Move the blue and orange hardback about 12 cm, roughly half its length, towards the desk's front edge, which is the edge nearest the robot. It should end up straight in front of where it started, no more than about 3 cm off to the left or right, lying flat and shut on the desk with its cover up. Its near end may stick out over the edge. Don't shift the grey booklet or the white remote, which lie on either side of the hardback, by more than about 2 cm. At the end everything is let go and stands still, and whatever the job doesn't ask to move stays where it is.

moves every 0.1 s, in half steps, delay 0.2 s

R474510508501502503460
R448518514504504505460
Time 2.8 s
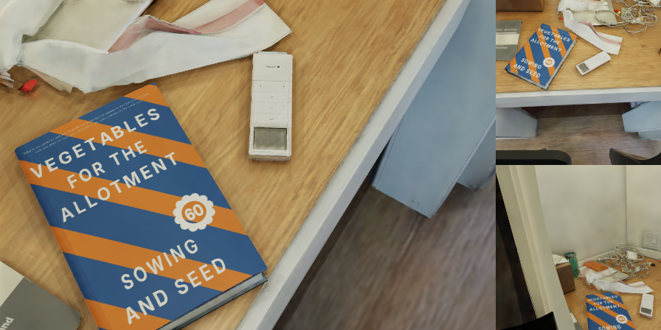C563 R549600299445572542558497581067

R424528523505506507473
R411540527505508507494
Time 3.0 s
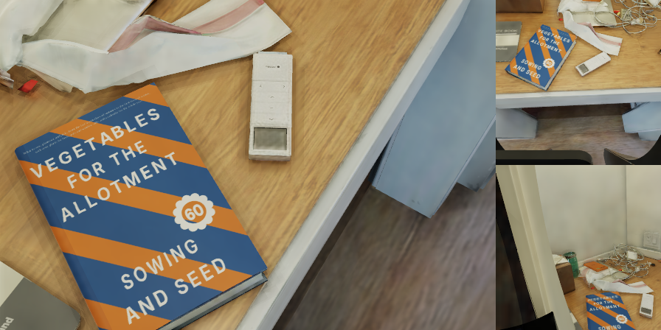C563 R546600300443570544558497581030

R410540531505510507511
R434526526505510507500
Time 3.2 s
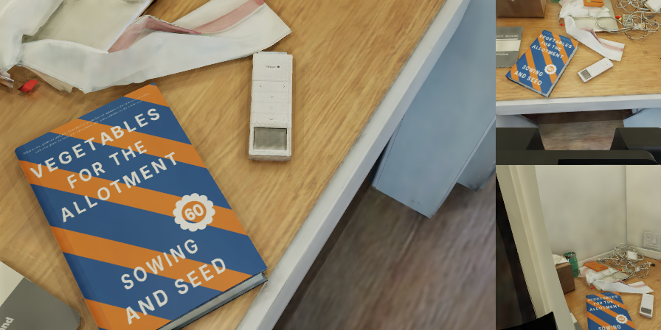C563 R539604301443569544559497581034

R431522527507510508500
R426518529507510511500
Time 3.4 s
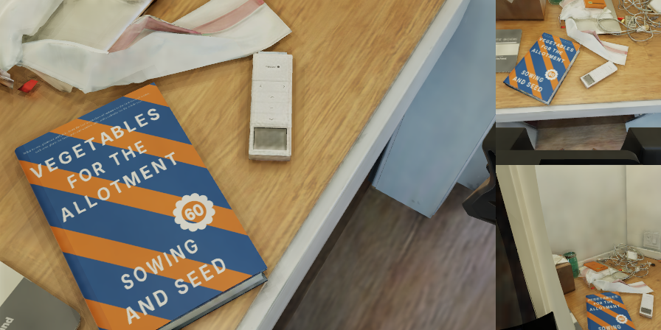C563 R535606302443569545560496580032

R410524531509510512500
R430526524507508508500
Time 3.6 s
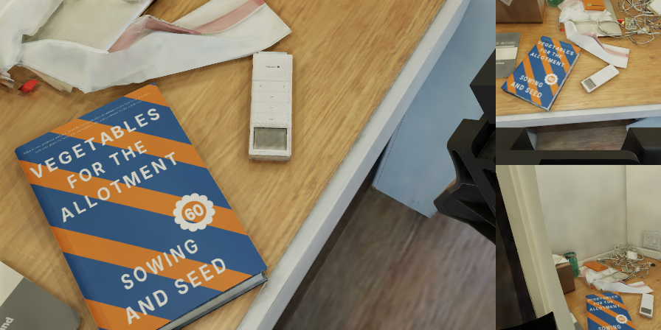C563 R530607304442566548561496579032

R432528525505508507500
R428526528507508508500
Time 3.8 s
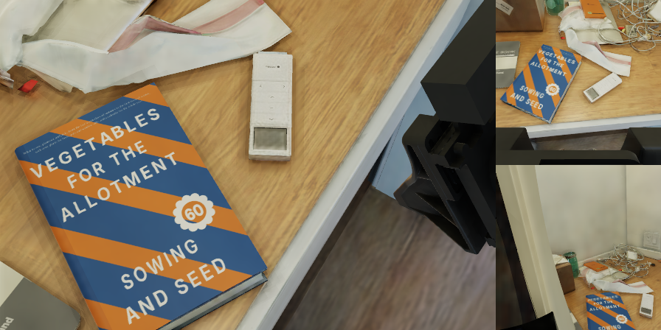C563 R524609305442564549562496578032

R413528530507510511500
R430526522505508507500
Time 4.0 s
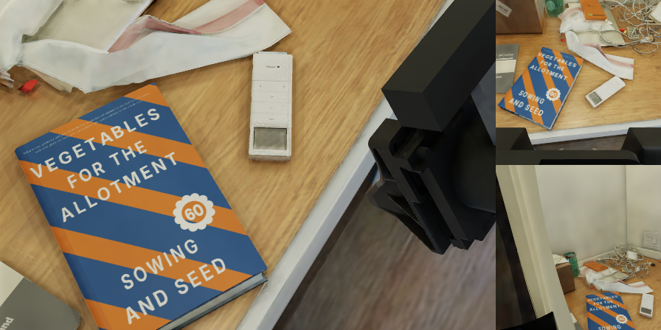C563 R518611308441562552564496577032

R431532520503508506500
R429530523505508507500
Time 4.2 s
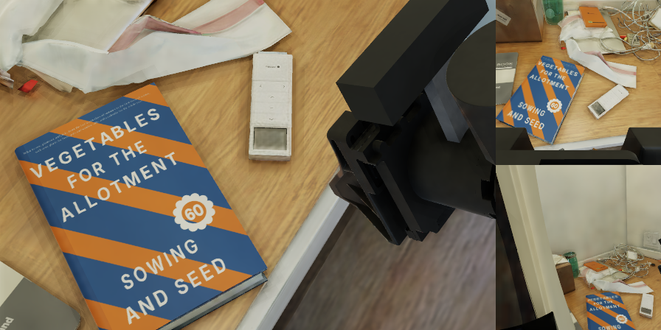C563 R513613309441560553564496577032

R417534528507508508500
R435534520506508506500
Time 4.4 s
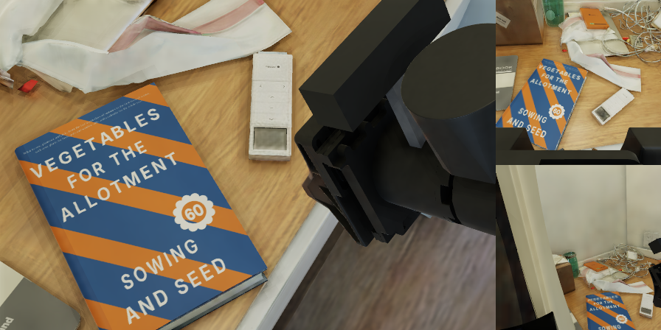C563 R509614311440559555566496575032

R436538518504508505500
R431536520503508506500
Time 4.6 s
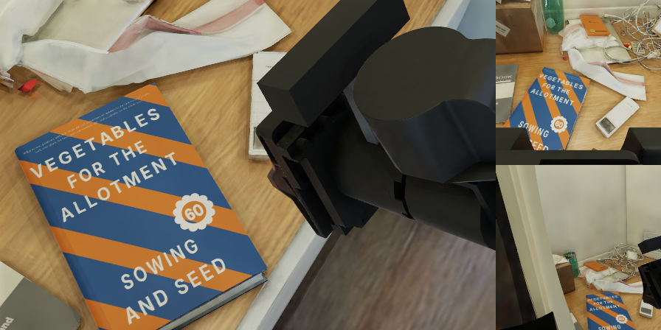C563 R502616312440556556566496575032

R416538525507508508500
R435536520504508505500
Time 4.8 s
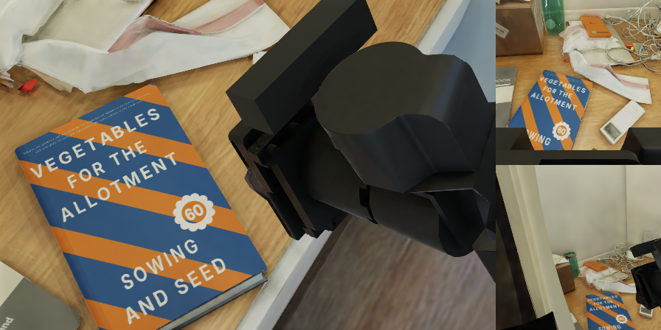C563 R498617314440555558567496574032

R437544517504508505500
R433544519504508505500
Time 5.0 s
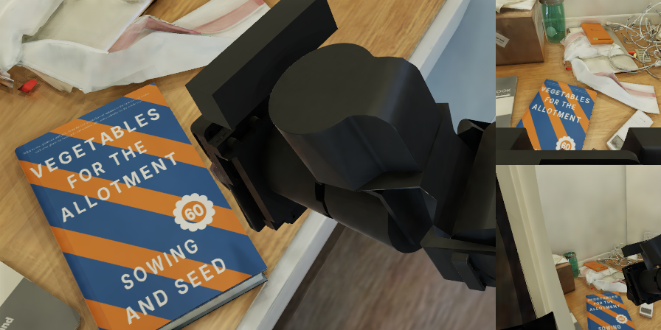C563 R492619316439552560568497573032

R424544523505508507500
R440544516502506504500
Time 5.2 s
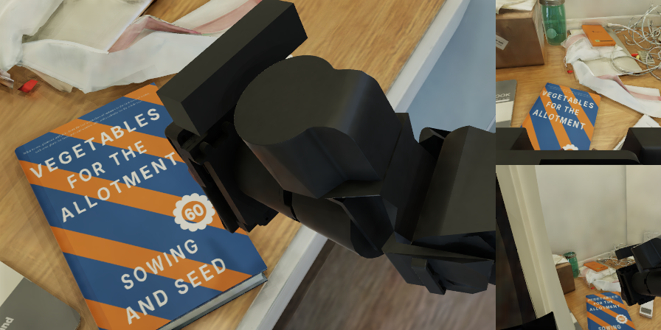C563 R487620317439550561570497572032

R451546513502506501500
R457542510502506501500
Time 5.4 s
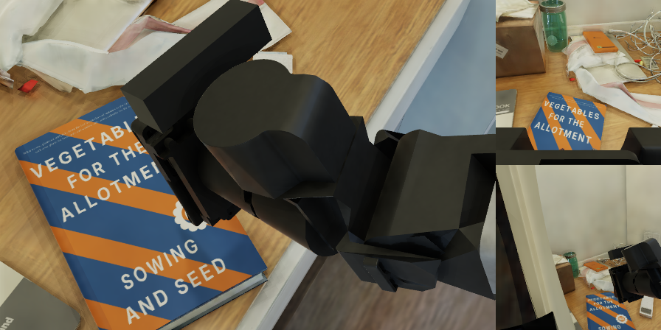C563 R481622319438547563570498571032

R459540511502506501500
R465542508
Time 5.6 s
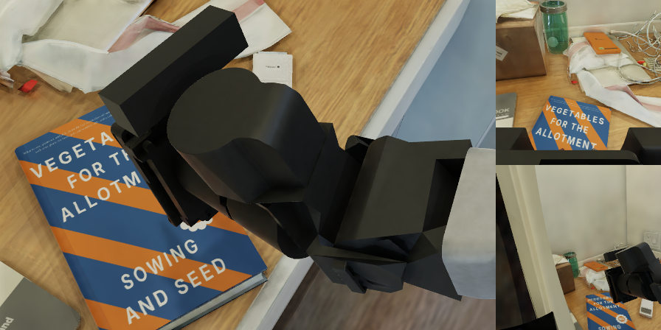C563 R477623320438545564571498570032

R472544505499504497500
R477544503
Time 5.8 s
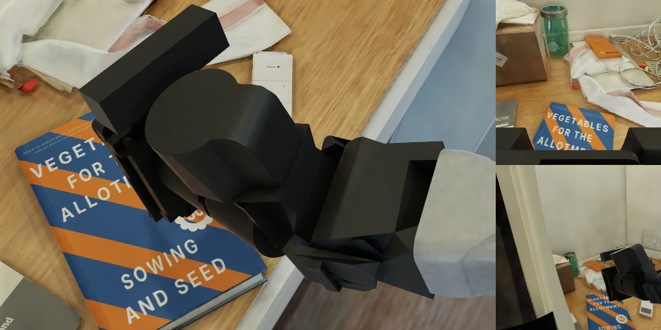C563 R475623321438544565572498570032

R483544502499504495500
R484546500499504495500
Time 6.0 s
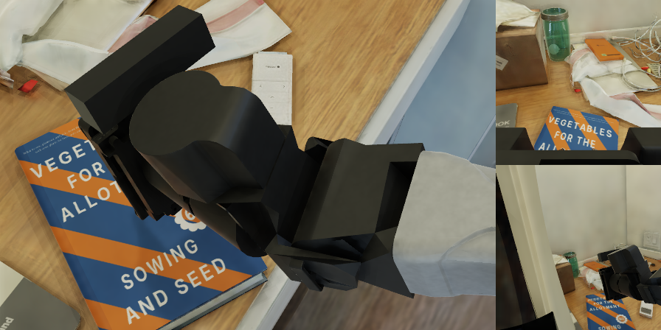C563 R472624322438543565572499569032

R487548499499504495500
R487552499497504494500
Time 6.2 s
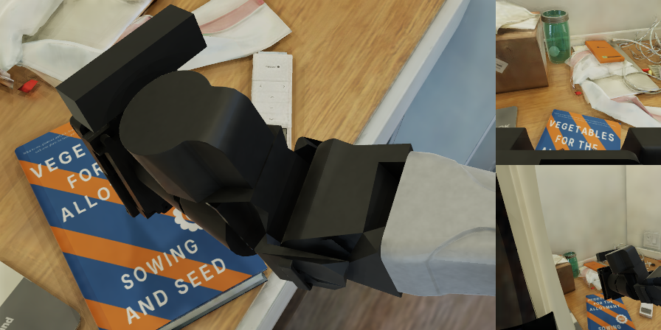C563 R471624322438542566573499569032

R489550498497502494500
R495546497497502494500
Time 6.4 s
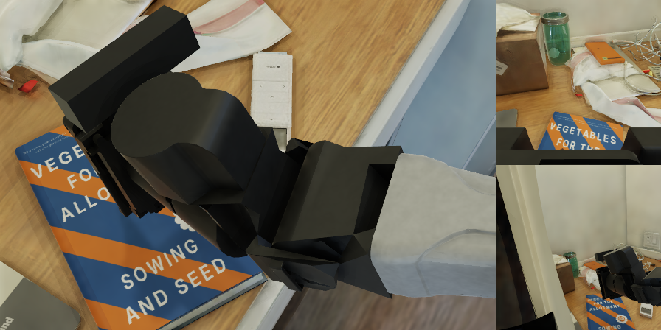C563 R469624323438541567573499568032

R500546496496502491500
R500544496496502491500
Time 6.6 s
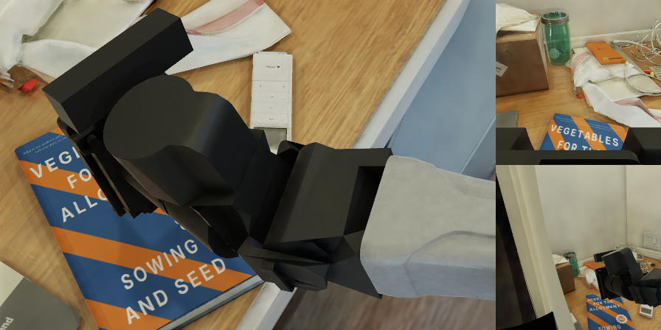C563 R469625323438541567573499568032

R501544494496502491500
R504548493496500491500
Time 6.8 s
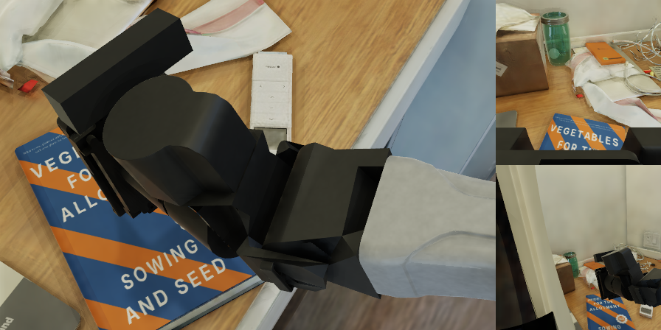C563 R469624323438541567573499568032

R506548494496500491500
R506538494496500491500
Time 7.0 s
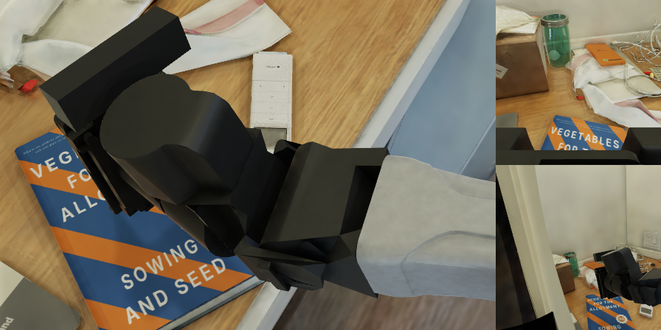C563 R468625323438541567573499568032

R506526497497500494500
R506514497
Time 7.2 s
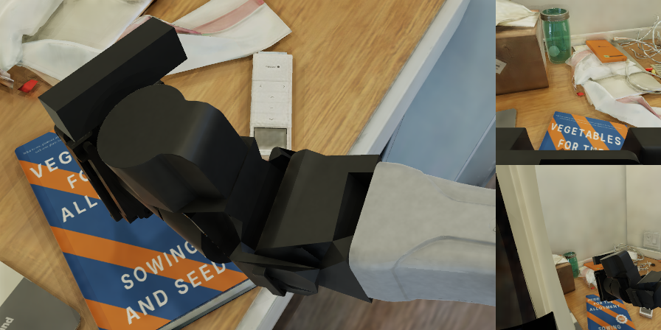C563 R468628322439543567573499568032

R503504499
hold
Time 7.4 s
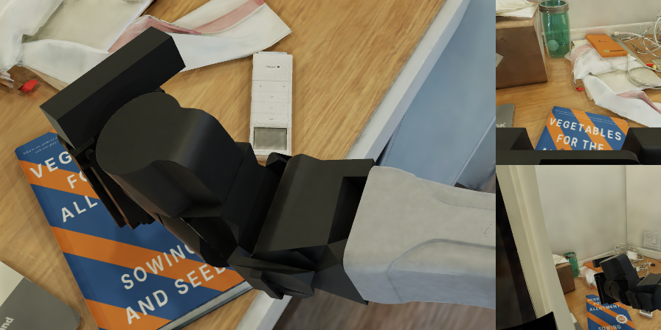C563 R469630322440544566573498568032

hold
hold
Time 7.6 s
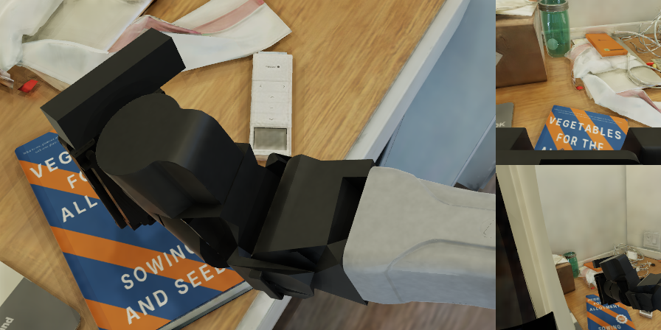C563 R469630322440544566573498568032

hold
R500494500
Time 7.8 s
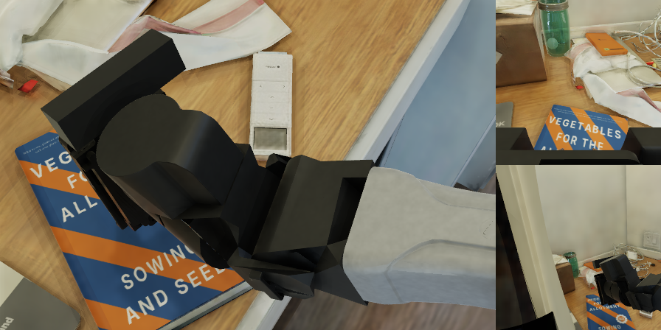C563 R469631322440545566573497568032

R500494500
R500494500
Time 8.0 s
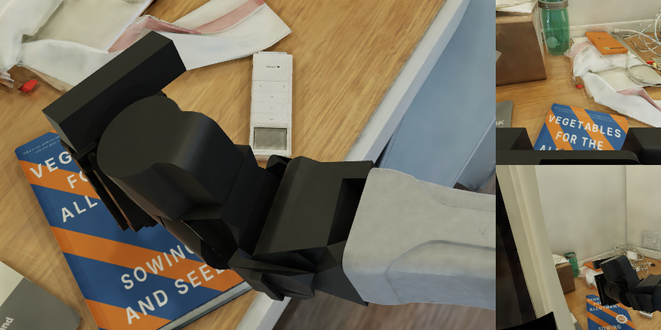C563 R469631322440545566573497568032

R499492502
R497488501
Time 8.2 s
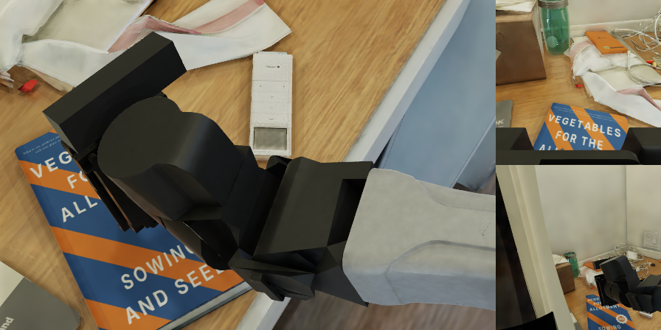C563 R470632322441546566573497568032

R497488501
R497488501
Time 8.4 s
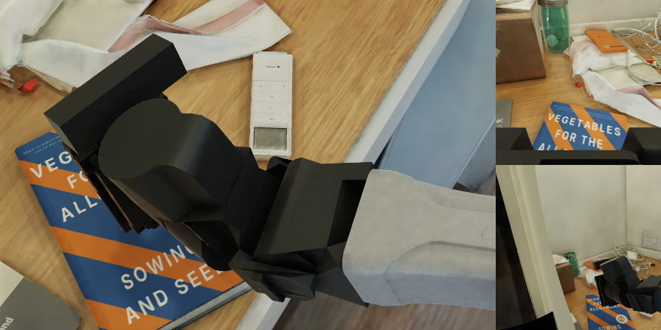C563 R470632322441546566573497568032

R481494521508496509477
R464500542516490516477
R451508557520486521487
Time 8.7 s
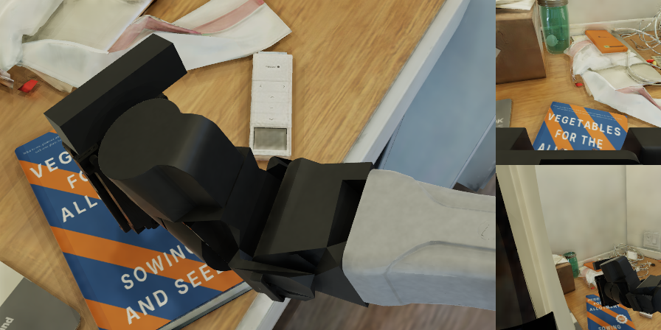C563 R469630322439543567573498568011

R445524570522482522509
R448534578521486519500
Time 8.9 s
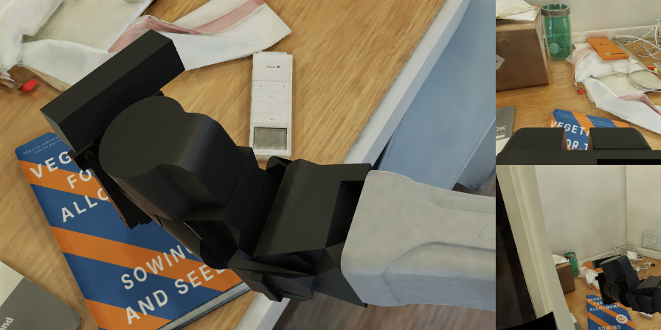C563 R466630324436538567572499570011

R447528583521490519500
R445514579521494519500
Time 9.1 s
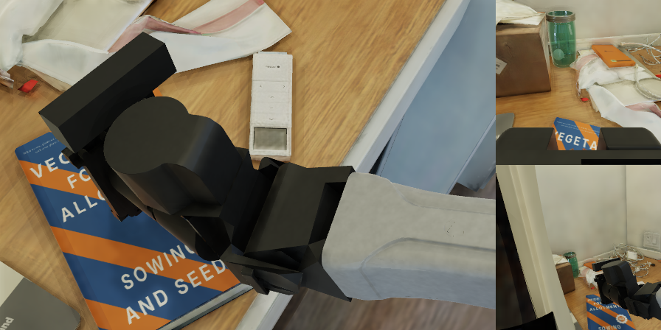C563 R462635329433534566569499572009

R445506567518494520500
R461500547515494513500
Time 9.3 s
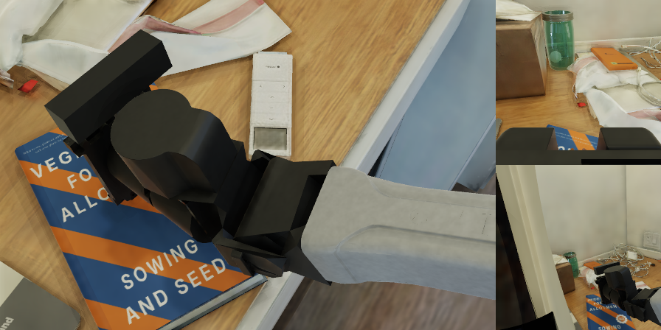C563 R459638335431528567569499572009

R474516533509496508500
R484530528506498501500
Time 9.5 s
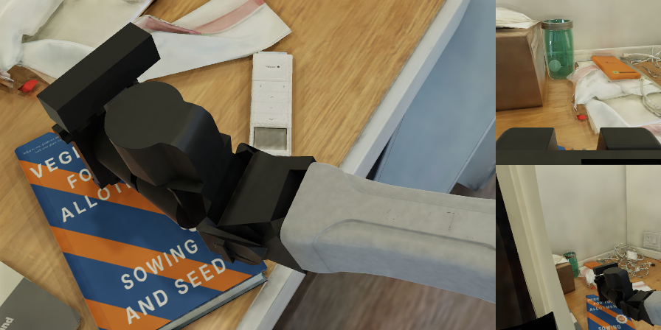C563 R454638339429521567569500573009

R487540527
R494552522
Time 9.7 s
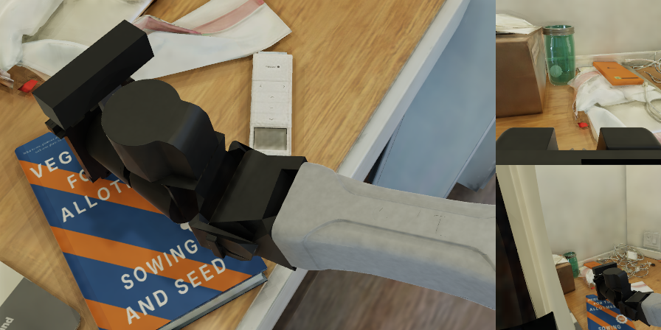C563 R452638340428518567568500573009

R503552518499498490500
R510552515497498489500
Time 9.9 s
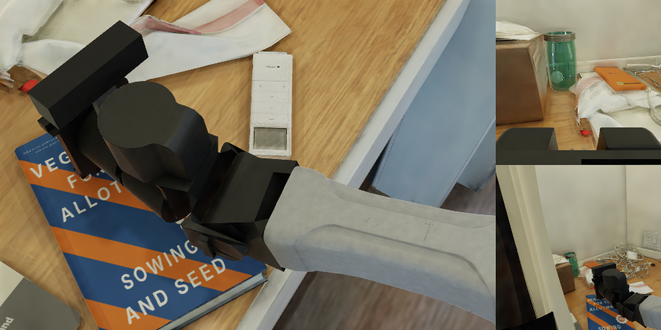C563 R450639341428515567568501573009

R513548514497498489500
R510544515500498493500
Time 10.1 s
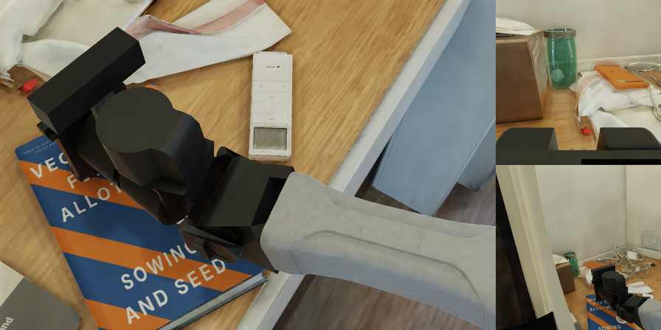C563 R450641341428516567568500573009

R511548513500500493500
R511552513500500493500
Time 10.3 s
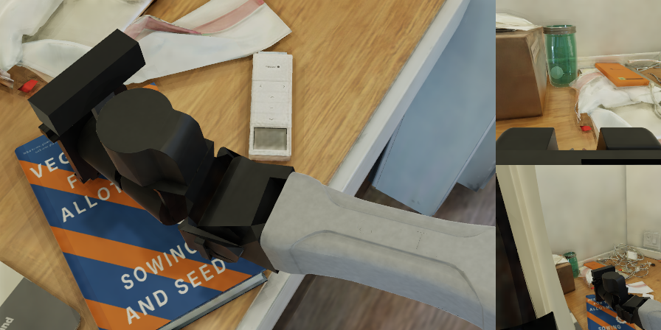C563 R450642341428517567568500573009

R509548512500500493500
R508540514
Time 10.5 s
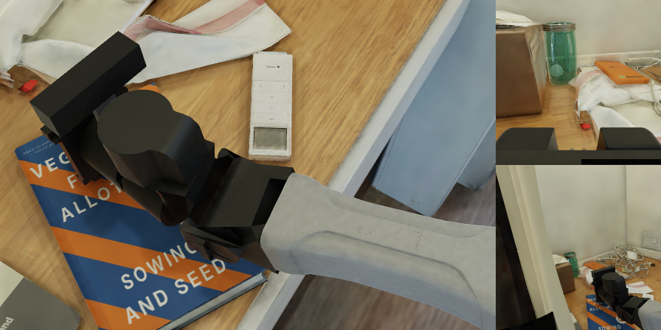C563 R451644341428518567568500573009

R508532514
R508524514
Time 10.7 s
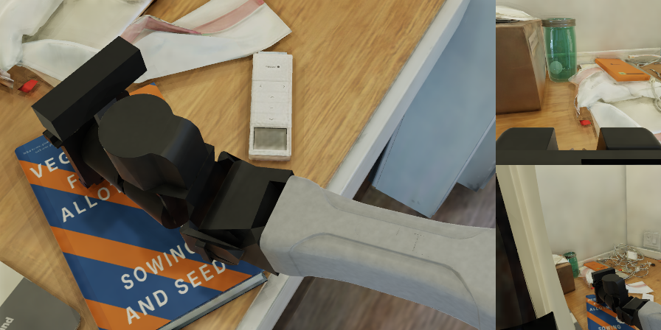C563 R451646341428518567568500573009

R509524512
R509522512
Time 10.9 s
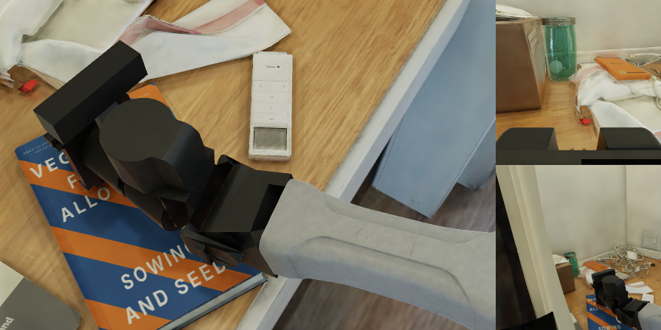C563 R450646341428517567568500573009

R510524510
R509522508
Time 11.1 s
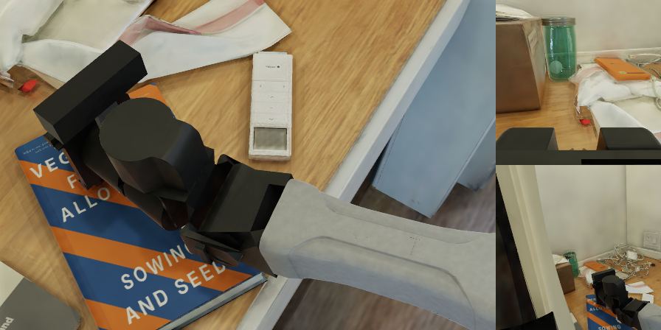C563 R450646342428517567568500573009

R508522507
R507520504
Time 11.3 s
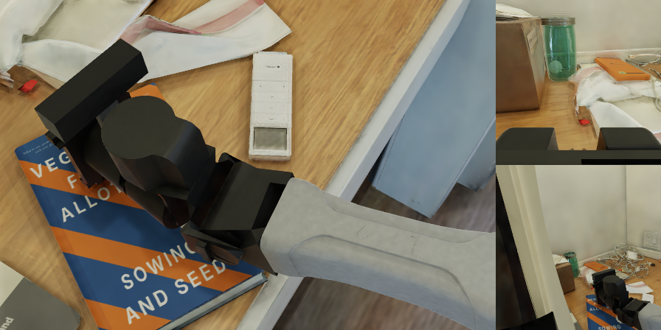C563 R451646343428517567568499574009

R504520500
R504520500
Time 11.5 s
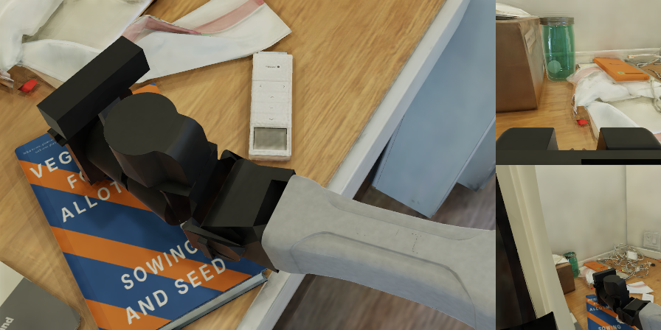C563 R451646343428517567568499574009

R504520500
R504518500
R504518500
R504518500
R504518500
R504518500
R504518500
R503516499
R503516499
R503516499
R503516499
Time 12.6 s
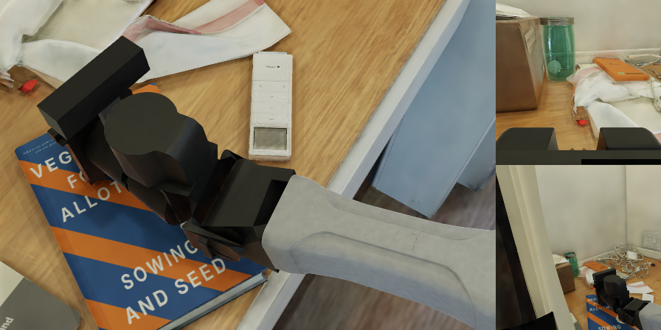C563 R451646343427517567568499574009

R504516498
R504514498
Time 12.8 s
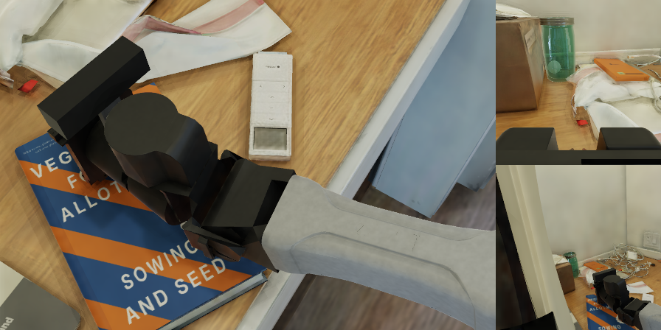C563 R451646343427517567568499574009

R504516498
R504516498
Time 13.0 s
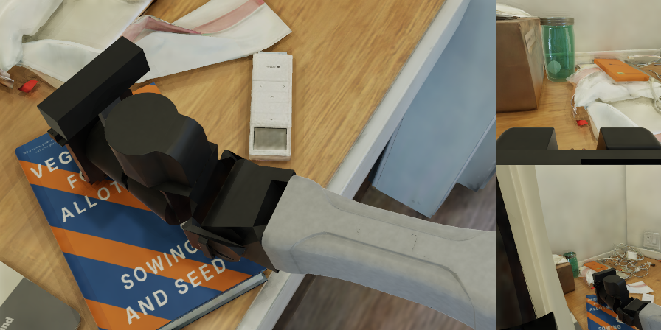C563 R451646343427516567568499574009

R504516498
R504516498
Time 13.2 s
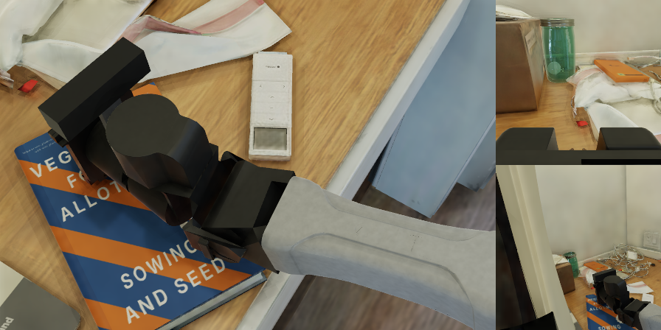C563 R451646343427516567568499574009

R510524487489500487500
R514534476481500477500
R524534458479500476500
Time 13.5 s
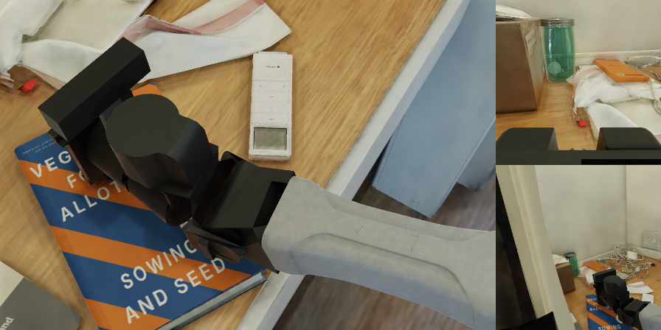C563 R451646343427516567567499574009

R529532443479500476500
R539526433484498479500
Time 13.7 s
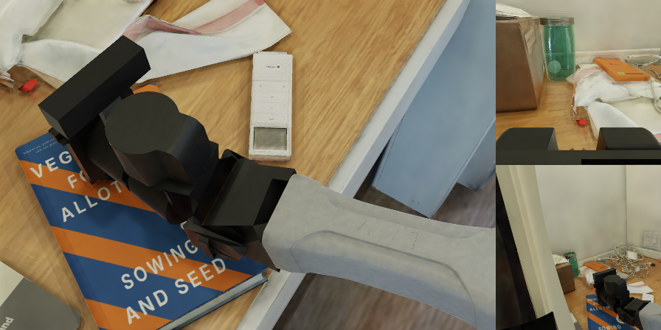C563 R452646343428519566568500574009

R543530430490498485500
R544532428493498489500
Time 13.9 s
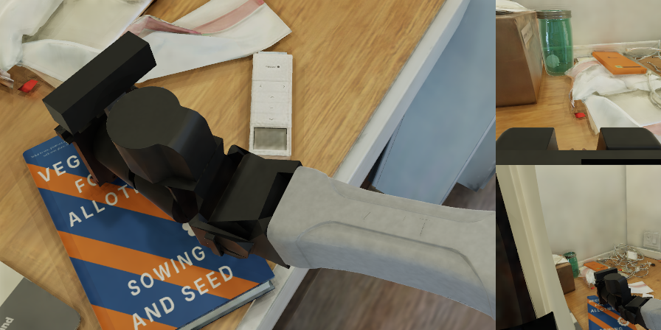C563 R456646341429525566568500573009

R542530423494496490500
R532528429496496491500
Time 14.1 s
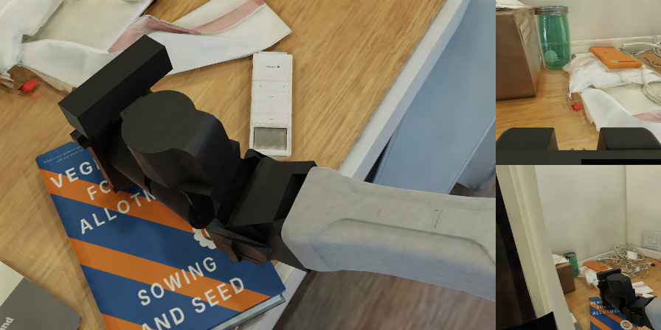C563 R461646338430525567569501572009

R524530431495494488500
R511530442495494488500
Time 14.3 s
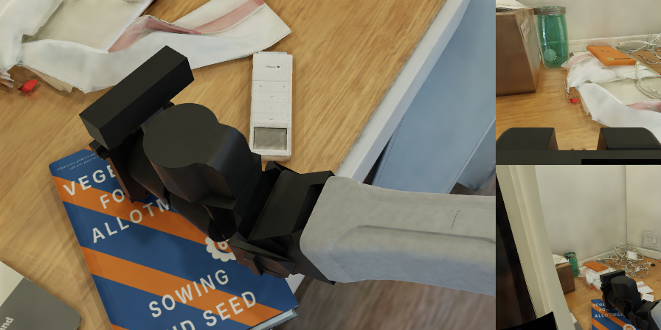C563 R464646336430525567570501572009

R502530448495494485500
R488490461497494489500
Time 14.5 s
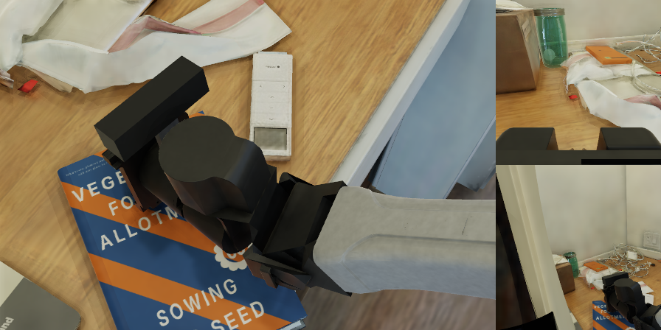C563 R466646335431524568570501571009

R479450469499492490500
R484406463495492488500
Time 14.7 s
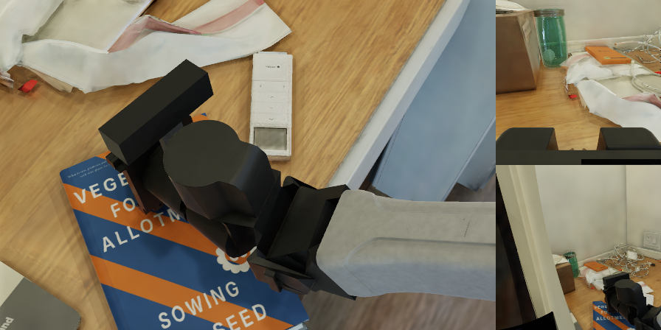C563 R466646335431524568570501571009

R491366460494492487500
R512356444491492488500
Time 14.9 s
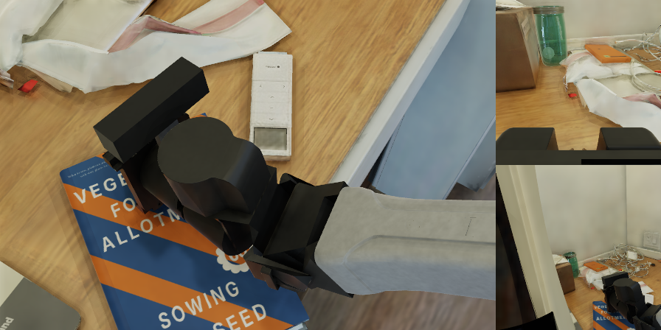C563 R466646335432528568570499571009

R501360450496492500500
R485362459504492514500
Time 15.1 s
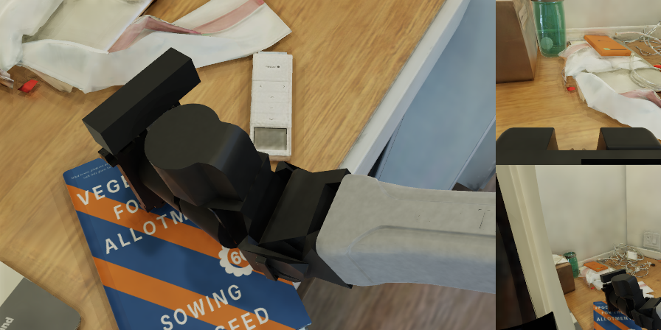C563 R469646333436540566570495571009

R464362474509494528500
R456360484512494535500
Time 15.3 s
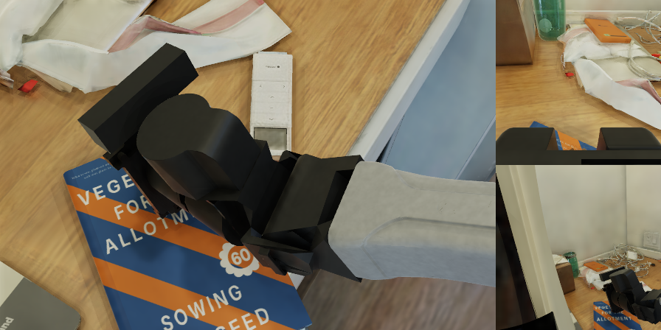C563 R472646330439548563569492572009

R456358484512494535500
R456358484512494535500
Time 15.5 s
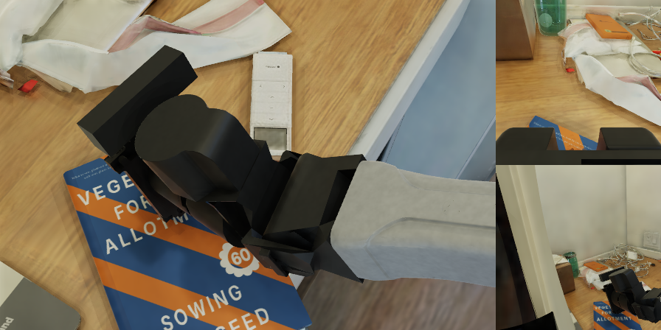C563 R472646330439548563569492572009

R454360487512494535500
R478358482509496528500
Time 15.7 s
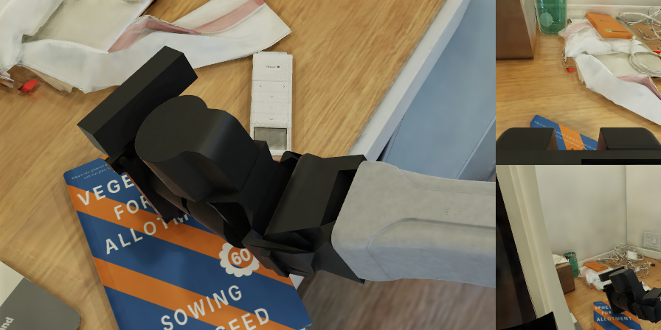C563 R471643328438548562568492573009

R502372480504500521500
R524412482498502511500
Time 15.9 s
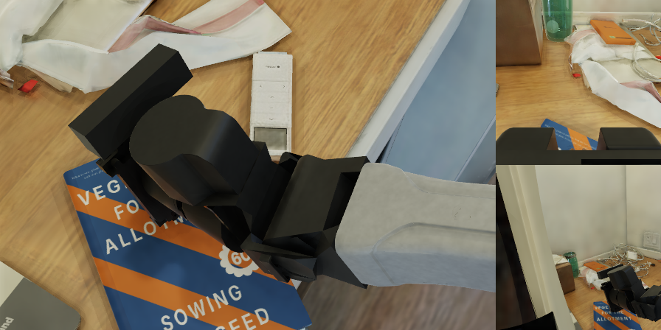C563 R470638326435545562567494574009

R534462485495502501500
R534506485494502494500
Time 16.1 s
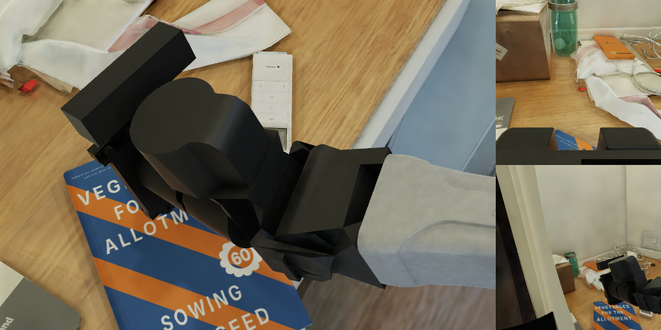C563 R471626324433541562567497574009

R532530489492502491500
R527528490493502492500
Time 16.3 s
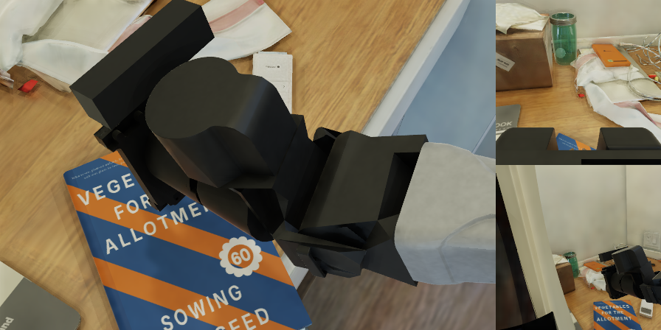C563 R473624322433542561567498574009

R518508492
R512488495499502502500
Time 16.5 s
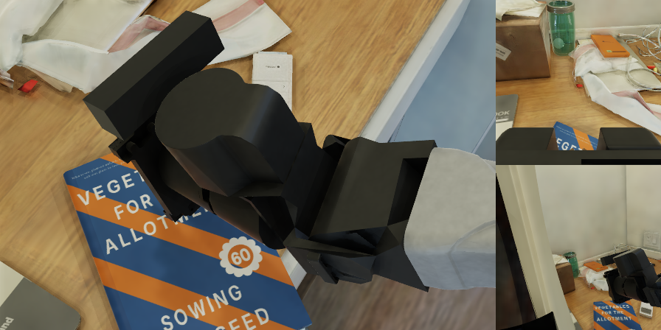C563 R476630321436548560567497574009

R507476495
R506476497500502504500
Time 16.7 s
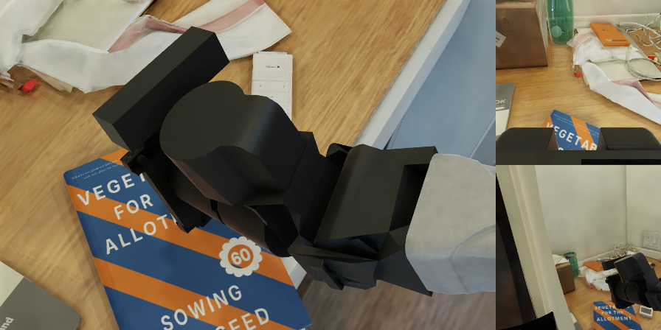C563 R478631320437550560567496574009

R506482497
R502486501
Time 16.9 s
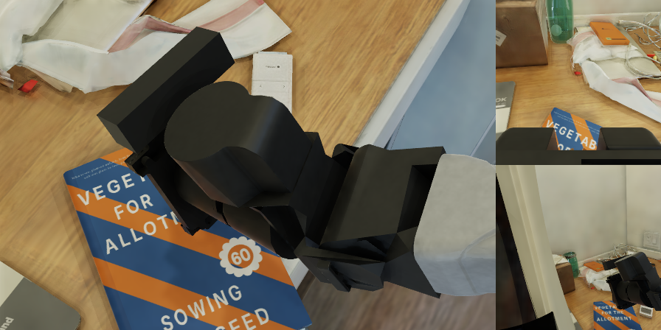C563 R479630319437550559567497574009

R501490503
R498490503
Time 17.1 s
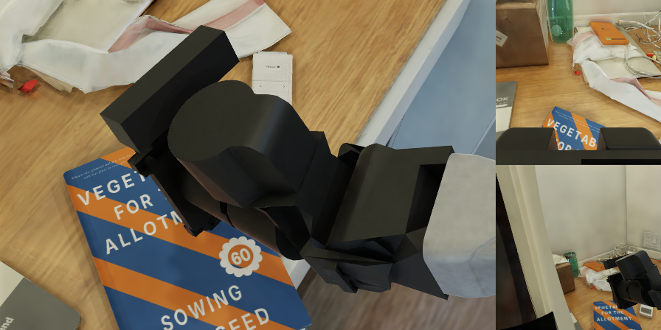C563 R480630319437551559567497574009

R495488504
R494484506503500506500
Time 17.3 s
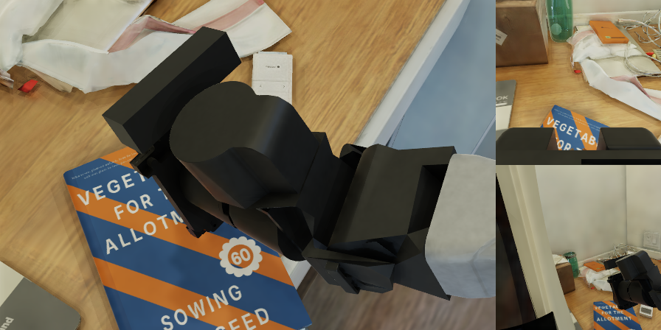C563 R480630319438551559567497574009

R494482506503500506500
R494484506503500506500
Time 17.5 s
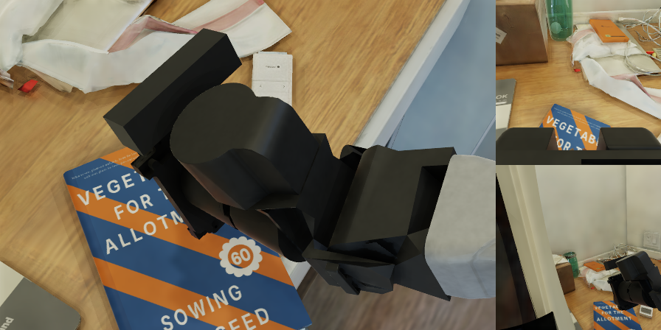C563 R480630319438552559567497574009

R494484506503500506500
R494488506503500506500
R495492504
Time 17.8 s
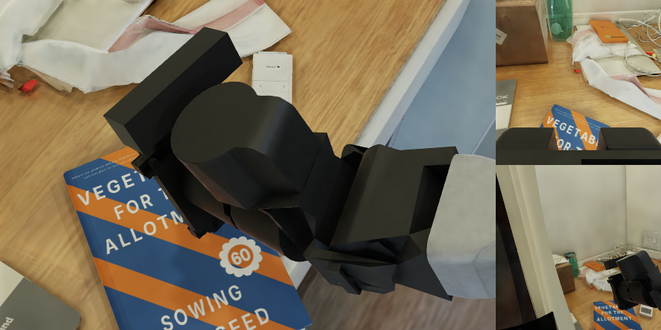C563 R480629319437551559567497574009

R496496502
hold
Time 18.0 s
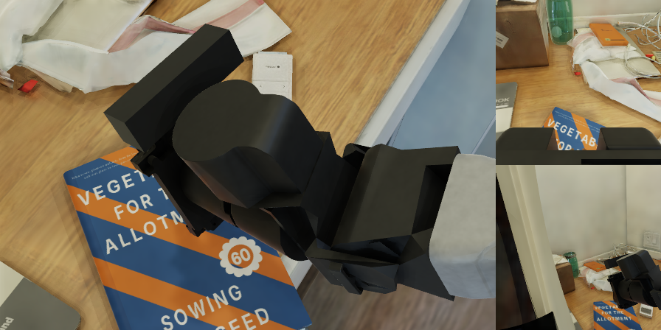C563 R480629319437549560567498574009

hold
hold
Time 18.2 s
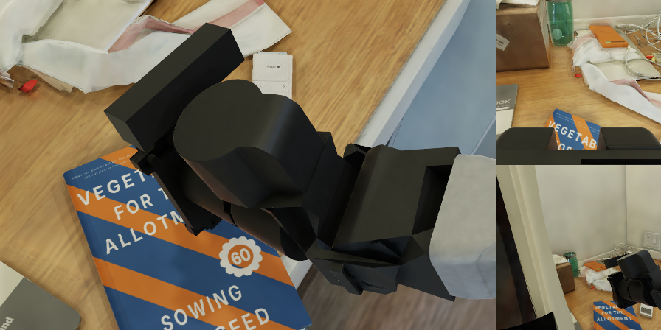C563 R479628319436549560568498574009

hold
hold
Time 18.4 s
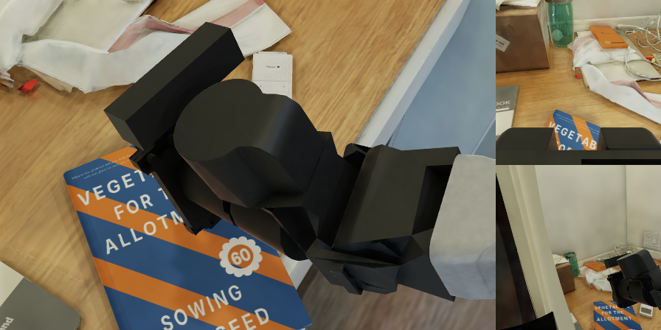C563 R478627320436547561568499573009

R480512511500510500500
R456520523502518501500
R436528535503526502500
R431554536503530499500
R442588531501524494500
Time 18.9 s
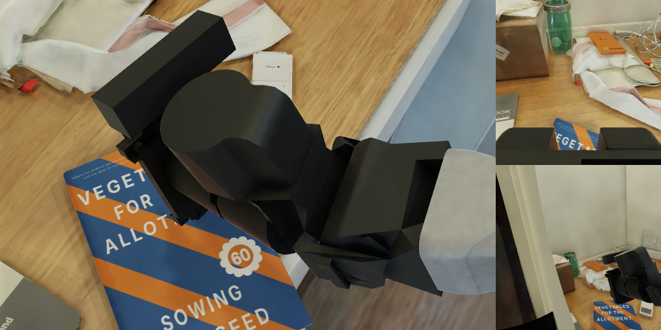C563 R473623322436542564571500571009

R451604532504518493500
R455606534507512492500
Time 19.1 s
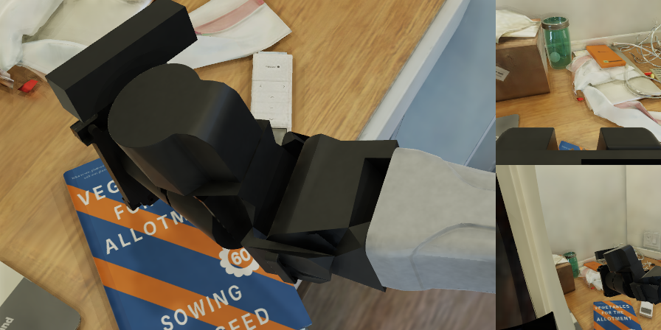C563 R466624324438539568574502567009

R452596535509510496500
R465570528508508498500
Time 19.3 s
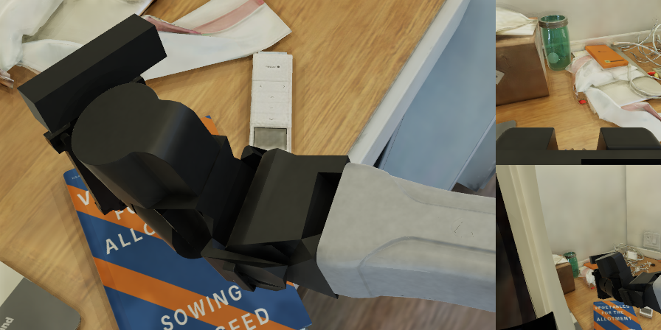C563 R462630326440538570576501565009

R481568524506506494500
R495570520501504491500
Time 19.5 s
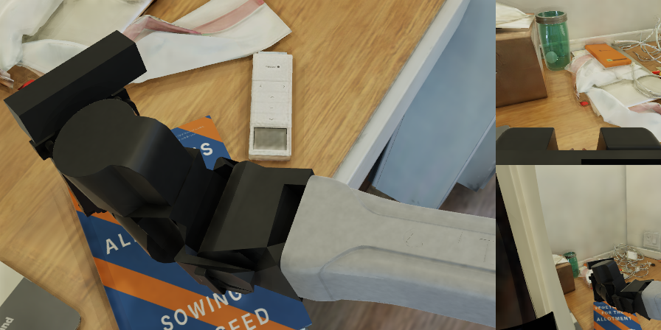C563 R457634329440535572577501564009

R495574520501504491500
R498582515498504487500
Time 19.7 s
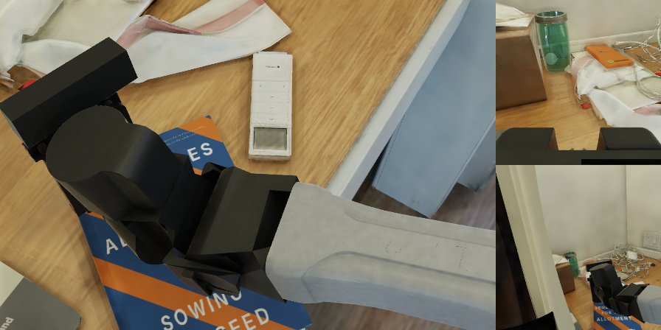C563 R455635330439533573577501564009

R507590511497502485500
R514592508496504484500
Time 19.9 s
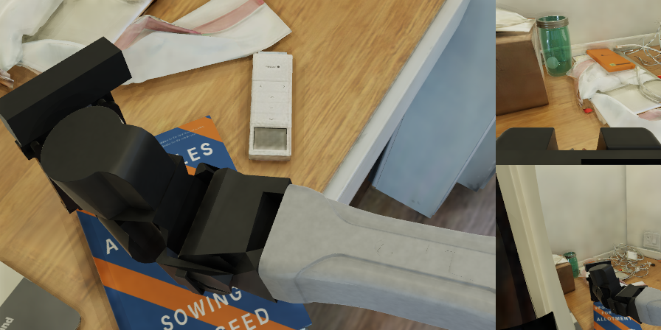C563 R453636330439531573577502564009

R519590507497504482500
R517582507496504486500
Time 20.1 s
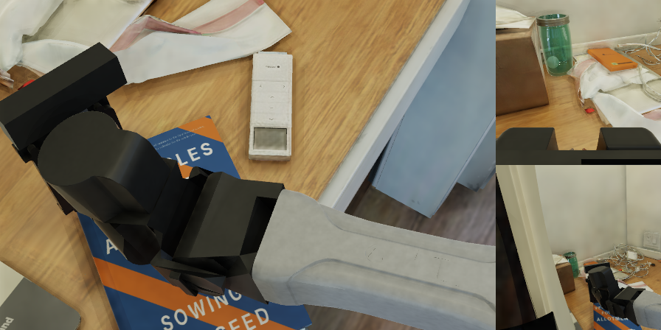C563 R453638330439532573577502564009

R517586507498504487500
R517590507498504487500
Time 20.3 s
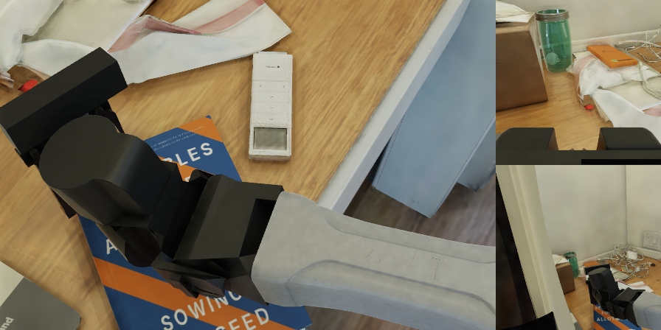C563 R453639330439532573577502564009

R514586508498504487500
R511566509499502490500
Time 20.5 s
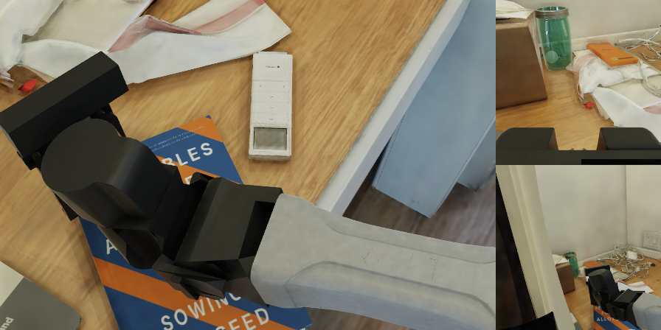C563 R454643330440534572577501564009

R510556510500504493500
R510552510500504493500
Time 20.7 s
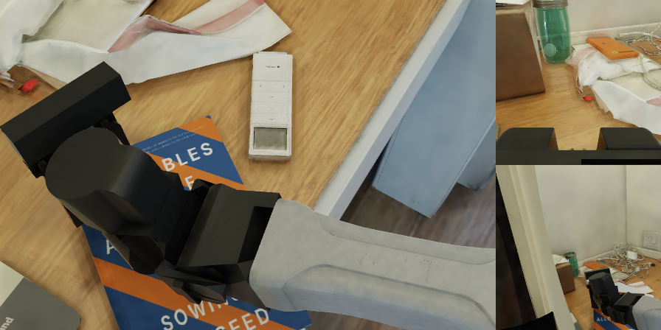C563 R454644330440535572577500564009

R508552509500504493500
R511552509500504493500
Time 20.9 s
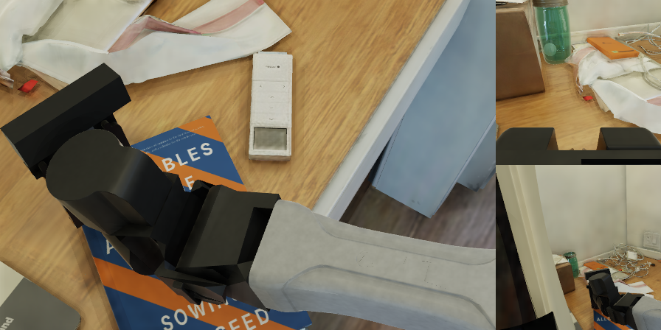C563 R454644330440534572577500564009

R511552509500504493500
R511548509500502493500
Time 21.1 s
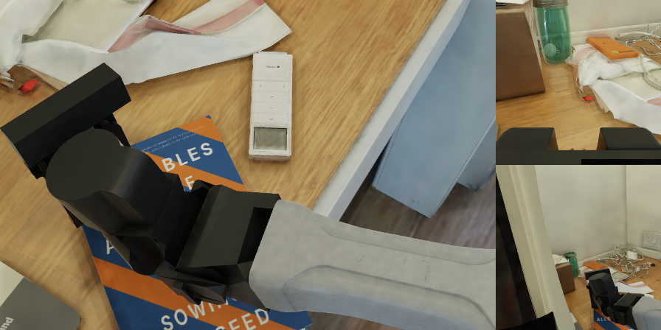C563 R454645330440534573577500564009

R509540508500502493500
R510528506500502493500
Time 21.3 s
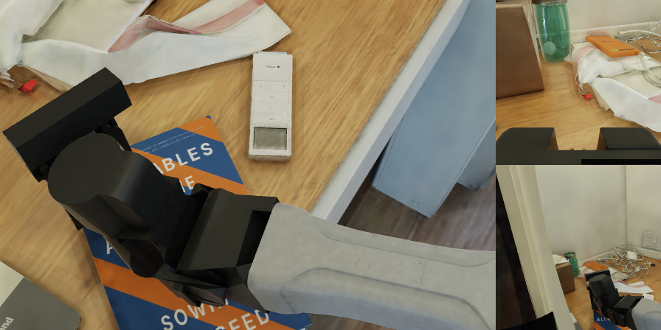C563 R454647331441534573577500563009

R510526503498502492500
R511526502498500492500
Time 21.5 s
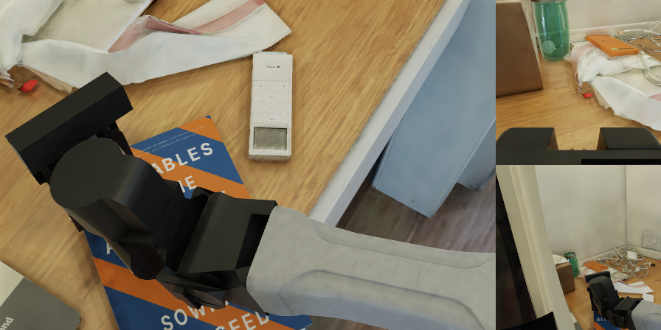C563 R454647331441533573578500563009

R511526502496500491500
R512526500496500491500
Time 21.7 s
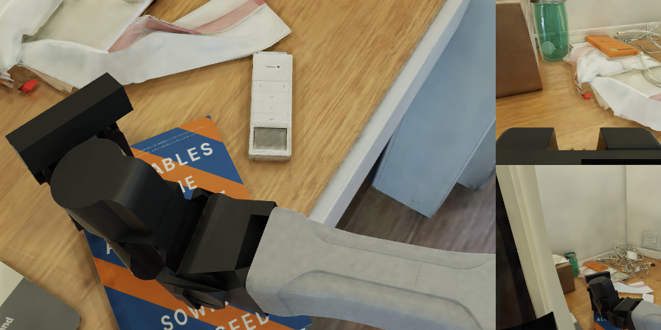C563 R454647331441533574578500563009

R512524500496500491500
R510524499496500491500
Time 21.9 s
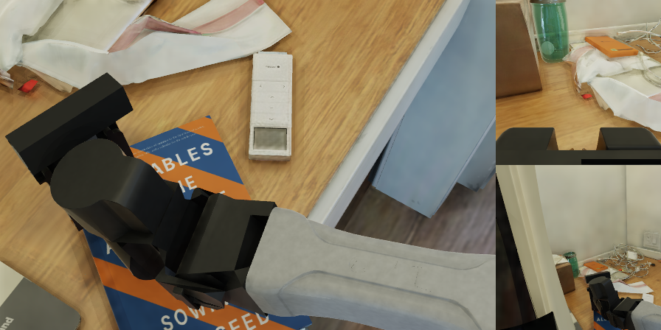C563 R454647331441533574578500563009

R510524499496500491500
R510522499495500493500
R510522499497500494500
R509522501497500494500
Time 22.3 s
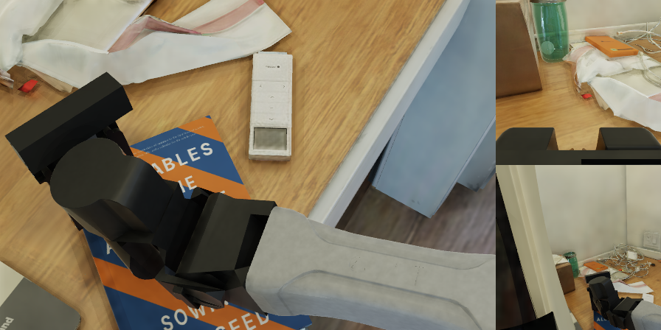C563 R454647331441533574578499563009

R510522499497500494500
R509522501497500494500
R510522499497500494500
R510522499497500494500
R509522501497500494500
R509522501497500494500
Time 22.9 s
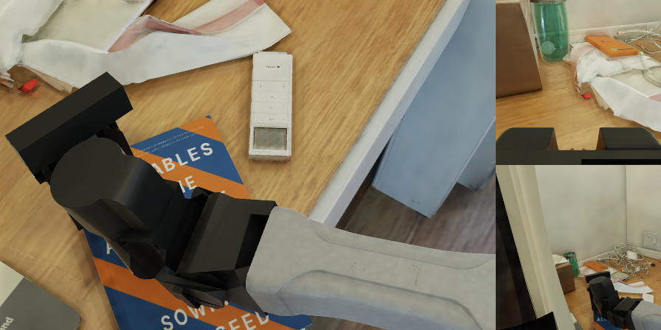C563 R454647331441533574578500563009

R509520501497500494500
R510520483491500488500
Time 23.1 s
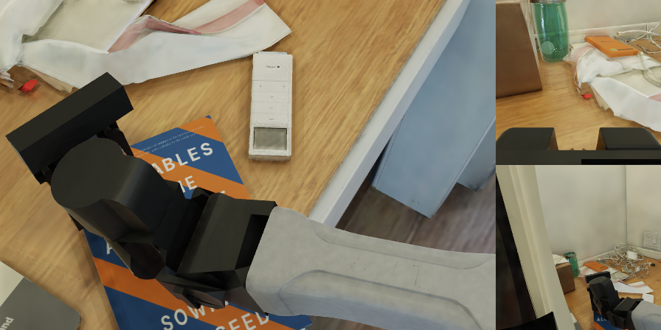C563 R454647331441533574578500563009

R512518463485500482500
R513518438483500481500
R509520413486500485500
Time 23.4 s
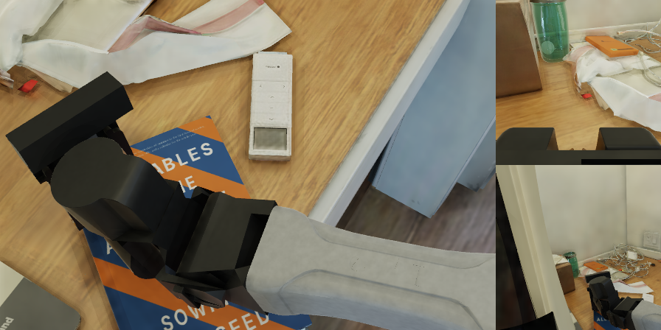C563 R455647331442536573578499562009

R519518400490498490500
R525516390493498489500
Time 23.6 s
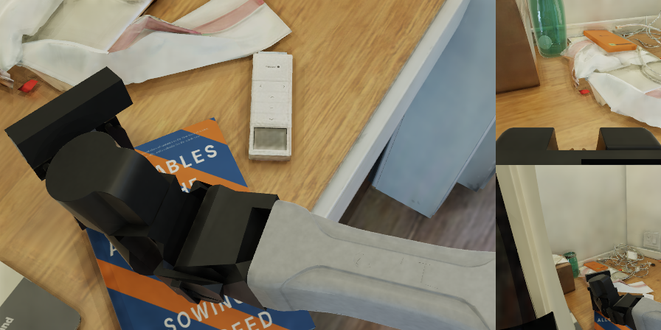C563 R457647330444538573579500561009

R529516390493494492500
R527516398494492494500
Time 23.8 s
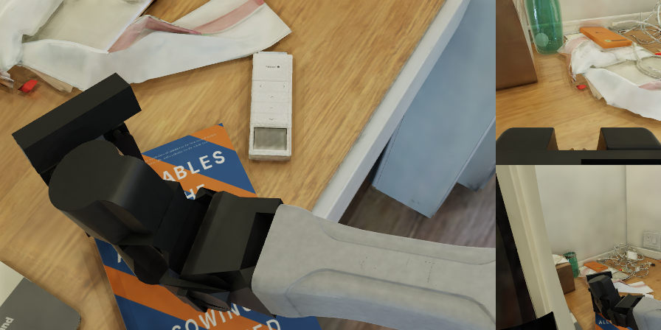C563 R460647327446540574581498559010

R516518412495490497500
R505518427495490497500
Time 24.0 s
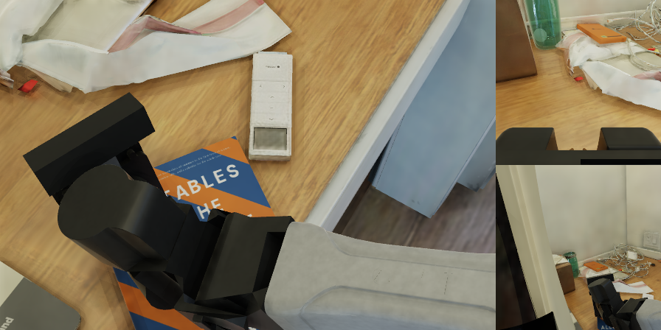C563 R464647322447540575581498558010

R508518463493490496500
R518518489494490494500
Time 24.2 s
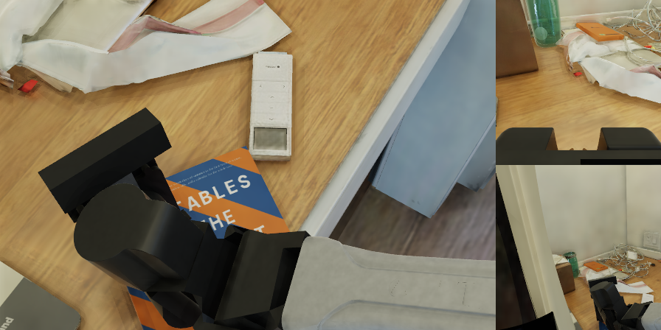C563 R465647320447539575581498558010

R502486501503490499500
R481454505513490505500
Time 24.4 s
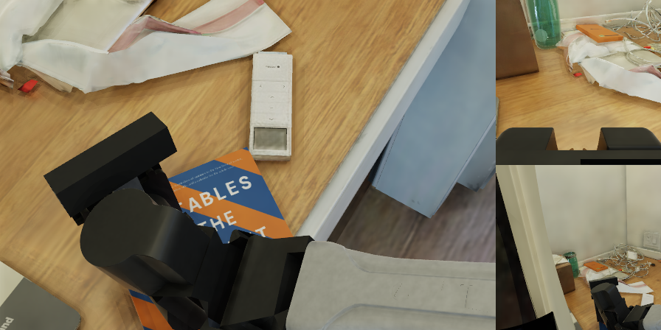C563 R466647320446538575581500559010

R477414508516492505500
R473370510517494510500
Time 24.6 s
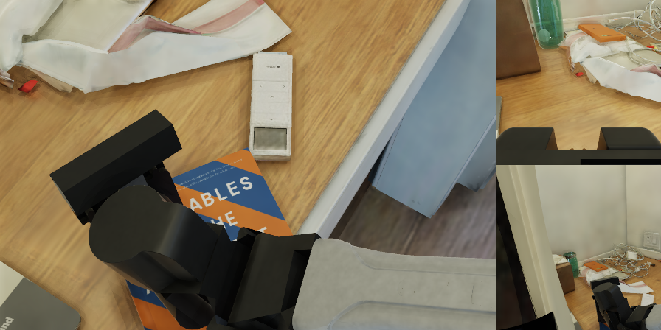C563 R465647320444539573579499561010

R489330498504496505500
R488334497503498511500
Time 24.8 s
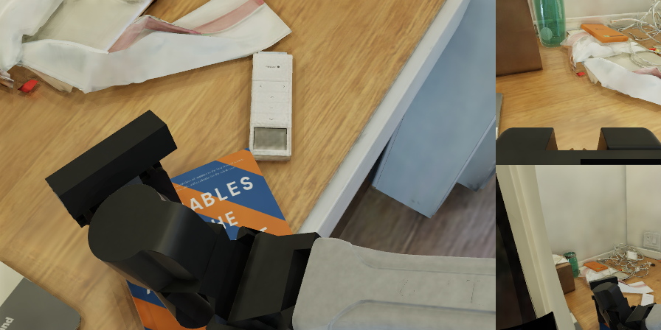C563 R466646320445542572578493563010

R481340496505500519500
R470344496508498530500
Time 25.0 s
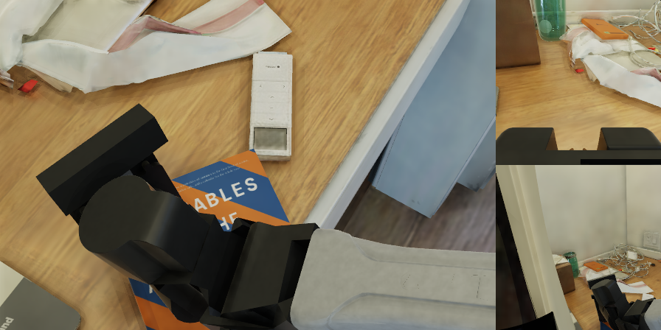C563 R468646320448547572577489563010

R458342496511498537500
R454342496512498539500
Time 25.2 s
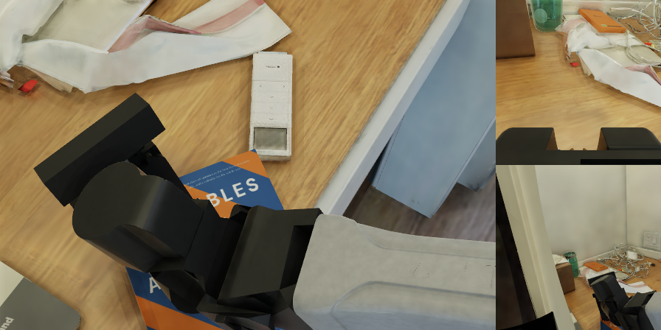C563 R470646320451550571577487562010

R453342498514498540500
R452346500513498542500
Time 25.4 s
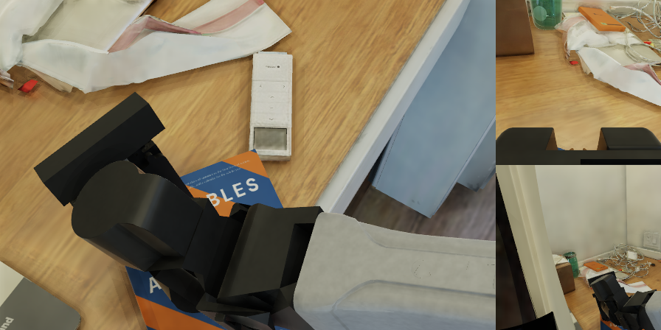C563 R470645320451551571577487563010

R454358499512498539500
R478346487499500525500
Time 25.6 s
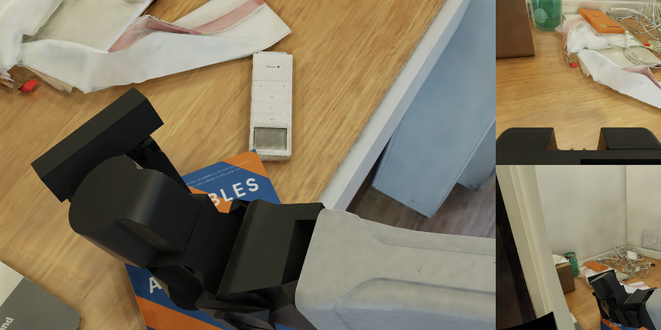C563 R469640321450549571577488562010

R507382472491488511500
R537426457487474495500
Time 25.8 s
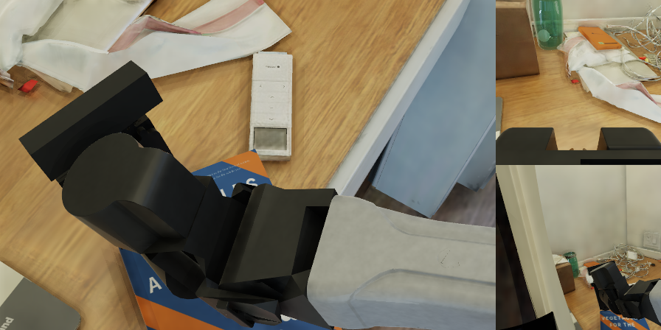C563 R466625321445542572578495562010

R562478446482464483540
R564520442483458474540
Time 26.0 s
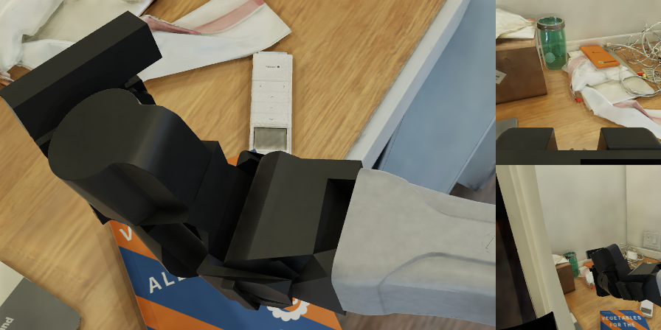C563 R468614319441541570576499565010

R560544452483458469540
R556554463485462470530
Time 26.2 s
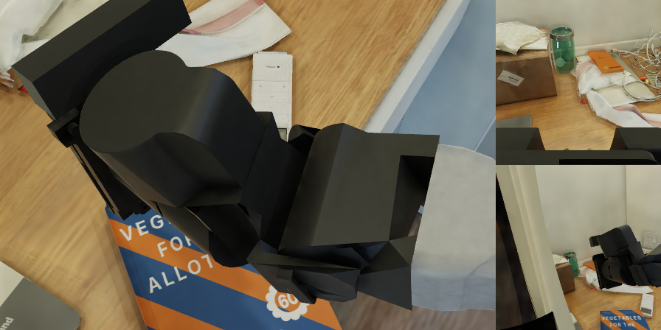C563 R472608314436544563570499572044

R549548471486466473516
R535544479490476481505
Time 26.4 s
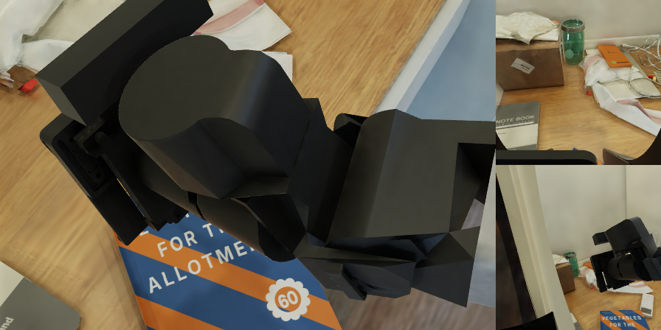C563 R477609311433551554562498579072

R527536481491480483500
R526536483493482484500
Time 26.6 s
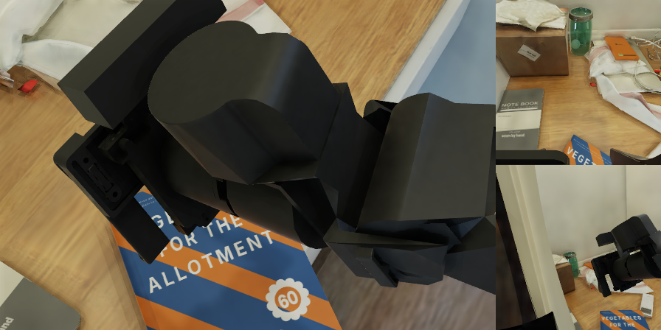C563 R479609309431554549557498582074

R528536484493482484500
R528536488495484485500
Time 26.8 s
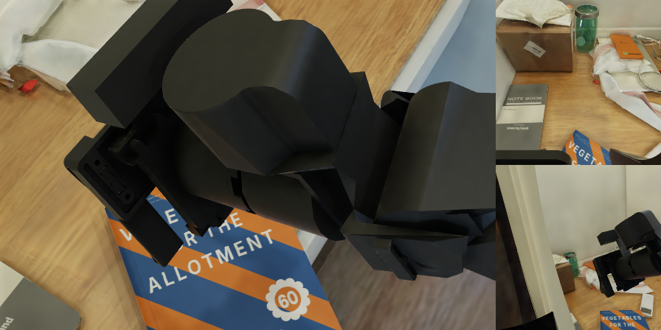C563 R479608308430555546555499584074

R528534491494486487500
R526534492494488487500
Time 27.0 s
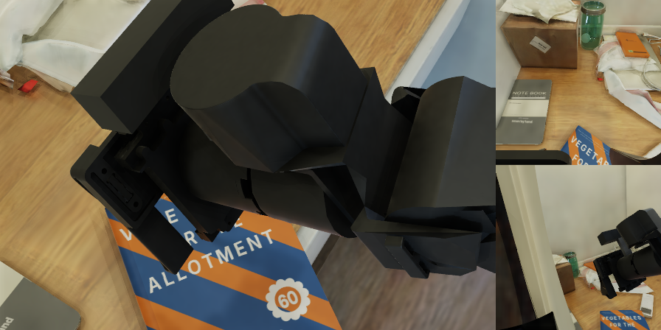C563 R481608306430557543552499586074

R526536492494488487500
R522536494495490488500
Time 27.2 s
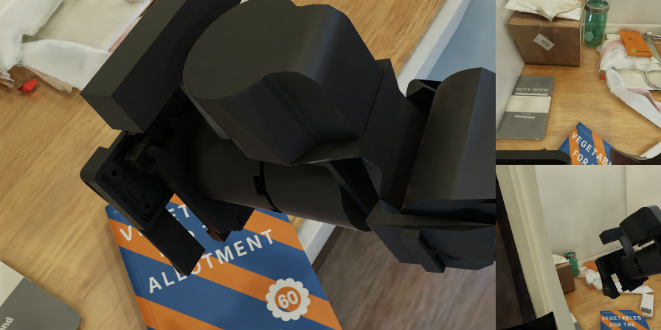C563 R482607305429558540549499587074

R518538497495492488500
R514540499497494489500
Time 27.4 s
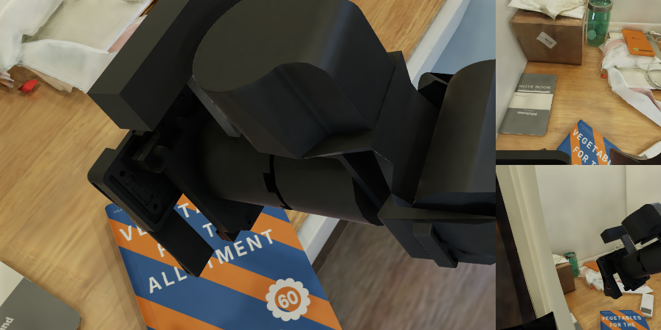C563 R483607305429558539547499588074

R512540503496496491500
R511538504498498492500
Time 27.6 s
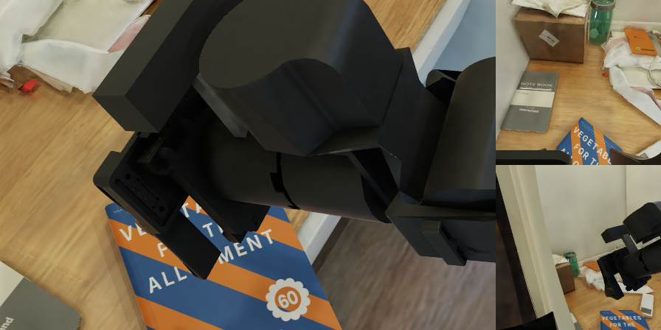C563 R483607304429559538546499589074

R510538506498498492500
R510538506498498492500
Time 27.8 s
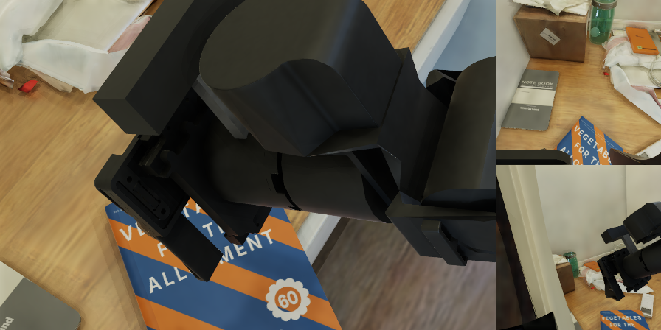C563 R483607304429559537546499589074

R506532506499498495500
R502524504
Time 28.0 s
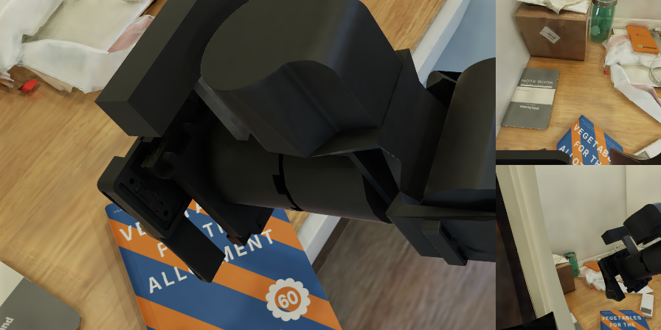C563 R484609304430561537546499589074

R497514501
R493506500
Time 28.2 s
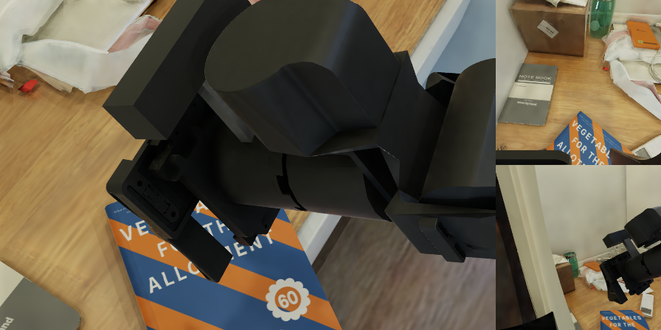C563 R486612305431563536545499589074

R493500500
R493500500
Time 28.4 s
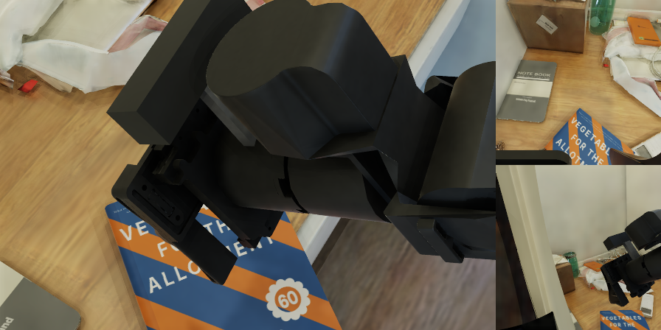C563 R486612305431563536545499589074

R495502501
R497504501
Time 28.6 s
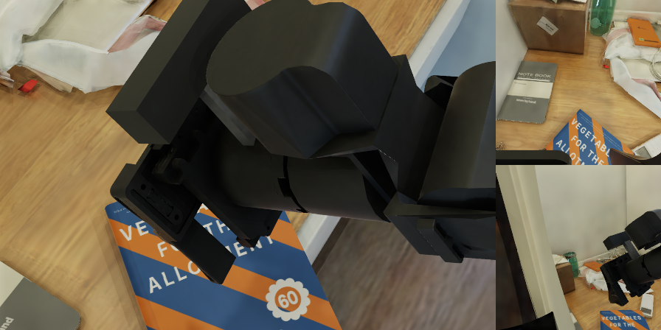C563 R485611305430562536545499589074

R498506499
R498506499
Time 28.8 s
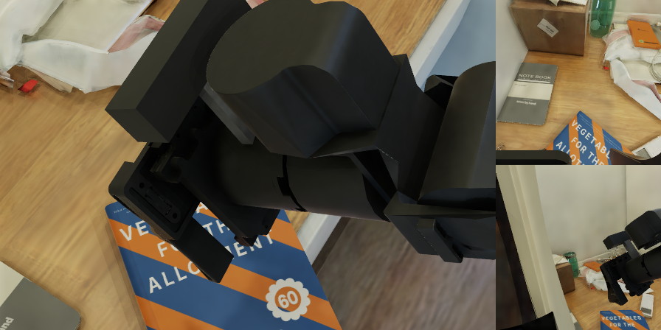C563 R485611305430561536545499589074

R500506500
R501506498
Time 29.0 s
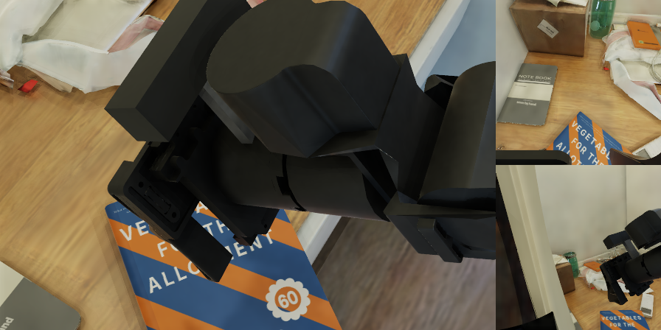C563 R485611305430561536545499589074

R501506498
R500506500
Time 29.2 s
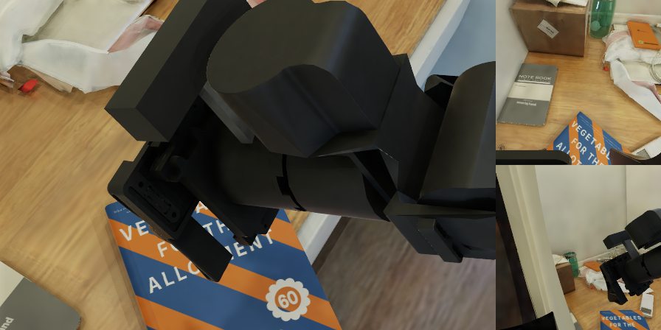C563 R485611305430561536545499589074

R500506500
R501506498
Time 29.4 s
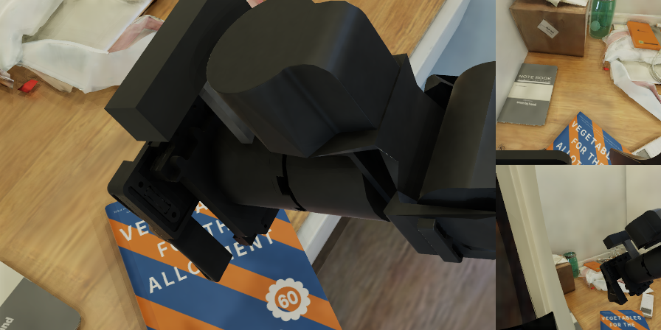C563 R485611305430561536545499589074

R501506498
R501506498
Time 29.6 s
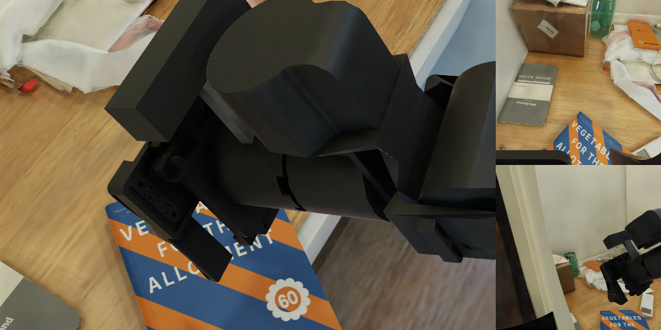C563 R485611305430561536545499589074

R500506500
R500506500
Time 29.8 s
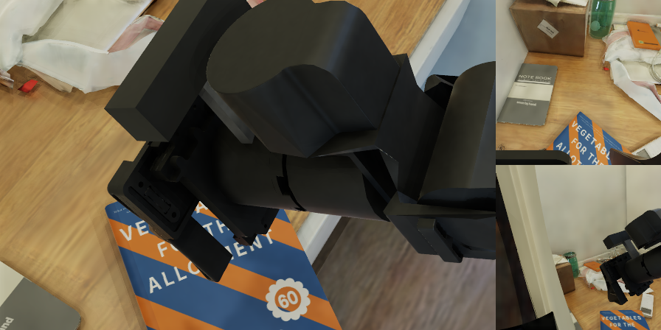C563 R485611305430561536545499589074

R500504500
R500504500
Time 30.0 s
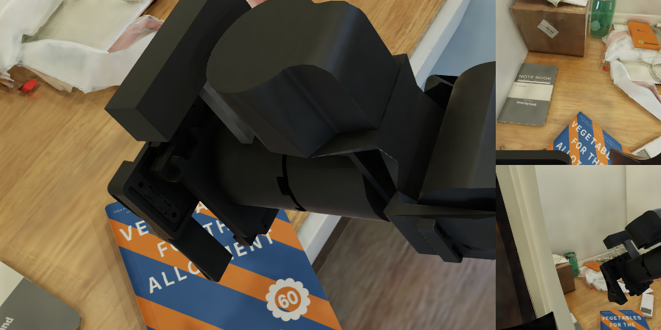C563 R485611305430561536545499589074

R500504500
done
